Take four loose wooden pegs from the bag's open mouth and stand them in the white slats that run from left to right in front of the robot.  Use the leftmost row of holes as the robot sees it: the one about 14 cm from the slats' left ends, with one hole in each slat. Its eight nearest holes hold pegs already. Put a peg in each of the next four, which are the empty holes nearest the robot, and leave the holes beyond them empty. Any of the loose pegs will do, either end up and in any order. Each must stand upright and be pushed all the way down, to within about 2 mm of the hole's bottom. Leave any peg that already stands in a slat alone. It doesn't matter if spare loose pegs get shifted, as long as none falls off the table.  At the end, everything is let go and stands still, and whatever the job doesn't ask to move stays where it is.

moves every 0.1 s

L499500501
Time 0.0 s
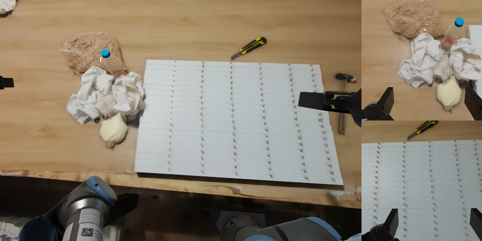C573 R572599293503589546600501492087 L390598307505589546600498495088

L498500503499503500500
L495499507498506501500
L492498512497509501500
L489498516496512501500
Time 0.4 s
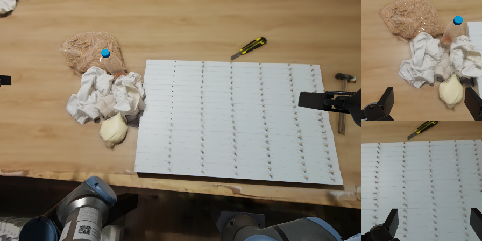C573 R572599293503589546600501492087 L388598310507590543599498487088

L487499520496515501500
L485501524495518501500
L482503528495520500500
L480505531495522499500
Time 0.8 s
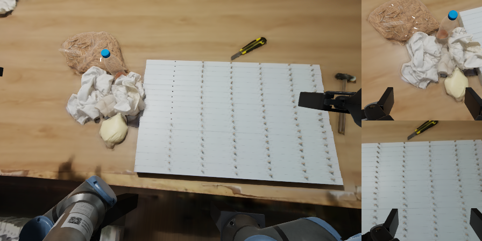C573 R572599293503589546600501492087 L382599318516592535594497465088

L478507534496524499500
L476511536496525498500
L475516539496526497500
L474520540497527496500
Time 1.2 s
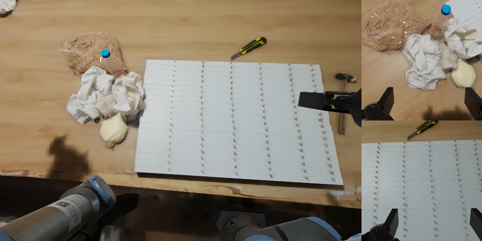C573 R572599293503589546600501492087 L373603331528593523578492438088

L474525541498528495500
L474529541499529494500
L475534542500529493500
L476538541501528492500
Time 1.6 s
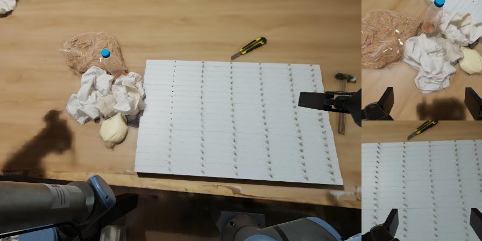C573 R572599293503589546600501492087 L362614346541591509549486414088

L477542539502527491500
L479545536503526490500
L481547534504525490500
L483549531504524489500
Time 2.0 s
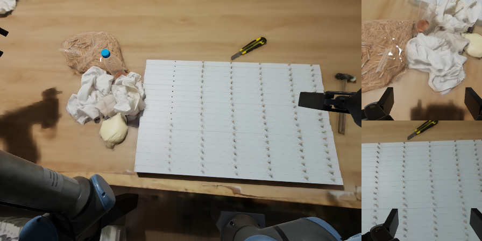C573 R572599293503589546600501492087 L354630358553585498517486402088

L485549528504522489500
L487549525504520489500
L490547522505518489500
L492544518505516490500
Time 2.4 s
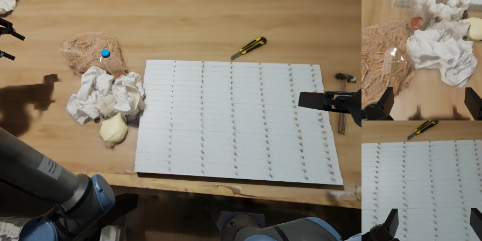C573 R572599293503589546600501492087 L349648367563577488491492401088

L494539514505514491500
L496534511504511492500
L497528509503509493500
L499521507502506495500
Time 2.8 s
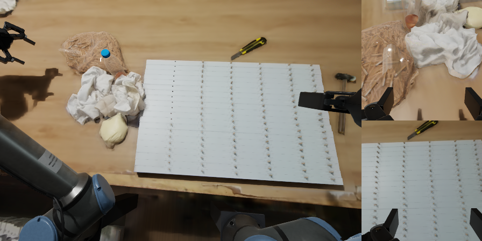C573 R572599293503589546600501492087 L347659371568572483477499403088

L499513504501504497500
L500506502
L500502501
hold
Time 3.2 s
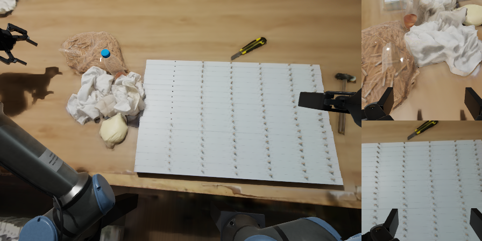C573 R572599293503589546600501492087 L347661371569570482475500403088

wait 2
L502505508
L508516527
L516529548
L525539559
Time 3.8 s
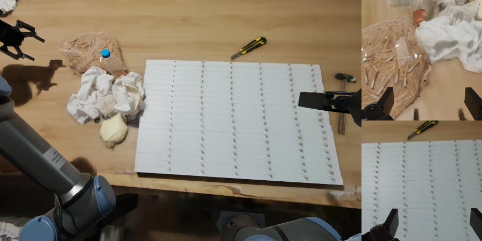C573 R572599293503589546600501492087 L350668383569570482474500403088

L527540554
L522530537
L511515517
L503504504
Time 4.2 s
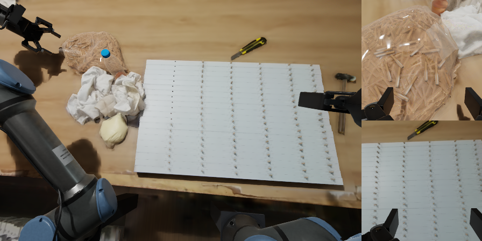C573 R572599293503589546600501492087 L357678395569570482474500403088

hold
hold
hold
L503505500500500500460
L505510499500500500460
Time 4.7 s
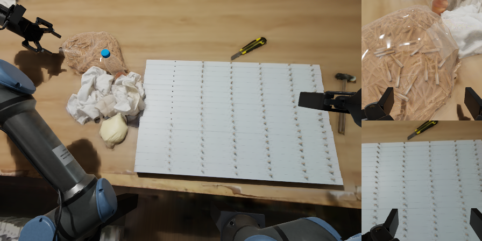C573 R572599293503589546600501492087 L357679395569570482474500403080

L508512498500500500460
L508507498501500501460
L508505498501500501460
L508506498500500500464
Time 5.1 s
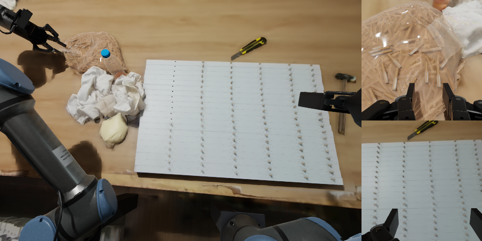C573 R572599293503589546600501492087 L360683394568571482475500403030

L509506498500500500474
L510506498500500500489
L511507497
L511505498
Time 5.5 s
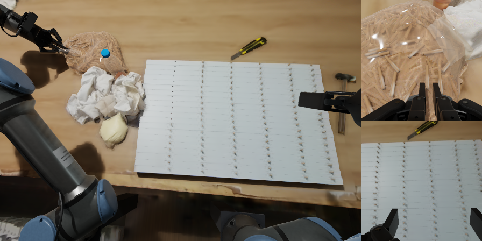C573 R572599293503589546600501492087 L363686393569570482475499403011

L510504498
L509503498
L507503498
L507504498
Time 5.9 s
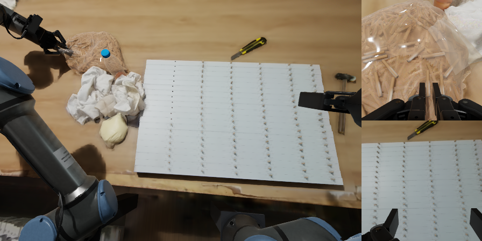C573 R572599293503589546600501492087 L366688393569570482475499403011

L504504499
L502503500
L501502500
L500502500
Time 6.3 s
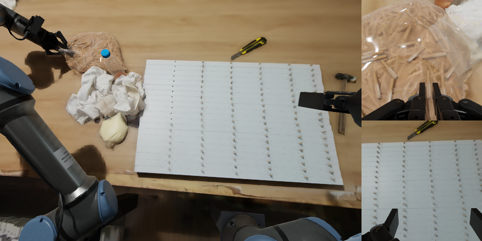C573 R572599293503589546600501492087 L367689393568571482475500403011

L501502500
hold
L500500500500500500489
L500501500500500500489
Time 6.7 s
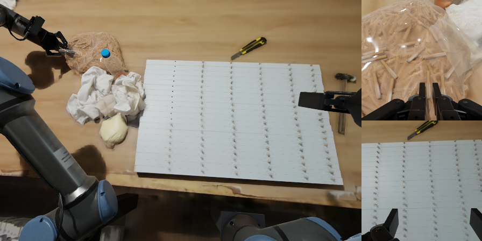C573 R572599293503589546600501492087 L367689393568571482475500403008

L500500500500500500490
hold
L500499500
L500497500
L500492500
L500487500
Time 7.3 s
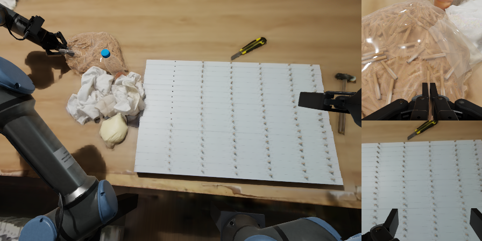C573 R572599293503589546600501492087 L367688392569570482475499403004

L500482500
L500480500
L500486501
L500493501
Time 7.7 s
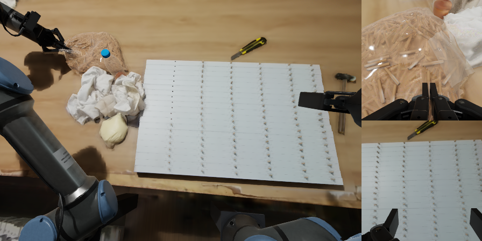C573 R572599293503589546600501492087 L367683392569570482475500403004

L500497501
hold
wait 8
L507491499500501502497
L527467497499502508497
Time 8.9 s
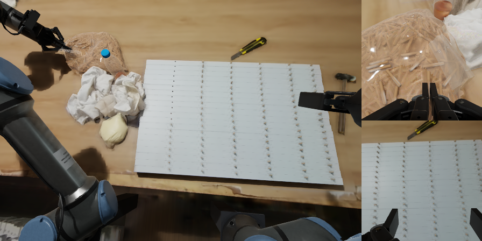C573 R572599293503589546600501492087 L369681393567572481474499403004

L554435491497503516497
L579407482498503523497
L592389469500502527497
L561426476501501518497
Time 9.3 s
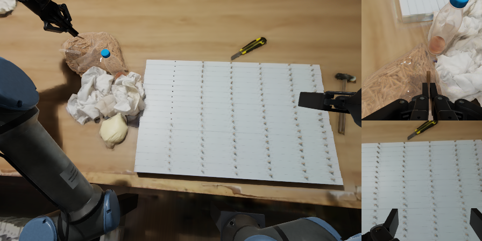C573 R572599293503589546600501492087 L396648387545587478473489404004

L561425467503499519497
L564420457506498520497
L557429461506498517497
L544441462507497513497
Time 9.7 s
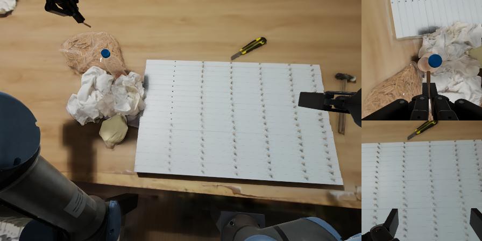C573 R572599293503589546600501492087 L417622374525595483477489403004

L536452464506497511497
L537450462507497511497
L515478483503498505496
L503496496
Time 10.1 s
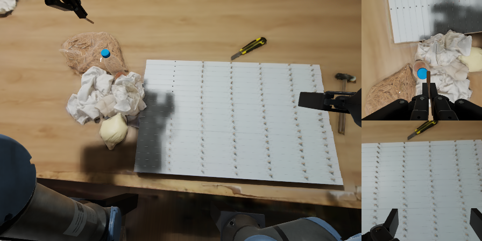C573 R572599293503589546600501492087 L427608365515598490481493402004

L499502501
L499502501
L499502501
hold
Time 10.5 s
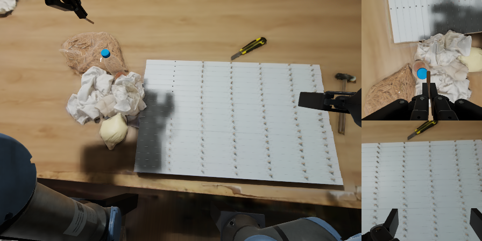C573 R572599293503589546600501492087 L427609365515598490482493402004

hold
L502504499
L510512496498499503496
L521524491495498506496
L532534485493497510496
L540545480491496513496
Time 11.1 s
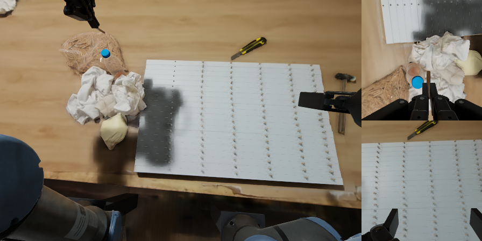C573 R572599293503589546600501492087 L435618362508598483485485402004

L547552473492495517496
L552558467493495520496
L553561461495495523496
L553562456497496525496
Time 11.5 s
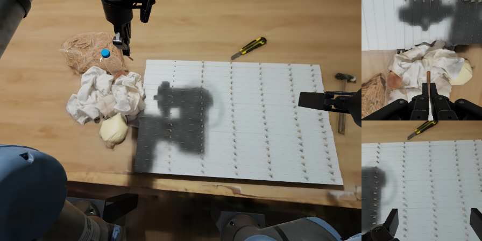C573 R572599293503589546600501492087 L454638350484595474497473404004

L552561452500497527496
L549559448504498527496
L544555448508499526496
L539550448511500524497
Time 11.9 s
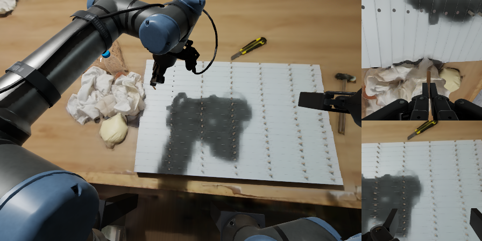C573 R572599293503589546600501492087 L472659332454586478508479403004

L534545450512502522497
L529539453513503519497
L524533459513504515497
L519526466512503512497
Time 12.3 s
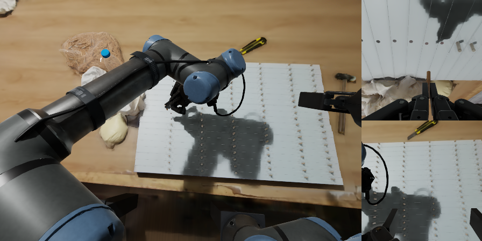C573 R572599293503589546600501492087 L483673317434575492508496400004

L513519474509503508497
L508512484506502505497
L503505493503501502497
L501502498
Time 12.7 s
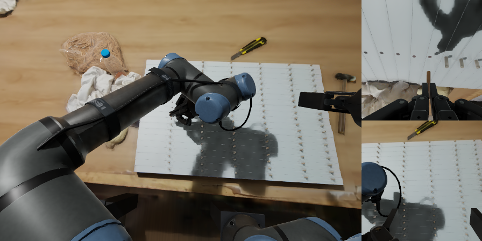C573 R572599293503589546600501492087 L486677312429571499506504400004

hold
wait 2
L500503499
L500506499
L500508499
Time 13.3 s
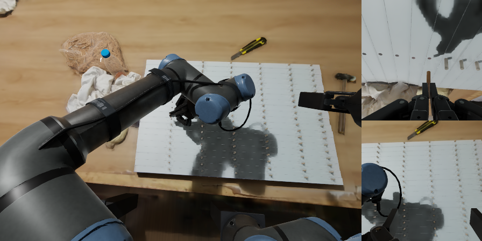C573 R572599293503589546600501492087 L485678312429571498506504400004

L500507499
L500506499
L500505499500501500497
L500505499
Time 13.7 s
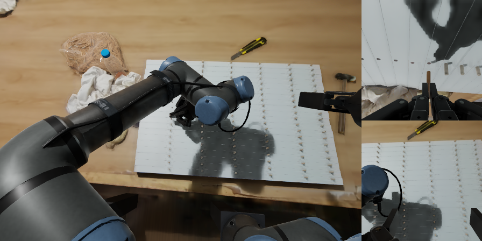C573 R572599293503589546600501492087 L485680311429571499505504400004

L500505499
L500505500
L500504500
L500503500
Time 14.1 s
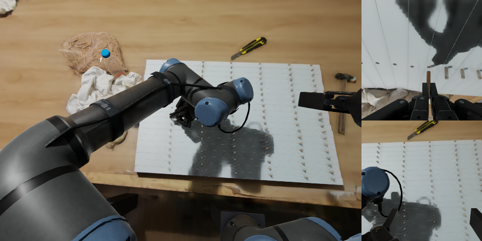C573 R572599293503589546600501492087 L485682311429571499505504400004

L500502499
L500503499
L500503500
L500503500
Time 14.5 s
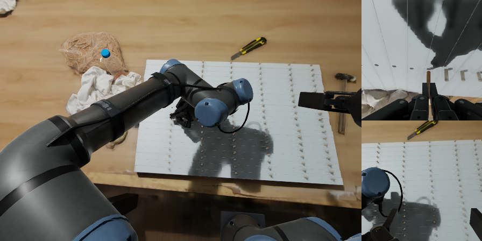C573 R572599293503589546600501492087 L485682311429571499505504400004

L500502500
L500502500
L500502500
L500502500
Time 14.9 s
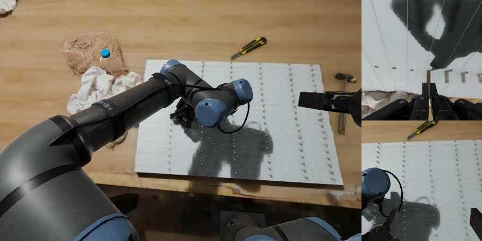C573 R572599293503589546600501492087 L485683311429571499505504400004

L500502500500496500497
L500502500500492500497
L500501500500487500497
L500501501500485500497
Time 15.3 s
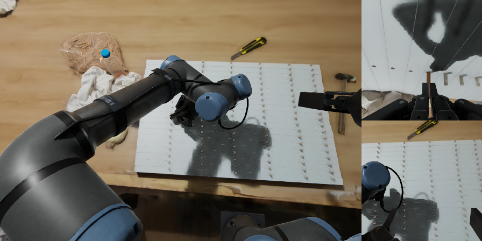C573 R572599293503589546600501492087 L485684311430571491516504401004

L500501501500485500497
L500501501500487500497
L500500501500493500497
L500500501
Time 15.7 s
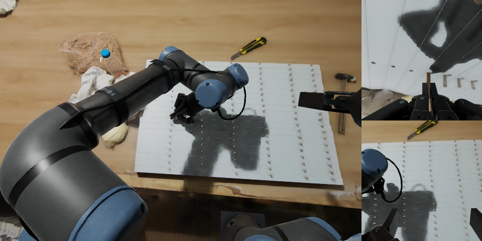C573 R572599293503589546600501492087 L485684311431570482529504404004

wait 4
L500504500
L500507500
L500509500
L499508500
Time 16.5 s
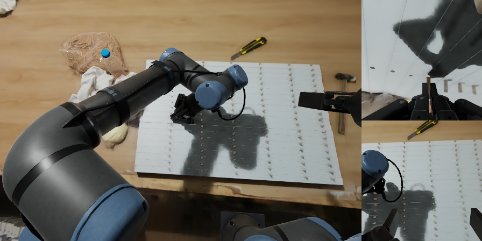C573 R572599293503589546600501492087 L486686311431571482529504404004

L499507500
L499506500
L500505500
L500504499
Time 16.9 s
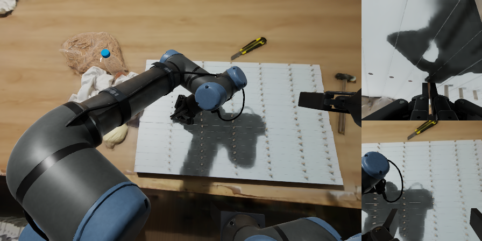C573 R572599293503589546600501492087 L486688312431571482529504404004

L500502499500500500514
L500501499500500500507
L500500499500500500507
L500499500
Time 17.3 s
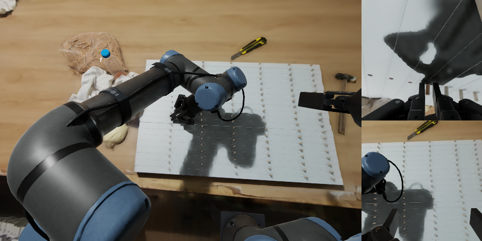C573 R572599293503589546600501492087 L485688312431571482529504404011

L500496500
L500493500
L500488500
L500484500
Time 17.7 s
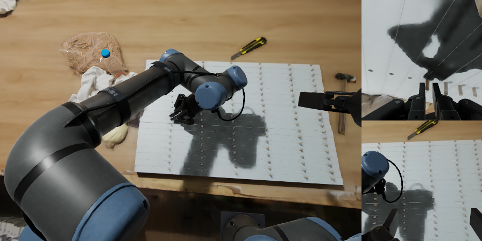C573 R572599293503589546600501492087 L485686311431570482529504404011

L500481500
L501481501
L501488501
L501494501
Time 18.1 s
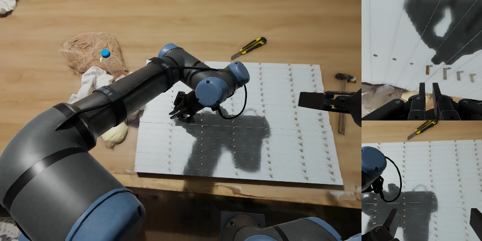C573 R572599293503589546600501492087 L485681311431570482529504404011

hold
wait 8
L498498504499499498500
L494493516496496493500
L487484534493493485500
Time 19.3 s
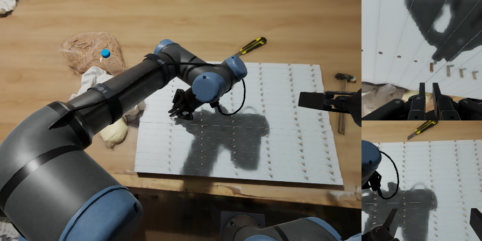C573 R572599293503589546600501492087 L484679315436574478532499405011

L480475552492490477500
L472465567493489471500
L463455579496490466500
L453445587500492463500
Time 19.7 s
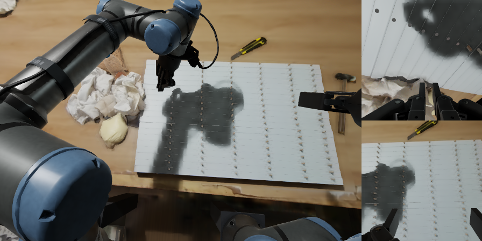C573 R572599293503589546600501492087 L472666339471590467539480410011

L444437589506495462500
L437432586511497465500
L434431577516499470500
L436436563517500476500
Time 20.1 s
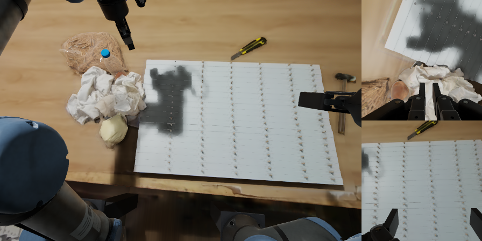C573 R572599293503589546600501492087 L449641368512598482533479408011

L447448546515501482500
L465466528510501489500
L484485513504500496500
L496496504
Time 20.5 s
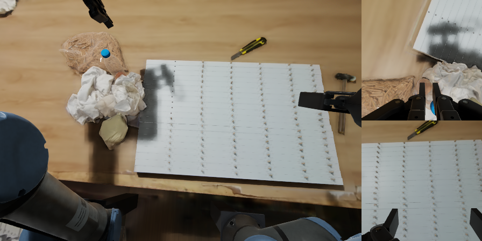C573 R572599293503589546600501492087 L437630377524597494531486406011

L499500501
L500503500
L500503500
L500503500
hold
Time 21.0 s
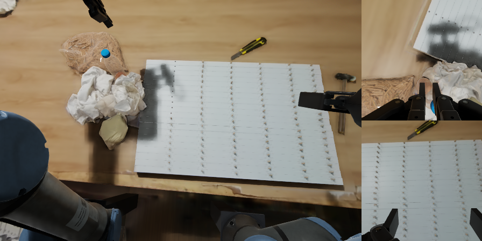C573 R572599293503589546600501492087 L437630377523597493531486406011

L493507507500500498500
L473522524500501493500
L443543547501501486500
L412561564503500480500
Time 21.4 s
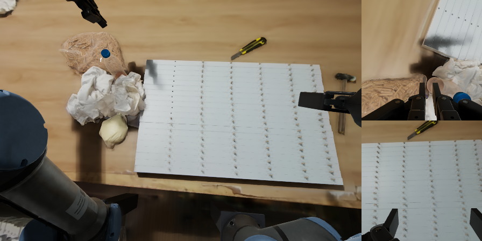C573 R572599293503589546600501492087 L424640387534594494528484405011

L386574570507498476500
L420550544506498484500
L411552538509498484500
L397557533513497484500
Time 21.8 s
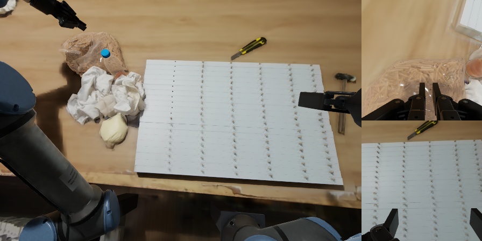C573 R572599293503589546600501492087 L389661404555584504527487405011

L407550529511496486500
L418543517511495489500
L426538511511496491500
L423539509511496491500
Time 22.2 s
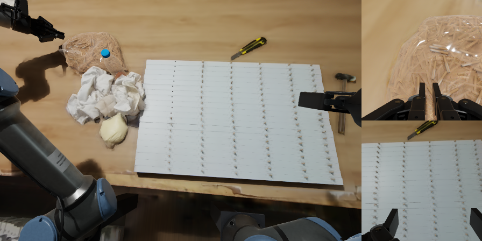C573 R572599293503589546600501492087 L356679410566573520531498405011

L465517503505498496500
L491503501
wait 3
L504502502
L509506503
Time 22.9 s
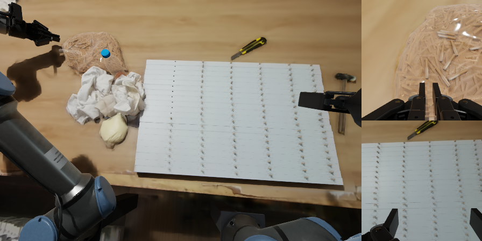C573 R572599293503589546600501492087 L351682410567571523532500405011

L513509504
L515510504
L514509504
L513508503
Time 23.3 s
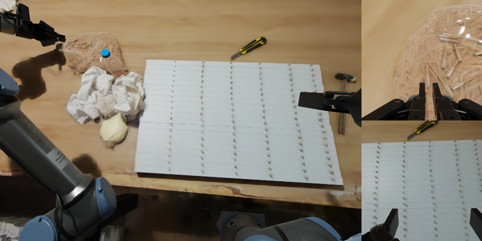C573 R572599293503589546600501492087 L356685412567571523532500405011

L512508503
L511508503
L509507502
L507507501
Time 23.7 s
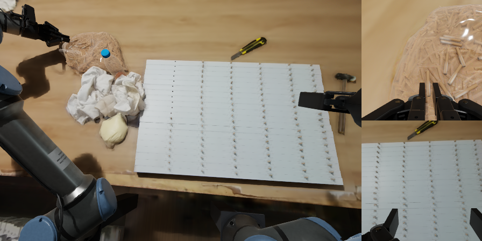C573 R572599293503589546600501492087 L359687413567571523532500405011

L506507501
L505507501
L503507501
L501506500
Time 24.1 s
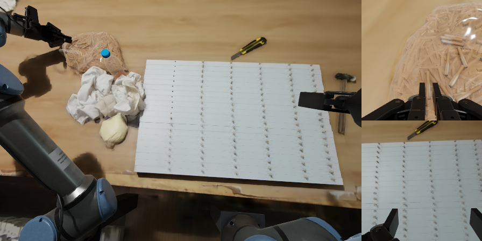C573 R572599293503589546600501492087 L361689414567571523532500405011

L501505500
L501502500
hold
L501502499500500500489
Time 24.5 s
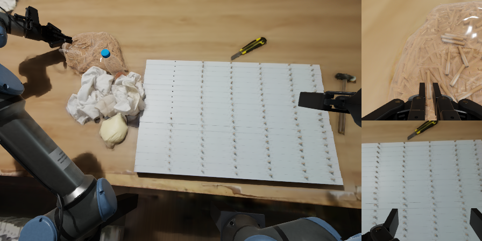C573 R572599293503589546600501492087 L361689414567571523532500405011

L501502499500500500489
L501502499500500500490
L500500499
L500498499
L500497499
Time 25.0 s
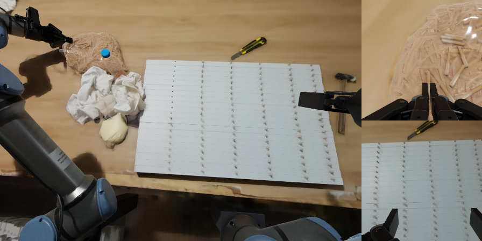C573 R572599293503589546600501492087 L361690413567571523532500405004

L500491500
L500486500
L499481501
L499480501
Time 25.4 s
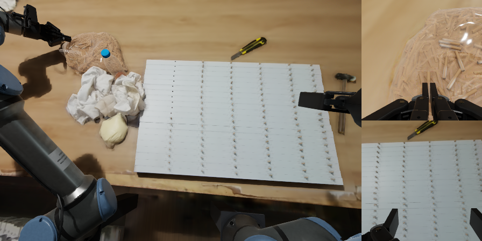C573 R572599293503589546600501492087 L361686413567571523532499405004

L499486501
L500492501
L500497501
L500497501
L499497501
L499497500
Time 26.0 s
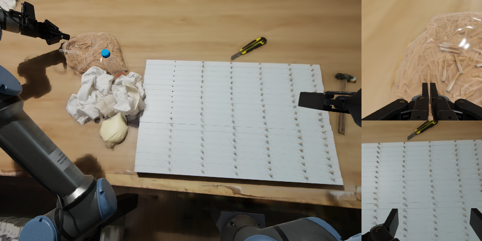C573 R572599293503589546600501492087 L361684413567571523532500405004

L500497500
hold
hold
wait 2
L513493498498501502496
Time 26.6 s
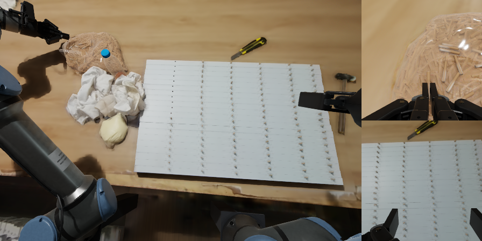C573 R572599293503589546600501492087 L361683413567571523532500405004

L548474492494504507496
L594448480488507515497
L630426463486509522497
L590447470491506516497
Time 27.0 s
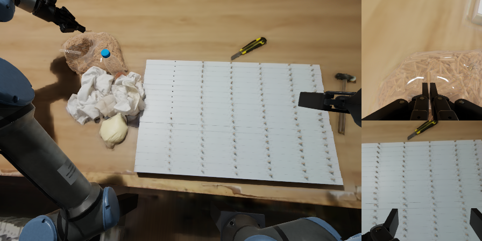C573 R572599293503589546600501492087 L394664407554584507525492404004

L591442458493505519496
L596434443495504522497
L586442449496503519497
L566448449499502517497
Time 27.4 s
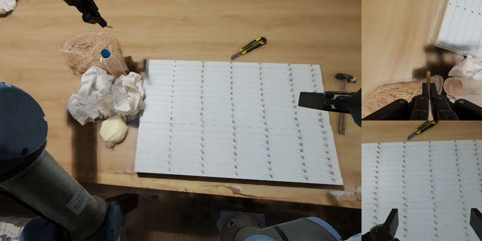C573 R572599293503589546600501492087 L425644391533595499523491403004

L554455451501501515497
L555453448501501515497
L523479476501500507496
L505496494
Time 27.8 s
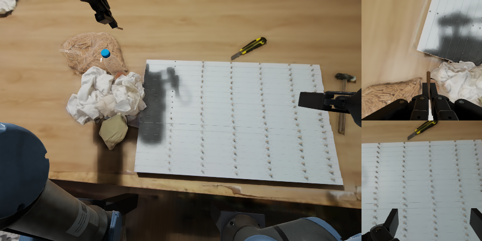C573 R572599293503589546600501492087 L440631378519598499523495403004

L500500501
hold
hold
hold
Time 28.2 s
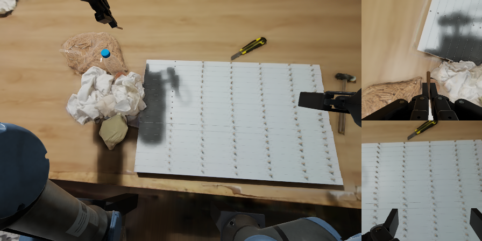C573 R572599293503589546600501492087 L440631378518598499523495403004

L506507496498500501496
L520523483494500506496
L540544464490501514496
L555562443486502523496
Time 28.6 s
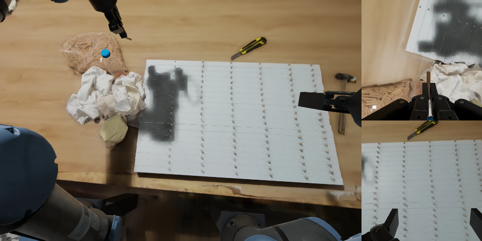C573 R572599293503589546600501492087 L449641370508599491523489403004

L562571427487504530496
L561571417490506536496
L556566413495509539496
L548556415501511539496
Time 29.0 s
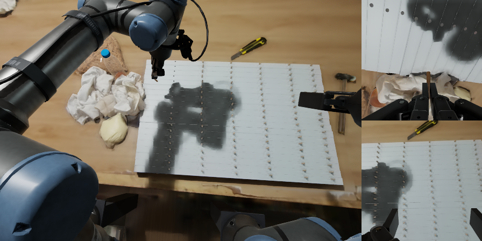C573 R572599293503589546600501492087 L472666341463591480521487403004

L540546423506513535496
L532535435510514530496
L523524452510513522496
L514514469507509514496
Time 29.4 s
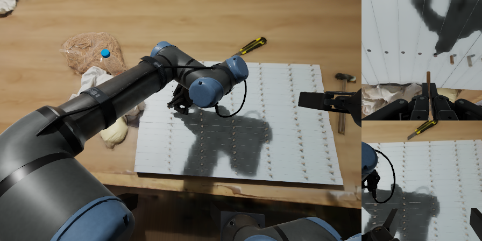C573 R572599293503589546600501492087 L484677320432573496507501400004

L506506487503504506496
L502503496
L500501500
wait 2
L500503500
L500505500
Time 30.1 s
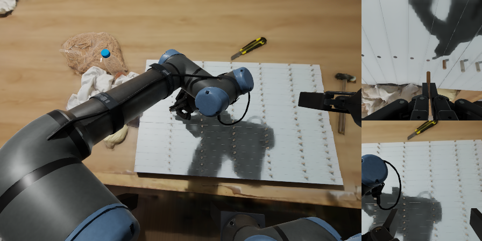C573 R572599293503589546600501492087 L485679318429570499505503400004

L500507500
L500505500
L500505500
L500505500
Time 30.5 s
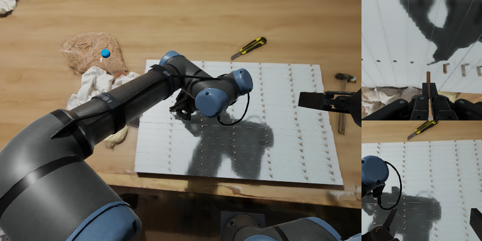C573 R572599293503589546600501492087 L485681318429570499505503400004

L500505500
L500504500
L499503499
L499503499
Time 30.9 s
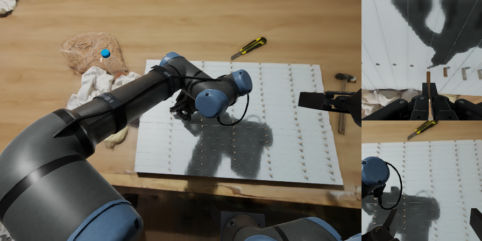C573 R572599293503589546600501492087 L485682318429570499505503400004

L499503499
L500503500
L500503500
L500503500
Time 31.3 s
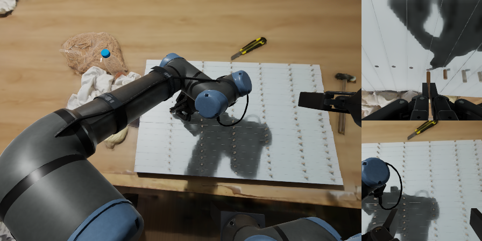C573 R572599293503589546600501492087 L485683318429570499505503400004

L500502500
L500502500
L500502500
L500502500499496500497
L500502500499492500496
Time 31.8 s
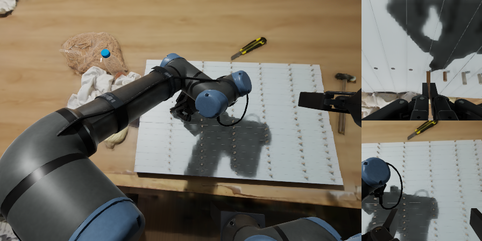C573 R572599293503589546600501492087 L485683318429570497507503400004

L499502501499487500496
L499502501500485500496
L500502501500485500496
L500501501500487500497
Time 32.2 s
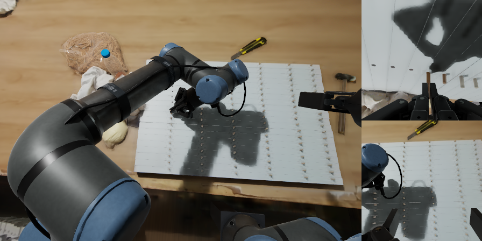C573 R572599293503589546600501492087 L485684318431570484524502403004

L500501501500493500497
L500501501500497500496
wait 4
L500503500
L500506500
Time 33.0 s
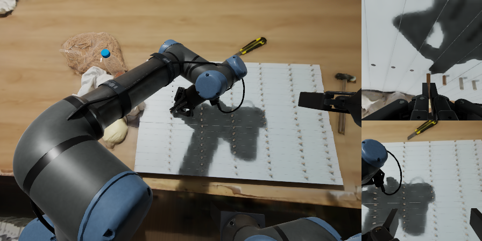C573 R572599293503589546600501492087 L485685318431570481529502404004

L500509500
L499510500
L499508500
L499506500
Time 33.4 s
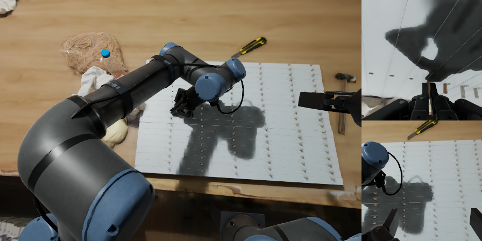C573 R572599293503589546600501492087 L485688318432570481529502404004

L499504500
L499504500
L499502500500500500514
L499501500500500500507
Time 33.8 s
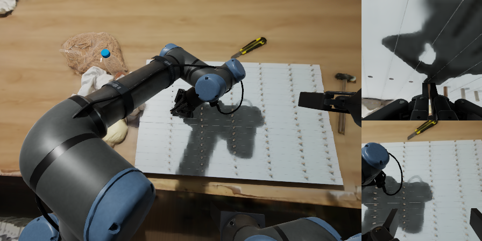C573 R572599293503589546600501492087 L485689318432570481529502404009

L499500500500500500507
L499499500
L500496500
L500493500
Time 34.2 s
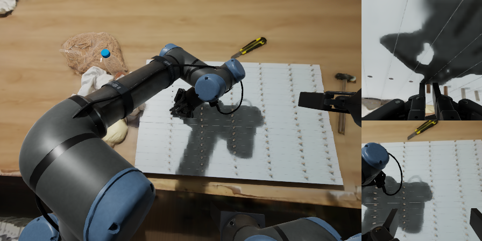C573 R572599293503589546600501492087 L485688318431570481529502404011

L500488500
L501484500
L501488500
L501488500
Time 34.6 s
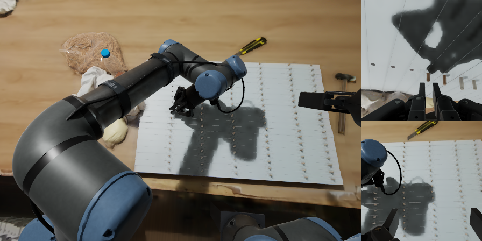C573 R572599293503589546600501492087 L485684318431570481529502404011

L500486500
L501488500
L501494501
hold
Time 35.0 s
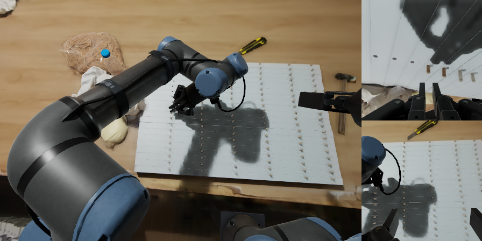C573 R572599293503589546600501492087 L485681318431570481529502404011

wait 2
L499498502499500499500
L497494509497499496500
L492487519494498493500
L487480529492497489500
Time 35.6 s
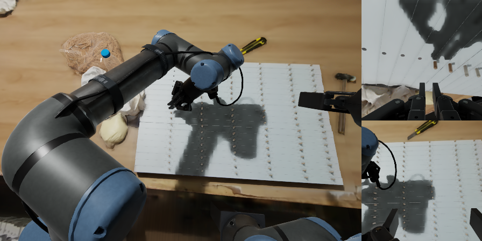C573 R572599293503589546600501492087 L483678322436573477530496405011

L482474537490497486500
L477468544489498482500
L471462551489499479500
L465457554491499476500
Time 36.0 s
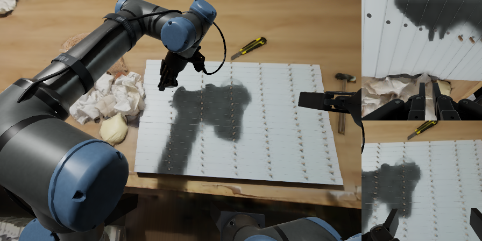C573 R572599293503589546600501492087 L474667338455583466529477407011

L460453556493500474500
L456450555496501473500
L452447553499503473500
L450446549502503475500
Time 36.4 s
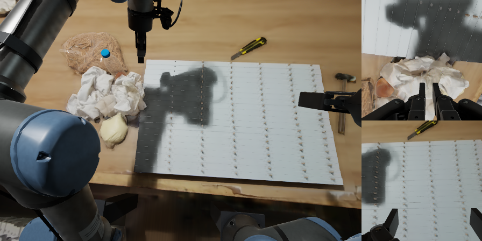C573 R572599293503589546600501492087 L457649358484592463518466408011

L449447545504504477500
L451450539506504479500
L455455532507505482500
L462461525507504486500
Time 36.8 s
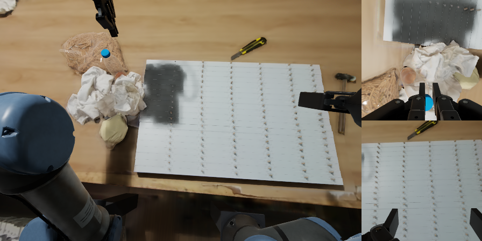C573 R572599293503589546600501492087 L439632371506595471504471405011

L470470518506503490500
L481481510504502494500
L492491504502501497500
L499497501
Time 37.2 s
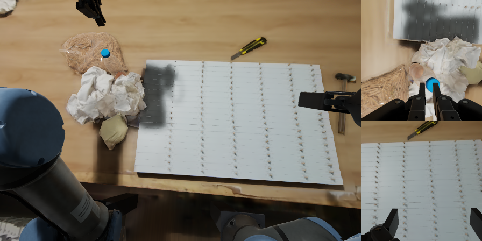C573 R572599293503589546600501492087 L432625374513596475500475403011

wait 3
L496503503500500499500
L485514512499501495500
L468529525497503490500
L450545537496504485500
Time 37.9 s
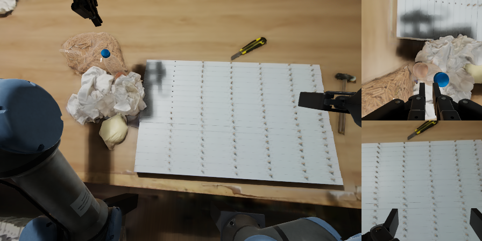C573 R572599293503589546600501492087 L425631380520594474496474404011

L435555543497504481500
L422565545499504477500
L412570542502503475500
L406572537505502474500
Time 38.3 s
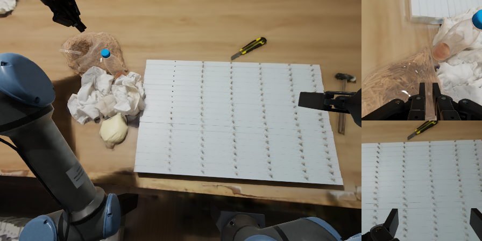C573 R572599293503589546600501492087 L395654394545585473484478404011

L406570529508500476500
L411566521510499478500
L421558513510498482500
L438545507509498486500
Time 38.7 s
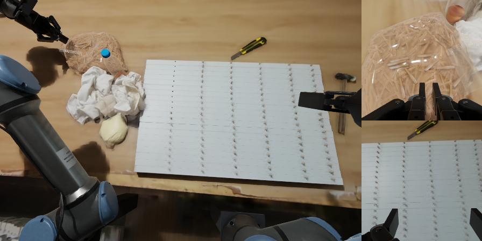C573 R572599293503589546600501492087 L364677400566574484482495402011

L461529504506498491500
L483513501503499496500
L496505500
hold
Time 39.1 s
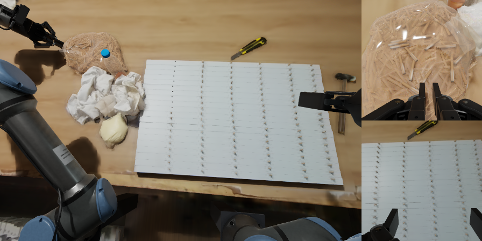C573 R572599293503589546600501492087 L357682400570571488483500401011

hold
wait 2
L505502503
L509504506
L513507509
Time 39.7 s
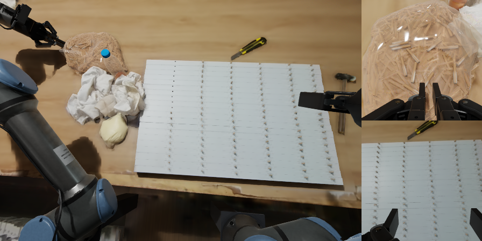C573 R572599293503589546600501492087 L359682402570571488483501401011

L511508508
L512509507
L512508506
L514509507
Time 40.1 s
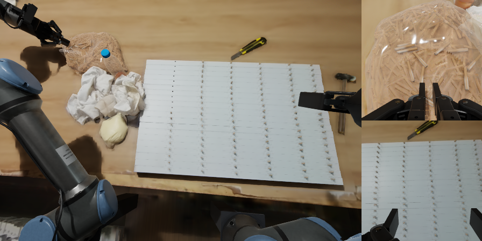C573 R572599293503589546600501492087 L363684404570571489483501401011

L509508504
L509508503
L509508502
L510507502
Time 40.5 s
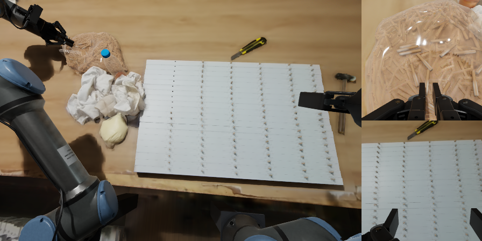C573 R572599293503589546600501492087 L366687406570571488483500401011

L507506501
L505506501
L504506501
L503505501
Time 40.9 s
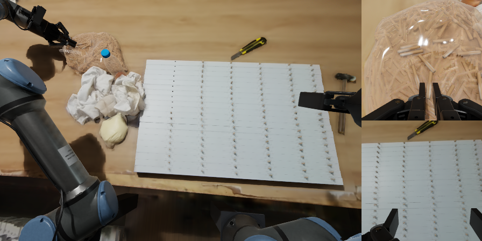C573 R572599293503589546600501492087 L367689406570571488483501401011

L502505500
L501505500
L501504499
L501503500
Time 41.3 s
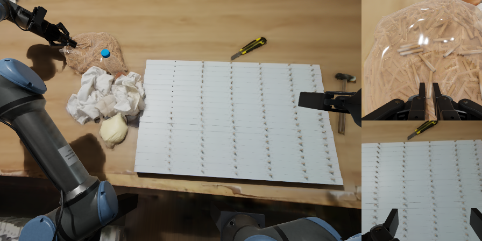C573 R572599293503589546600501492087 L367690406570571488483501401011

L501503499499500500489
L501501500499500500489
L501502500499500500489
L501502500
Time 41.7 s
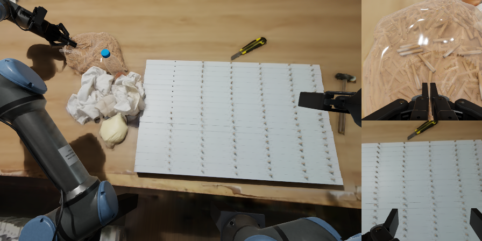C573 R572599293503589546600501492087 L367690406570571488483500401005

L501500500
L501499500
L501493500
L500488500
L500483500
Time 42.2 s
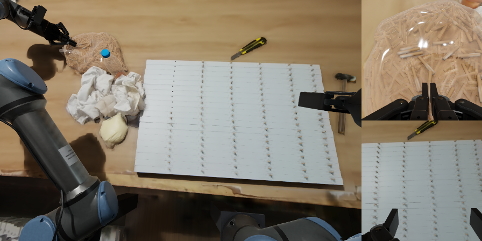C573 R572599293503589546600501492087 L368688406570570488483499401005

L499481500
L499486500
L499493500
L499497501
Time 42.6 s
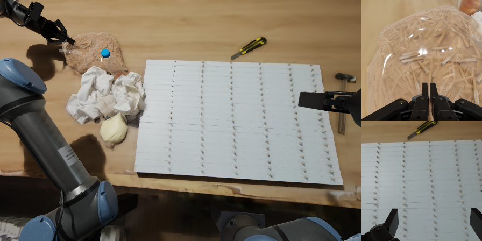C573 R572599293503589546600501492087 L368684406570571488483499401005

L499497501
L499497500
hold
hold
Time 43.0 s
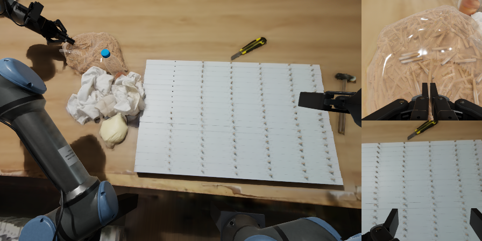C573 R572599293503589546600501492087 L368684406570571488483499401005

L499498501
L499498501
hold
hold
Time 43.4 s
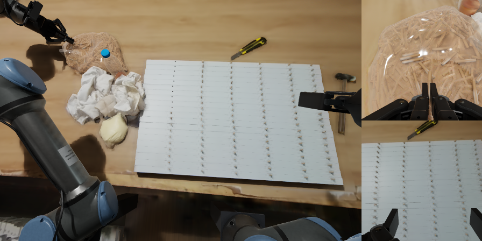C573 R572599293503589546600501492087 L368683406570571488483500401005

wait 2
L507496499499501501496
L525483496497502505496
L550464491494504512496
L573445484493505519496
L587434475493505523496
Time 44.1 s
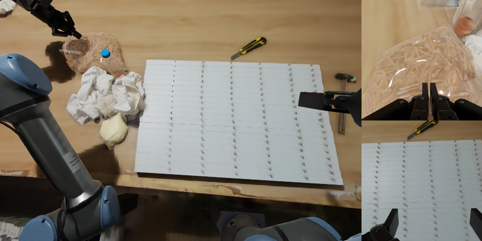C573 R572599293503589546600501492087 L386670403557580479479489403005

L594426465495503526496
L595422457498501528496
L589423451501500528496
L579428449504498525496
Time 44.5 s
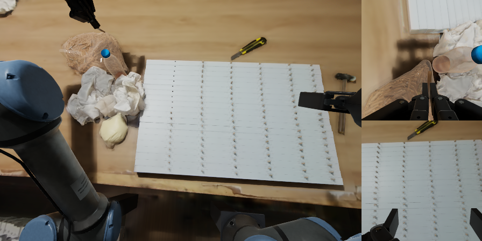C573 R572599293503589546600501492087 L420643388526593475484478404004

L565438451506498521496
L548451459506497516496
L529469473504499510496
L513486488502499504496
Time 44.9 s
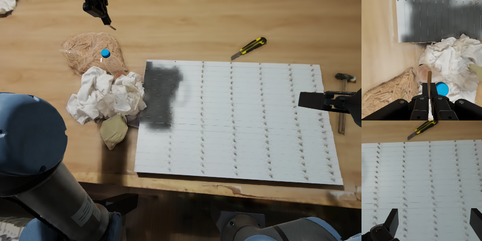C573 R572599293503589546600501492087 L436627376509598480491481402004

L504497497
hold
hold
hold
L504503498500500501496
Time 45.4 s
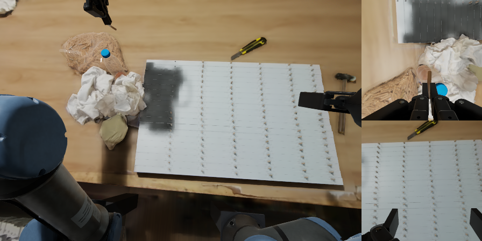C573 R572599293503589546600501492087 L437626376508598481491482402004

L512512493498499504496
L524525485496498509496
L535537476495498514496
L543549467495498519496
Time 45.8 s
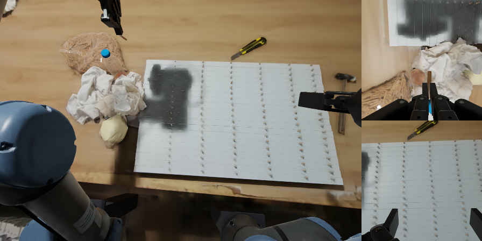C573 R572599293503589546600501492087 L446635370497597476496476403004

L548554460496498523496
L551558453498497526496
L550558448502498527496
L548557445505500527496
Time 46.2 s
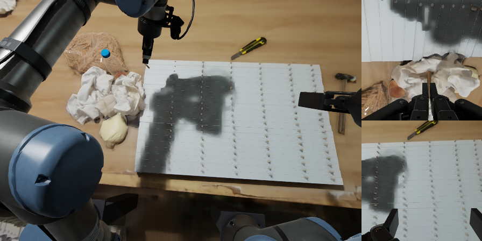C573 R572599293503589546600501492087 L465655353467591474507475404004

L544552444509502527496
L540547445511503525496
L534541448514503523496
L528535454514504519496
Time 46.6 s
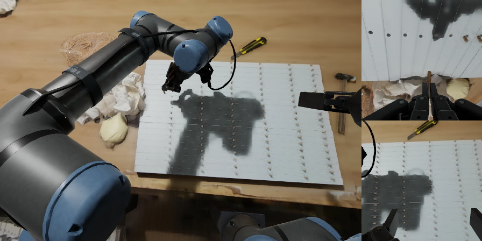C573 R572599293503589546600501492087 L480672334439579487509490401004

L522528461513504515496
L516521470510504510496
L510513481507503506496
L504507492503502503496
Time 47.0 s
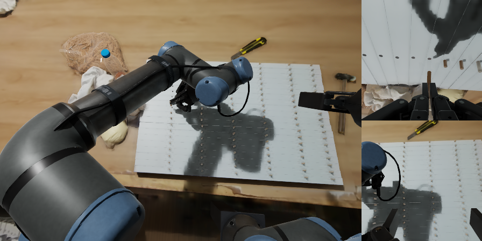C573 R572599293503589546600501492087 L486678324430571499505503400004

L501503498
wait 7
L500502500
L501504500
L501506500501500500497
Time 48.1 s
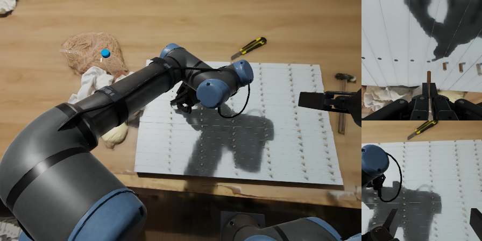C573 R572599293503589546600501492087 L486679324429571499504503400004

L501505500
L500504500
L500504500
L500504500
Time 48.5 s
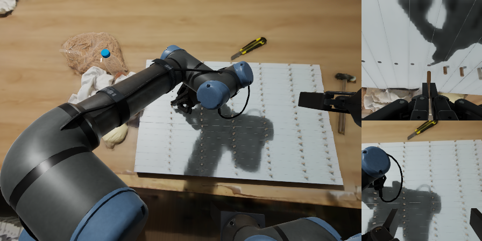C573 R572599293503589546600501492087 L486681324429571500504504400004

L500504500
L500503500
L500503500
L500503500
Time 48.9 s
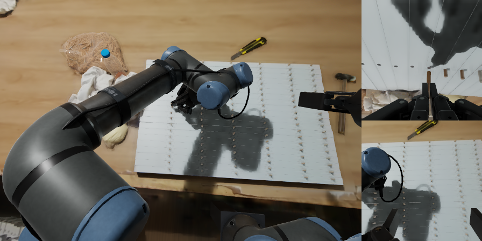C573 R572599293503589546600501492087 L486682324429571500504504400004

L499503499
L499503499
L499503499
L500502500
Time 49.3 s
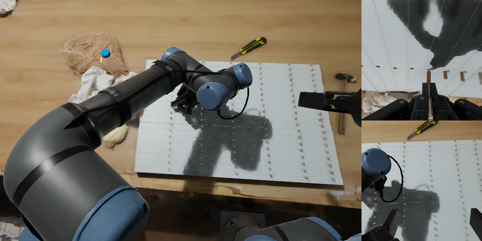C573 R572599293503589546600501492087 L486683324429571500504504400004

L500503500
L500502500
L500502500500495500497
L500501500500491500497
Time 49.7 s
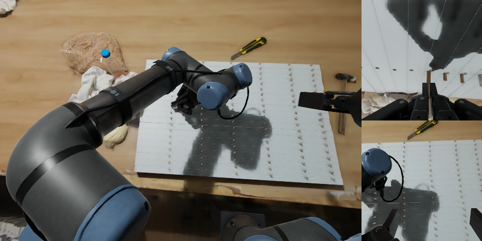C573 R572599293503589546600501492087 L486683324429570498507504400004

L499502501500487500497
L499502501500485500497
L499502501500485500497
L500501501501487500497
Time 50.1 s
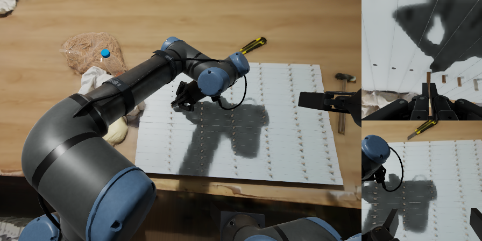C573 R572599293503589546600501492087 L486684324431570485525504403004

L499501501501493500497
hold
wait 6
L500504500
L500507500
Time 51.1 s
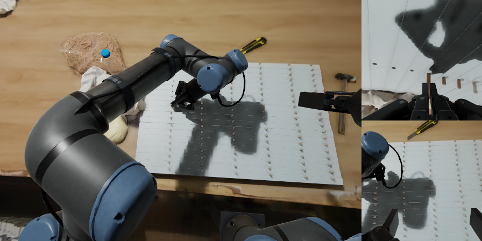C573 R572599293503589546600501492087 L486685325431571483529505404004

L500510500
L500510500
L500508500
L500506500
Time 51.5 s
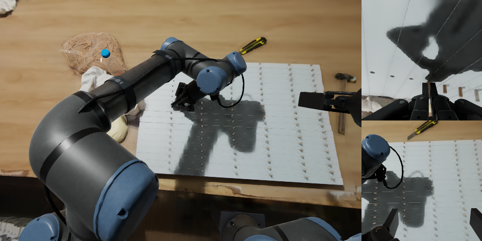C573 R572599293503589546600501492087 L486688325431571483529505404004

L500504500
L500504500
L500502500499500500514
L500502500499500500508
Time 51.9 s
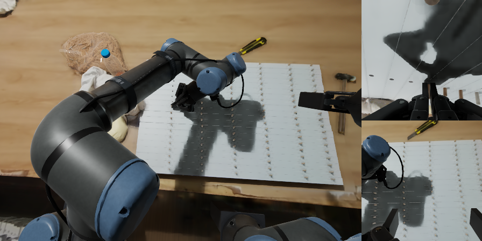C573 R572599293503589546600501492087 L486689325431570482529504404009

L500500499500500500508
hold
L501496499
L501493500
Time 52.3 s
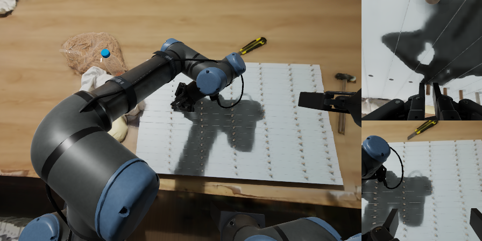C573 R572599293503589546600501492087 L486688325431570482529505404012

L501487500
L501484500
L501482500
L501482500
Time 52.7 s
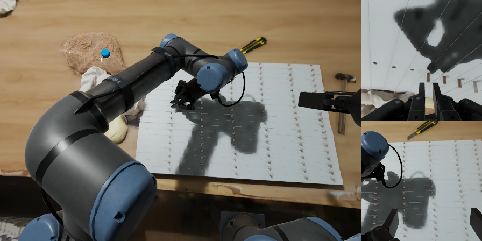C573 R572599293503589546600501492087 L486683325431570482529505404012

L501488500
L501494500
hold
hold
L499496503499500498500
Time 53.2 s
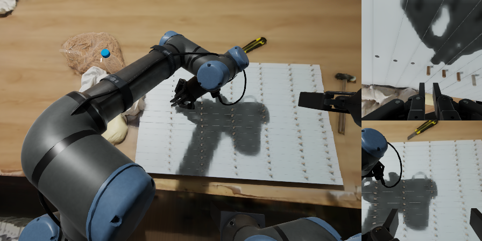C573 R572599293503589546600501492087 L486681325431571482529504404012

L493489513496498494500
L485478527493496488500
L476467542490494481500
L469457552490495475500
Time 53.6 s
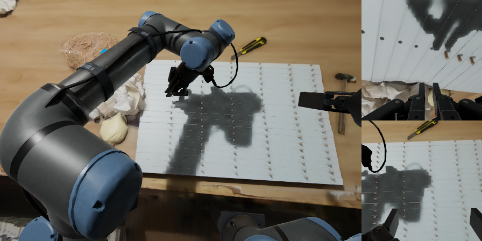C573 R572599293503589546600501492087 L480673335446579473533491406012

L461447559492496471500
L455439562496497468500
L450434563500499467500
L447432560503501469500
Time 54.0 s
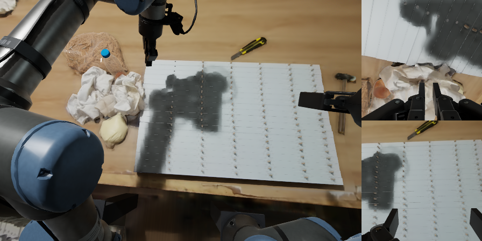C573 R572599293503589546600501492087 L463651357482593469529475407012

L447434553507503472500
L451440543508503477500
L460452532509502483500
L474469520506501490500
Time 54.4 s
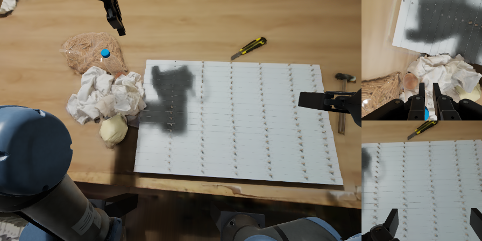C573 R572599293503589546600501492087 L446631371507598480519479404012

L487486509503501496500
L496496502
hold
hold
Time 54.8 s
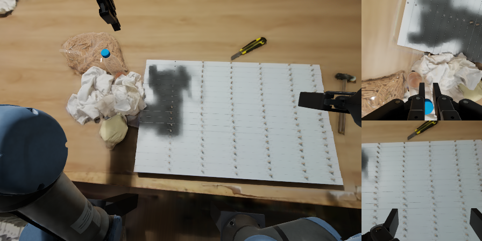C573 R572599293503589546600501492087 L444628372509598481518480404012

hold
L497503503499500499500
L489511512499501496500
L476523524498502491500
L461535536497502487500
L448544544497502483500
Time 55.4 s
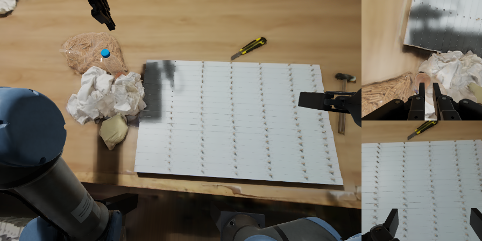C573 R572599293503589546600501492087 L434637381520596479513476404012

L436551549499502480500
L425556550502502478500
L416558549505502477500
L410559545507501476500
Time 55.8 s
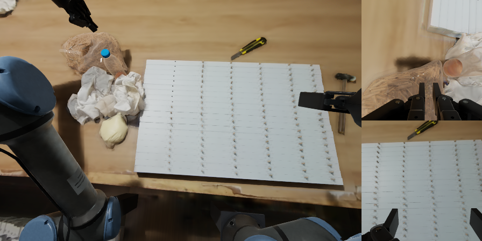C573 R572599293503589546600501492087 L406656397545588482504478403012

L407558539510499477500
L408554531512497479500
L414549524513497483500
L426541517511497486500
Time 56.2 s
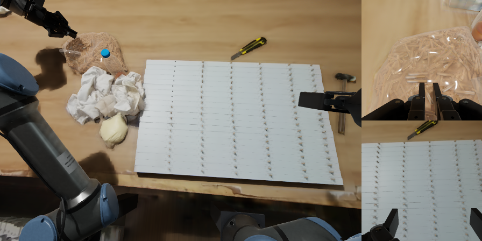C573 R572599293503589546600501492087 L373675407565576496503493400012

L442532511509497490500
L463520505506498494500
L483510502503499497500
L496504501
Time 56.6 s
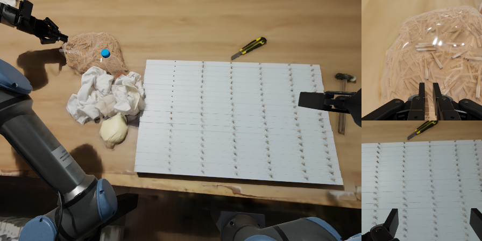C573 R572599293503589546600501492087 L361682409571571503505500400012

L500502500
hold
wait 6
L505503500
L510506500
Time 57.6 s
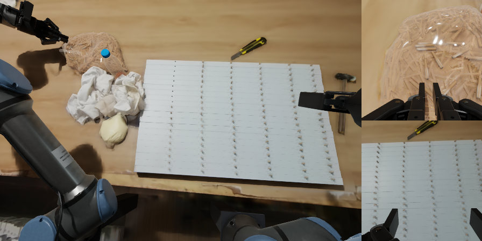C573 R572599293503589546600501492087 L362683409571570503505500400012

L514507500
L515504501
L515504501
L513504501
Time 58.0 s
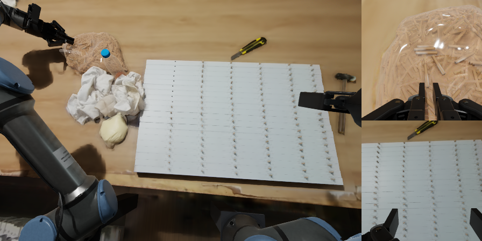C573 R572599293503589546600501492087 L366686409571570503505499400012

L512504500
L511503500
L510502501
L508502501
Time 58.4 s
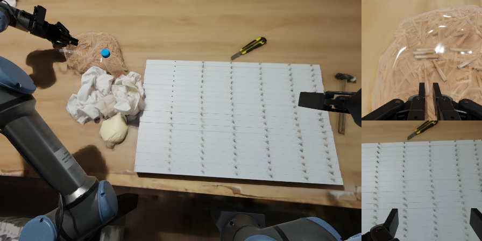C573 R572599293503589546600501492087 L370688409571570503505500400012

L506503501
L505504500
L503502501
L502502500
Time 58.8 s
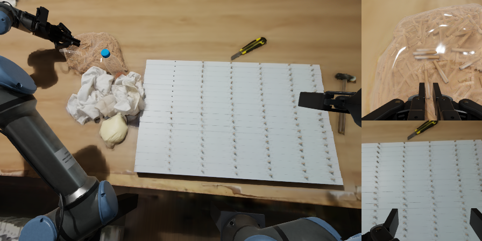C573 R572599293503589546600501492087 L371690409571570503505500400012

hold
hold
hold
L501501500500500501488
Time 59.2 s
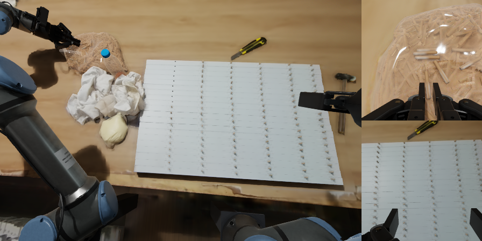C573 R572599293503589546600501492087 L371690409571570504505500400012

L501501500500500501488
L501501500500500501489
hold
L501499499
L501498499
L501492499
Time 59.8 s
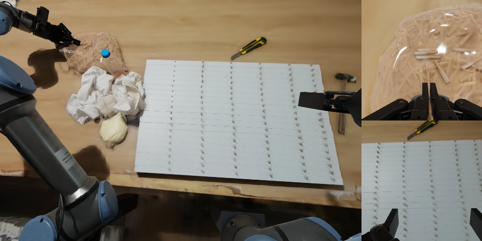C573 R572599293503589546600501492087 L371690409571571504505500400004

L501487499
L501481500
L501480501
L500486501
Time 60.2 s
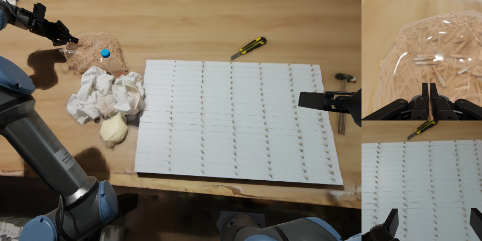C573 R572599293503589546600501492087 L371685409571571503505500400004

L500492501
L501496500
L501496501
L501497501
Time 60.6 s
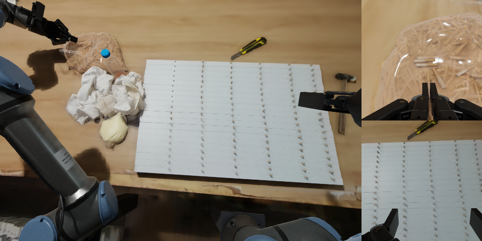C573 R572599293503589546600501492087 L371684409570571504505500400004

hold
hold
hold
L509491498499501502496
L533467493497503507496
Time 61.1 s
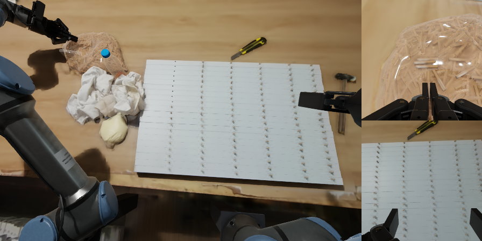C573 R572599293503589546600501492087 L373682409569572502504499400004

L565436484495505515496
L591408473494506523496
L601393459496505527496
L566429470498502518496
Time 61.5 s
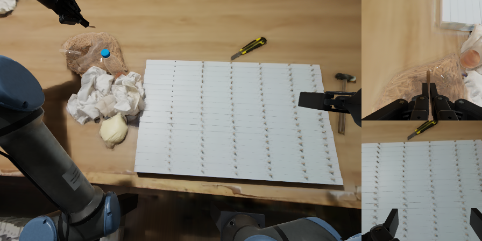C573 R572599293503589546600501492087 L404650400548588493499492400004

L561431463501500517496
L560430458503499518496
L569415446505499521496
L542444462505499513497
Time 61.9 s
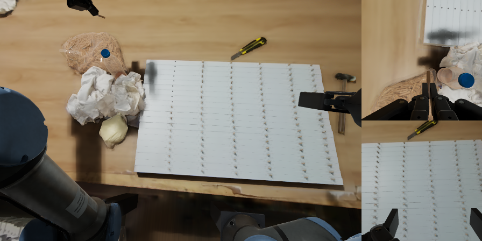C573 R572599293503589546600501492087 L426625385527596496501495400004

L518476482502499506497
L504495496
hold
hold
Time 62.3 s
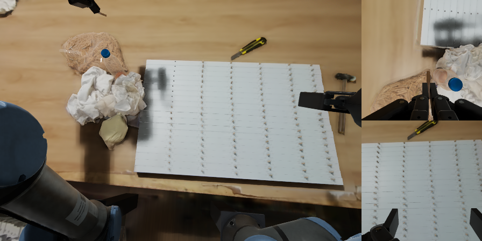C573 R572599293503589546600501492087 L429621383524597497502497400004

hold
L504506498499500501496
L515517492496500504496
L531535482492499510496
L545551471488498516496
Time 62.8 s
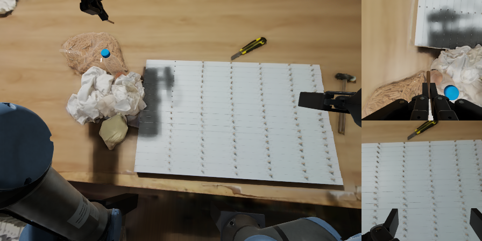C573 R572599293503589546600501492087 L436628379516598491503490401004

L554562460487497522497
L559567452488498527496
L561569444492499531496
L560567440496501534496
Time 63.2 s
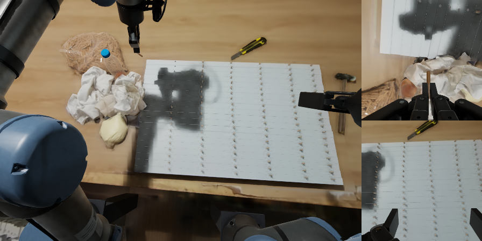C573 R572599293503589546600501492087 L458652362483596477511478403004

L556562438501503534496
L551555440506505533496
L545547443510507530496
L539538450512508527496
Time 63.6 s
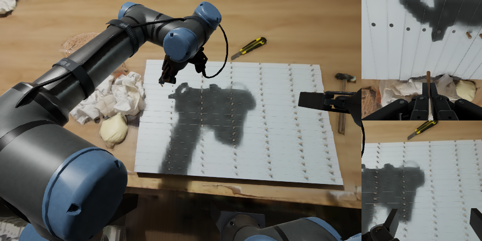C573 R572599293503589546600501492087 L477671341445582485512490401004

L532530458512508521496
L524521468511507515496
L515513480507505509496
L506506491503502504496
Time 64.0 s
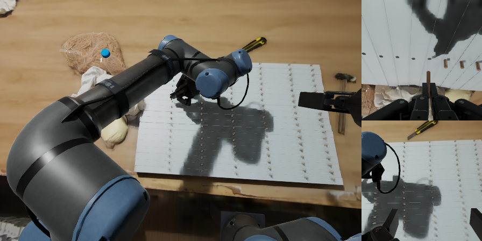C573 R572599293503589546600501492087 L486678331430571499505503400004

L501503497
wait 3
L500502501
L501504501
L501506501
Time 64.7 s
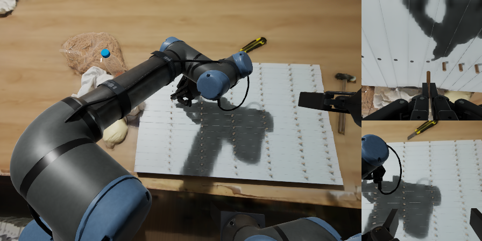C573 R572599293503589546600501492087 L486679331429571499505503400004

L501505500
L500504500
L500504500
L500505500
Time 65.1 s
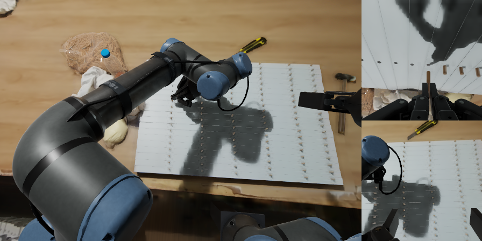C573 R572599293503589546600501492087 L486681331429571499505503400004

L500505500
L500504499
L499504499
L500504499
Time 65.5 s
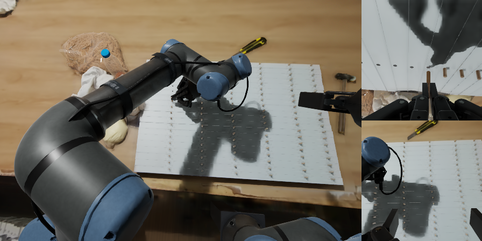C573 R572599293503589546600501492087 L486682331429571499505503400004

L500504500
L500503500
L500503500
L500503500
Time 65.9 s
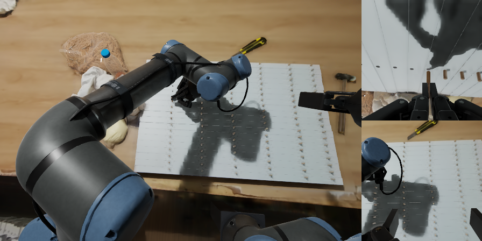C573 R572599293503589546600501492087 L486682331429571499505503400004

L500504500
L500503499
L500503500500496500496
L499502500500492500497
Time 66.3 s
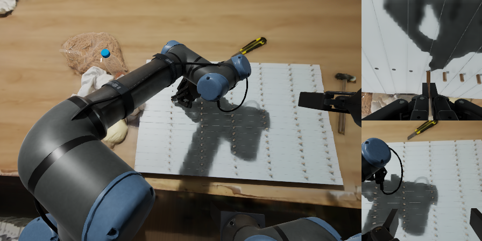C573 R572599293503589546600501492087 L487683331429571497507503400004

L500502501500487500496
L499502501499485500496
L500502501499485500496
L499502501500487500496
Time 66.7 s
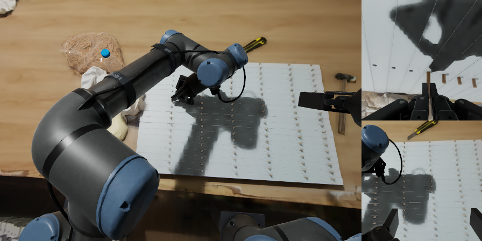C573 R572599293503589546600501492087 L486684331431571484525502403004

L500501501500493501497
L500501501
L500501501
hold
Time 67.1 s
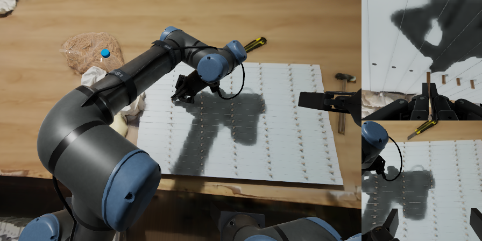C573 R572599293503589546600501492087 L486684331432570481529502404004

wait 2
L500504500
L500508500
L500510500
L500510500
L500508500
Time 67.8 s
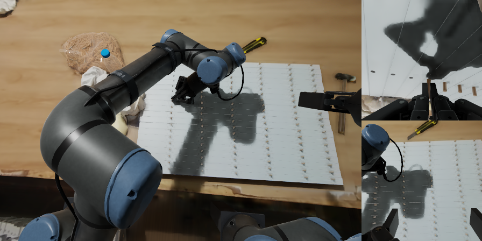C573 R572599293503589546600501492087 L486687331431570481529503404004

L500507500
L500505499
L500504499
L500502499500500500514
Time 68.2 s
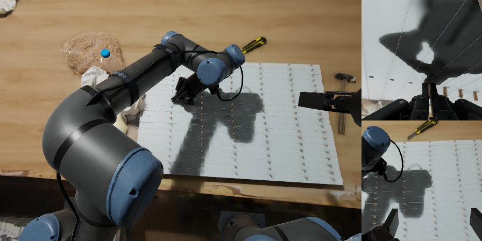C573 R572599293503589546600501492087 L486689331432570481529503404004

L500501499500500500507
L500500500500500500507
hold
L500496500
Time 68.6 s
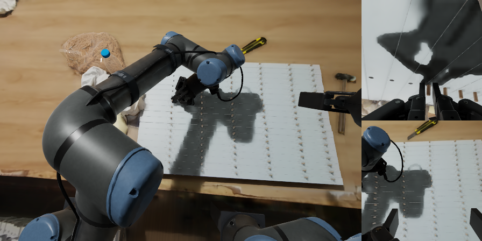C573 R572599293503589546600501492087 L486689331431570481529503404011

L500493499
L500488500
L500484500
L501487501
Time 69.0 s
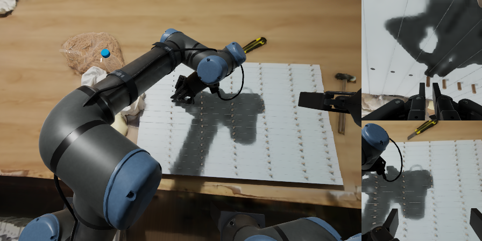C573 R572599293503589546600501492087 L486685331431570481529502404011

L500487500
L501486500
L500488500
L501494501
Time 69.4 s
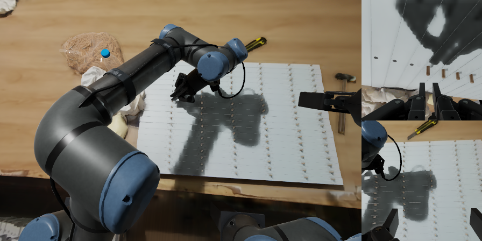C573 R572599293503589546600501492087 L486681331431570481529503404011

hold
hold
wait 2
L500493500500500500534
L500488500500500500534
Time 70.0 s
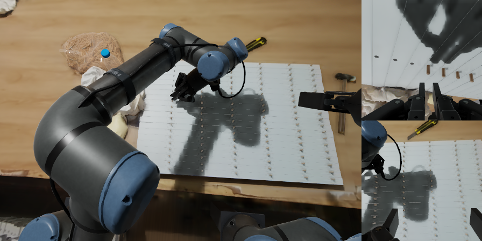C573 R572599293503589546600501492087 L486680331431570481529503404018

L500484500500500500533
L500484500500500499521
L500484500500500500509
L500484500
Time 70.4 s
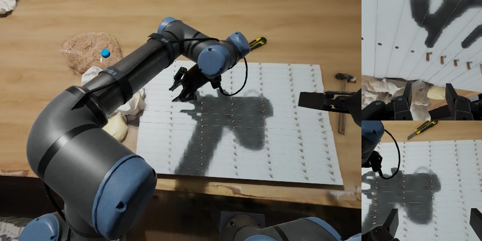C573 R572599293503589546600501492087 L486675331432570481529502404045

L500490501
L500496500
hold
hold
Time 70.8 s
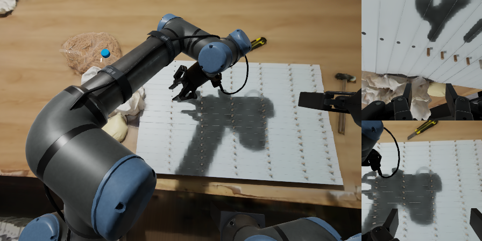C573 R572599293503589546600501492087 L486673331431570481529502404045

hold
hold
hold
hold
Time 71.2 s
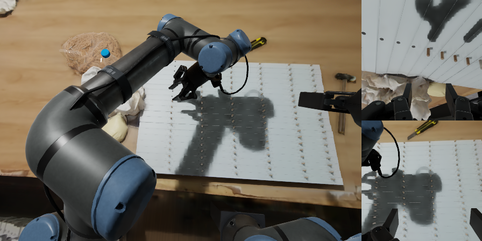C573 R572599293503589546600501492087 L486673331431570481529503404045

hold
hold
hold
hold
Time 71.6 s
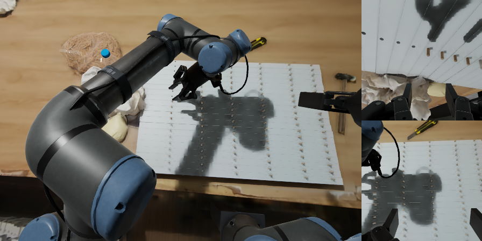C573 R572599293503589546600501492087 L486673331431570481529503404045

hold
hold
hold
hold
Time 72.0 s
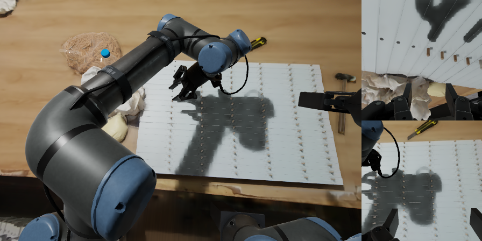C573 R572599293503589546600501492087 L486673331431570481529503404045

done
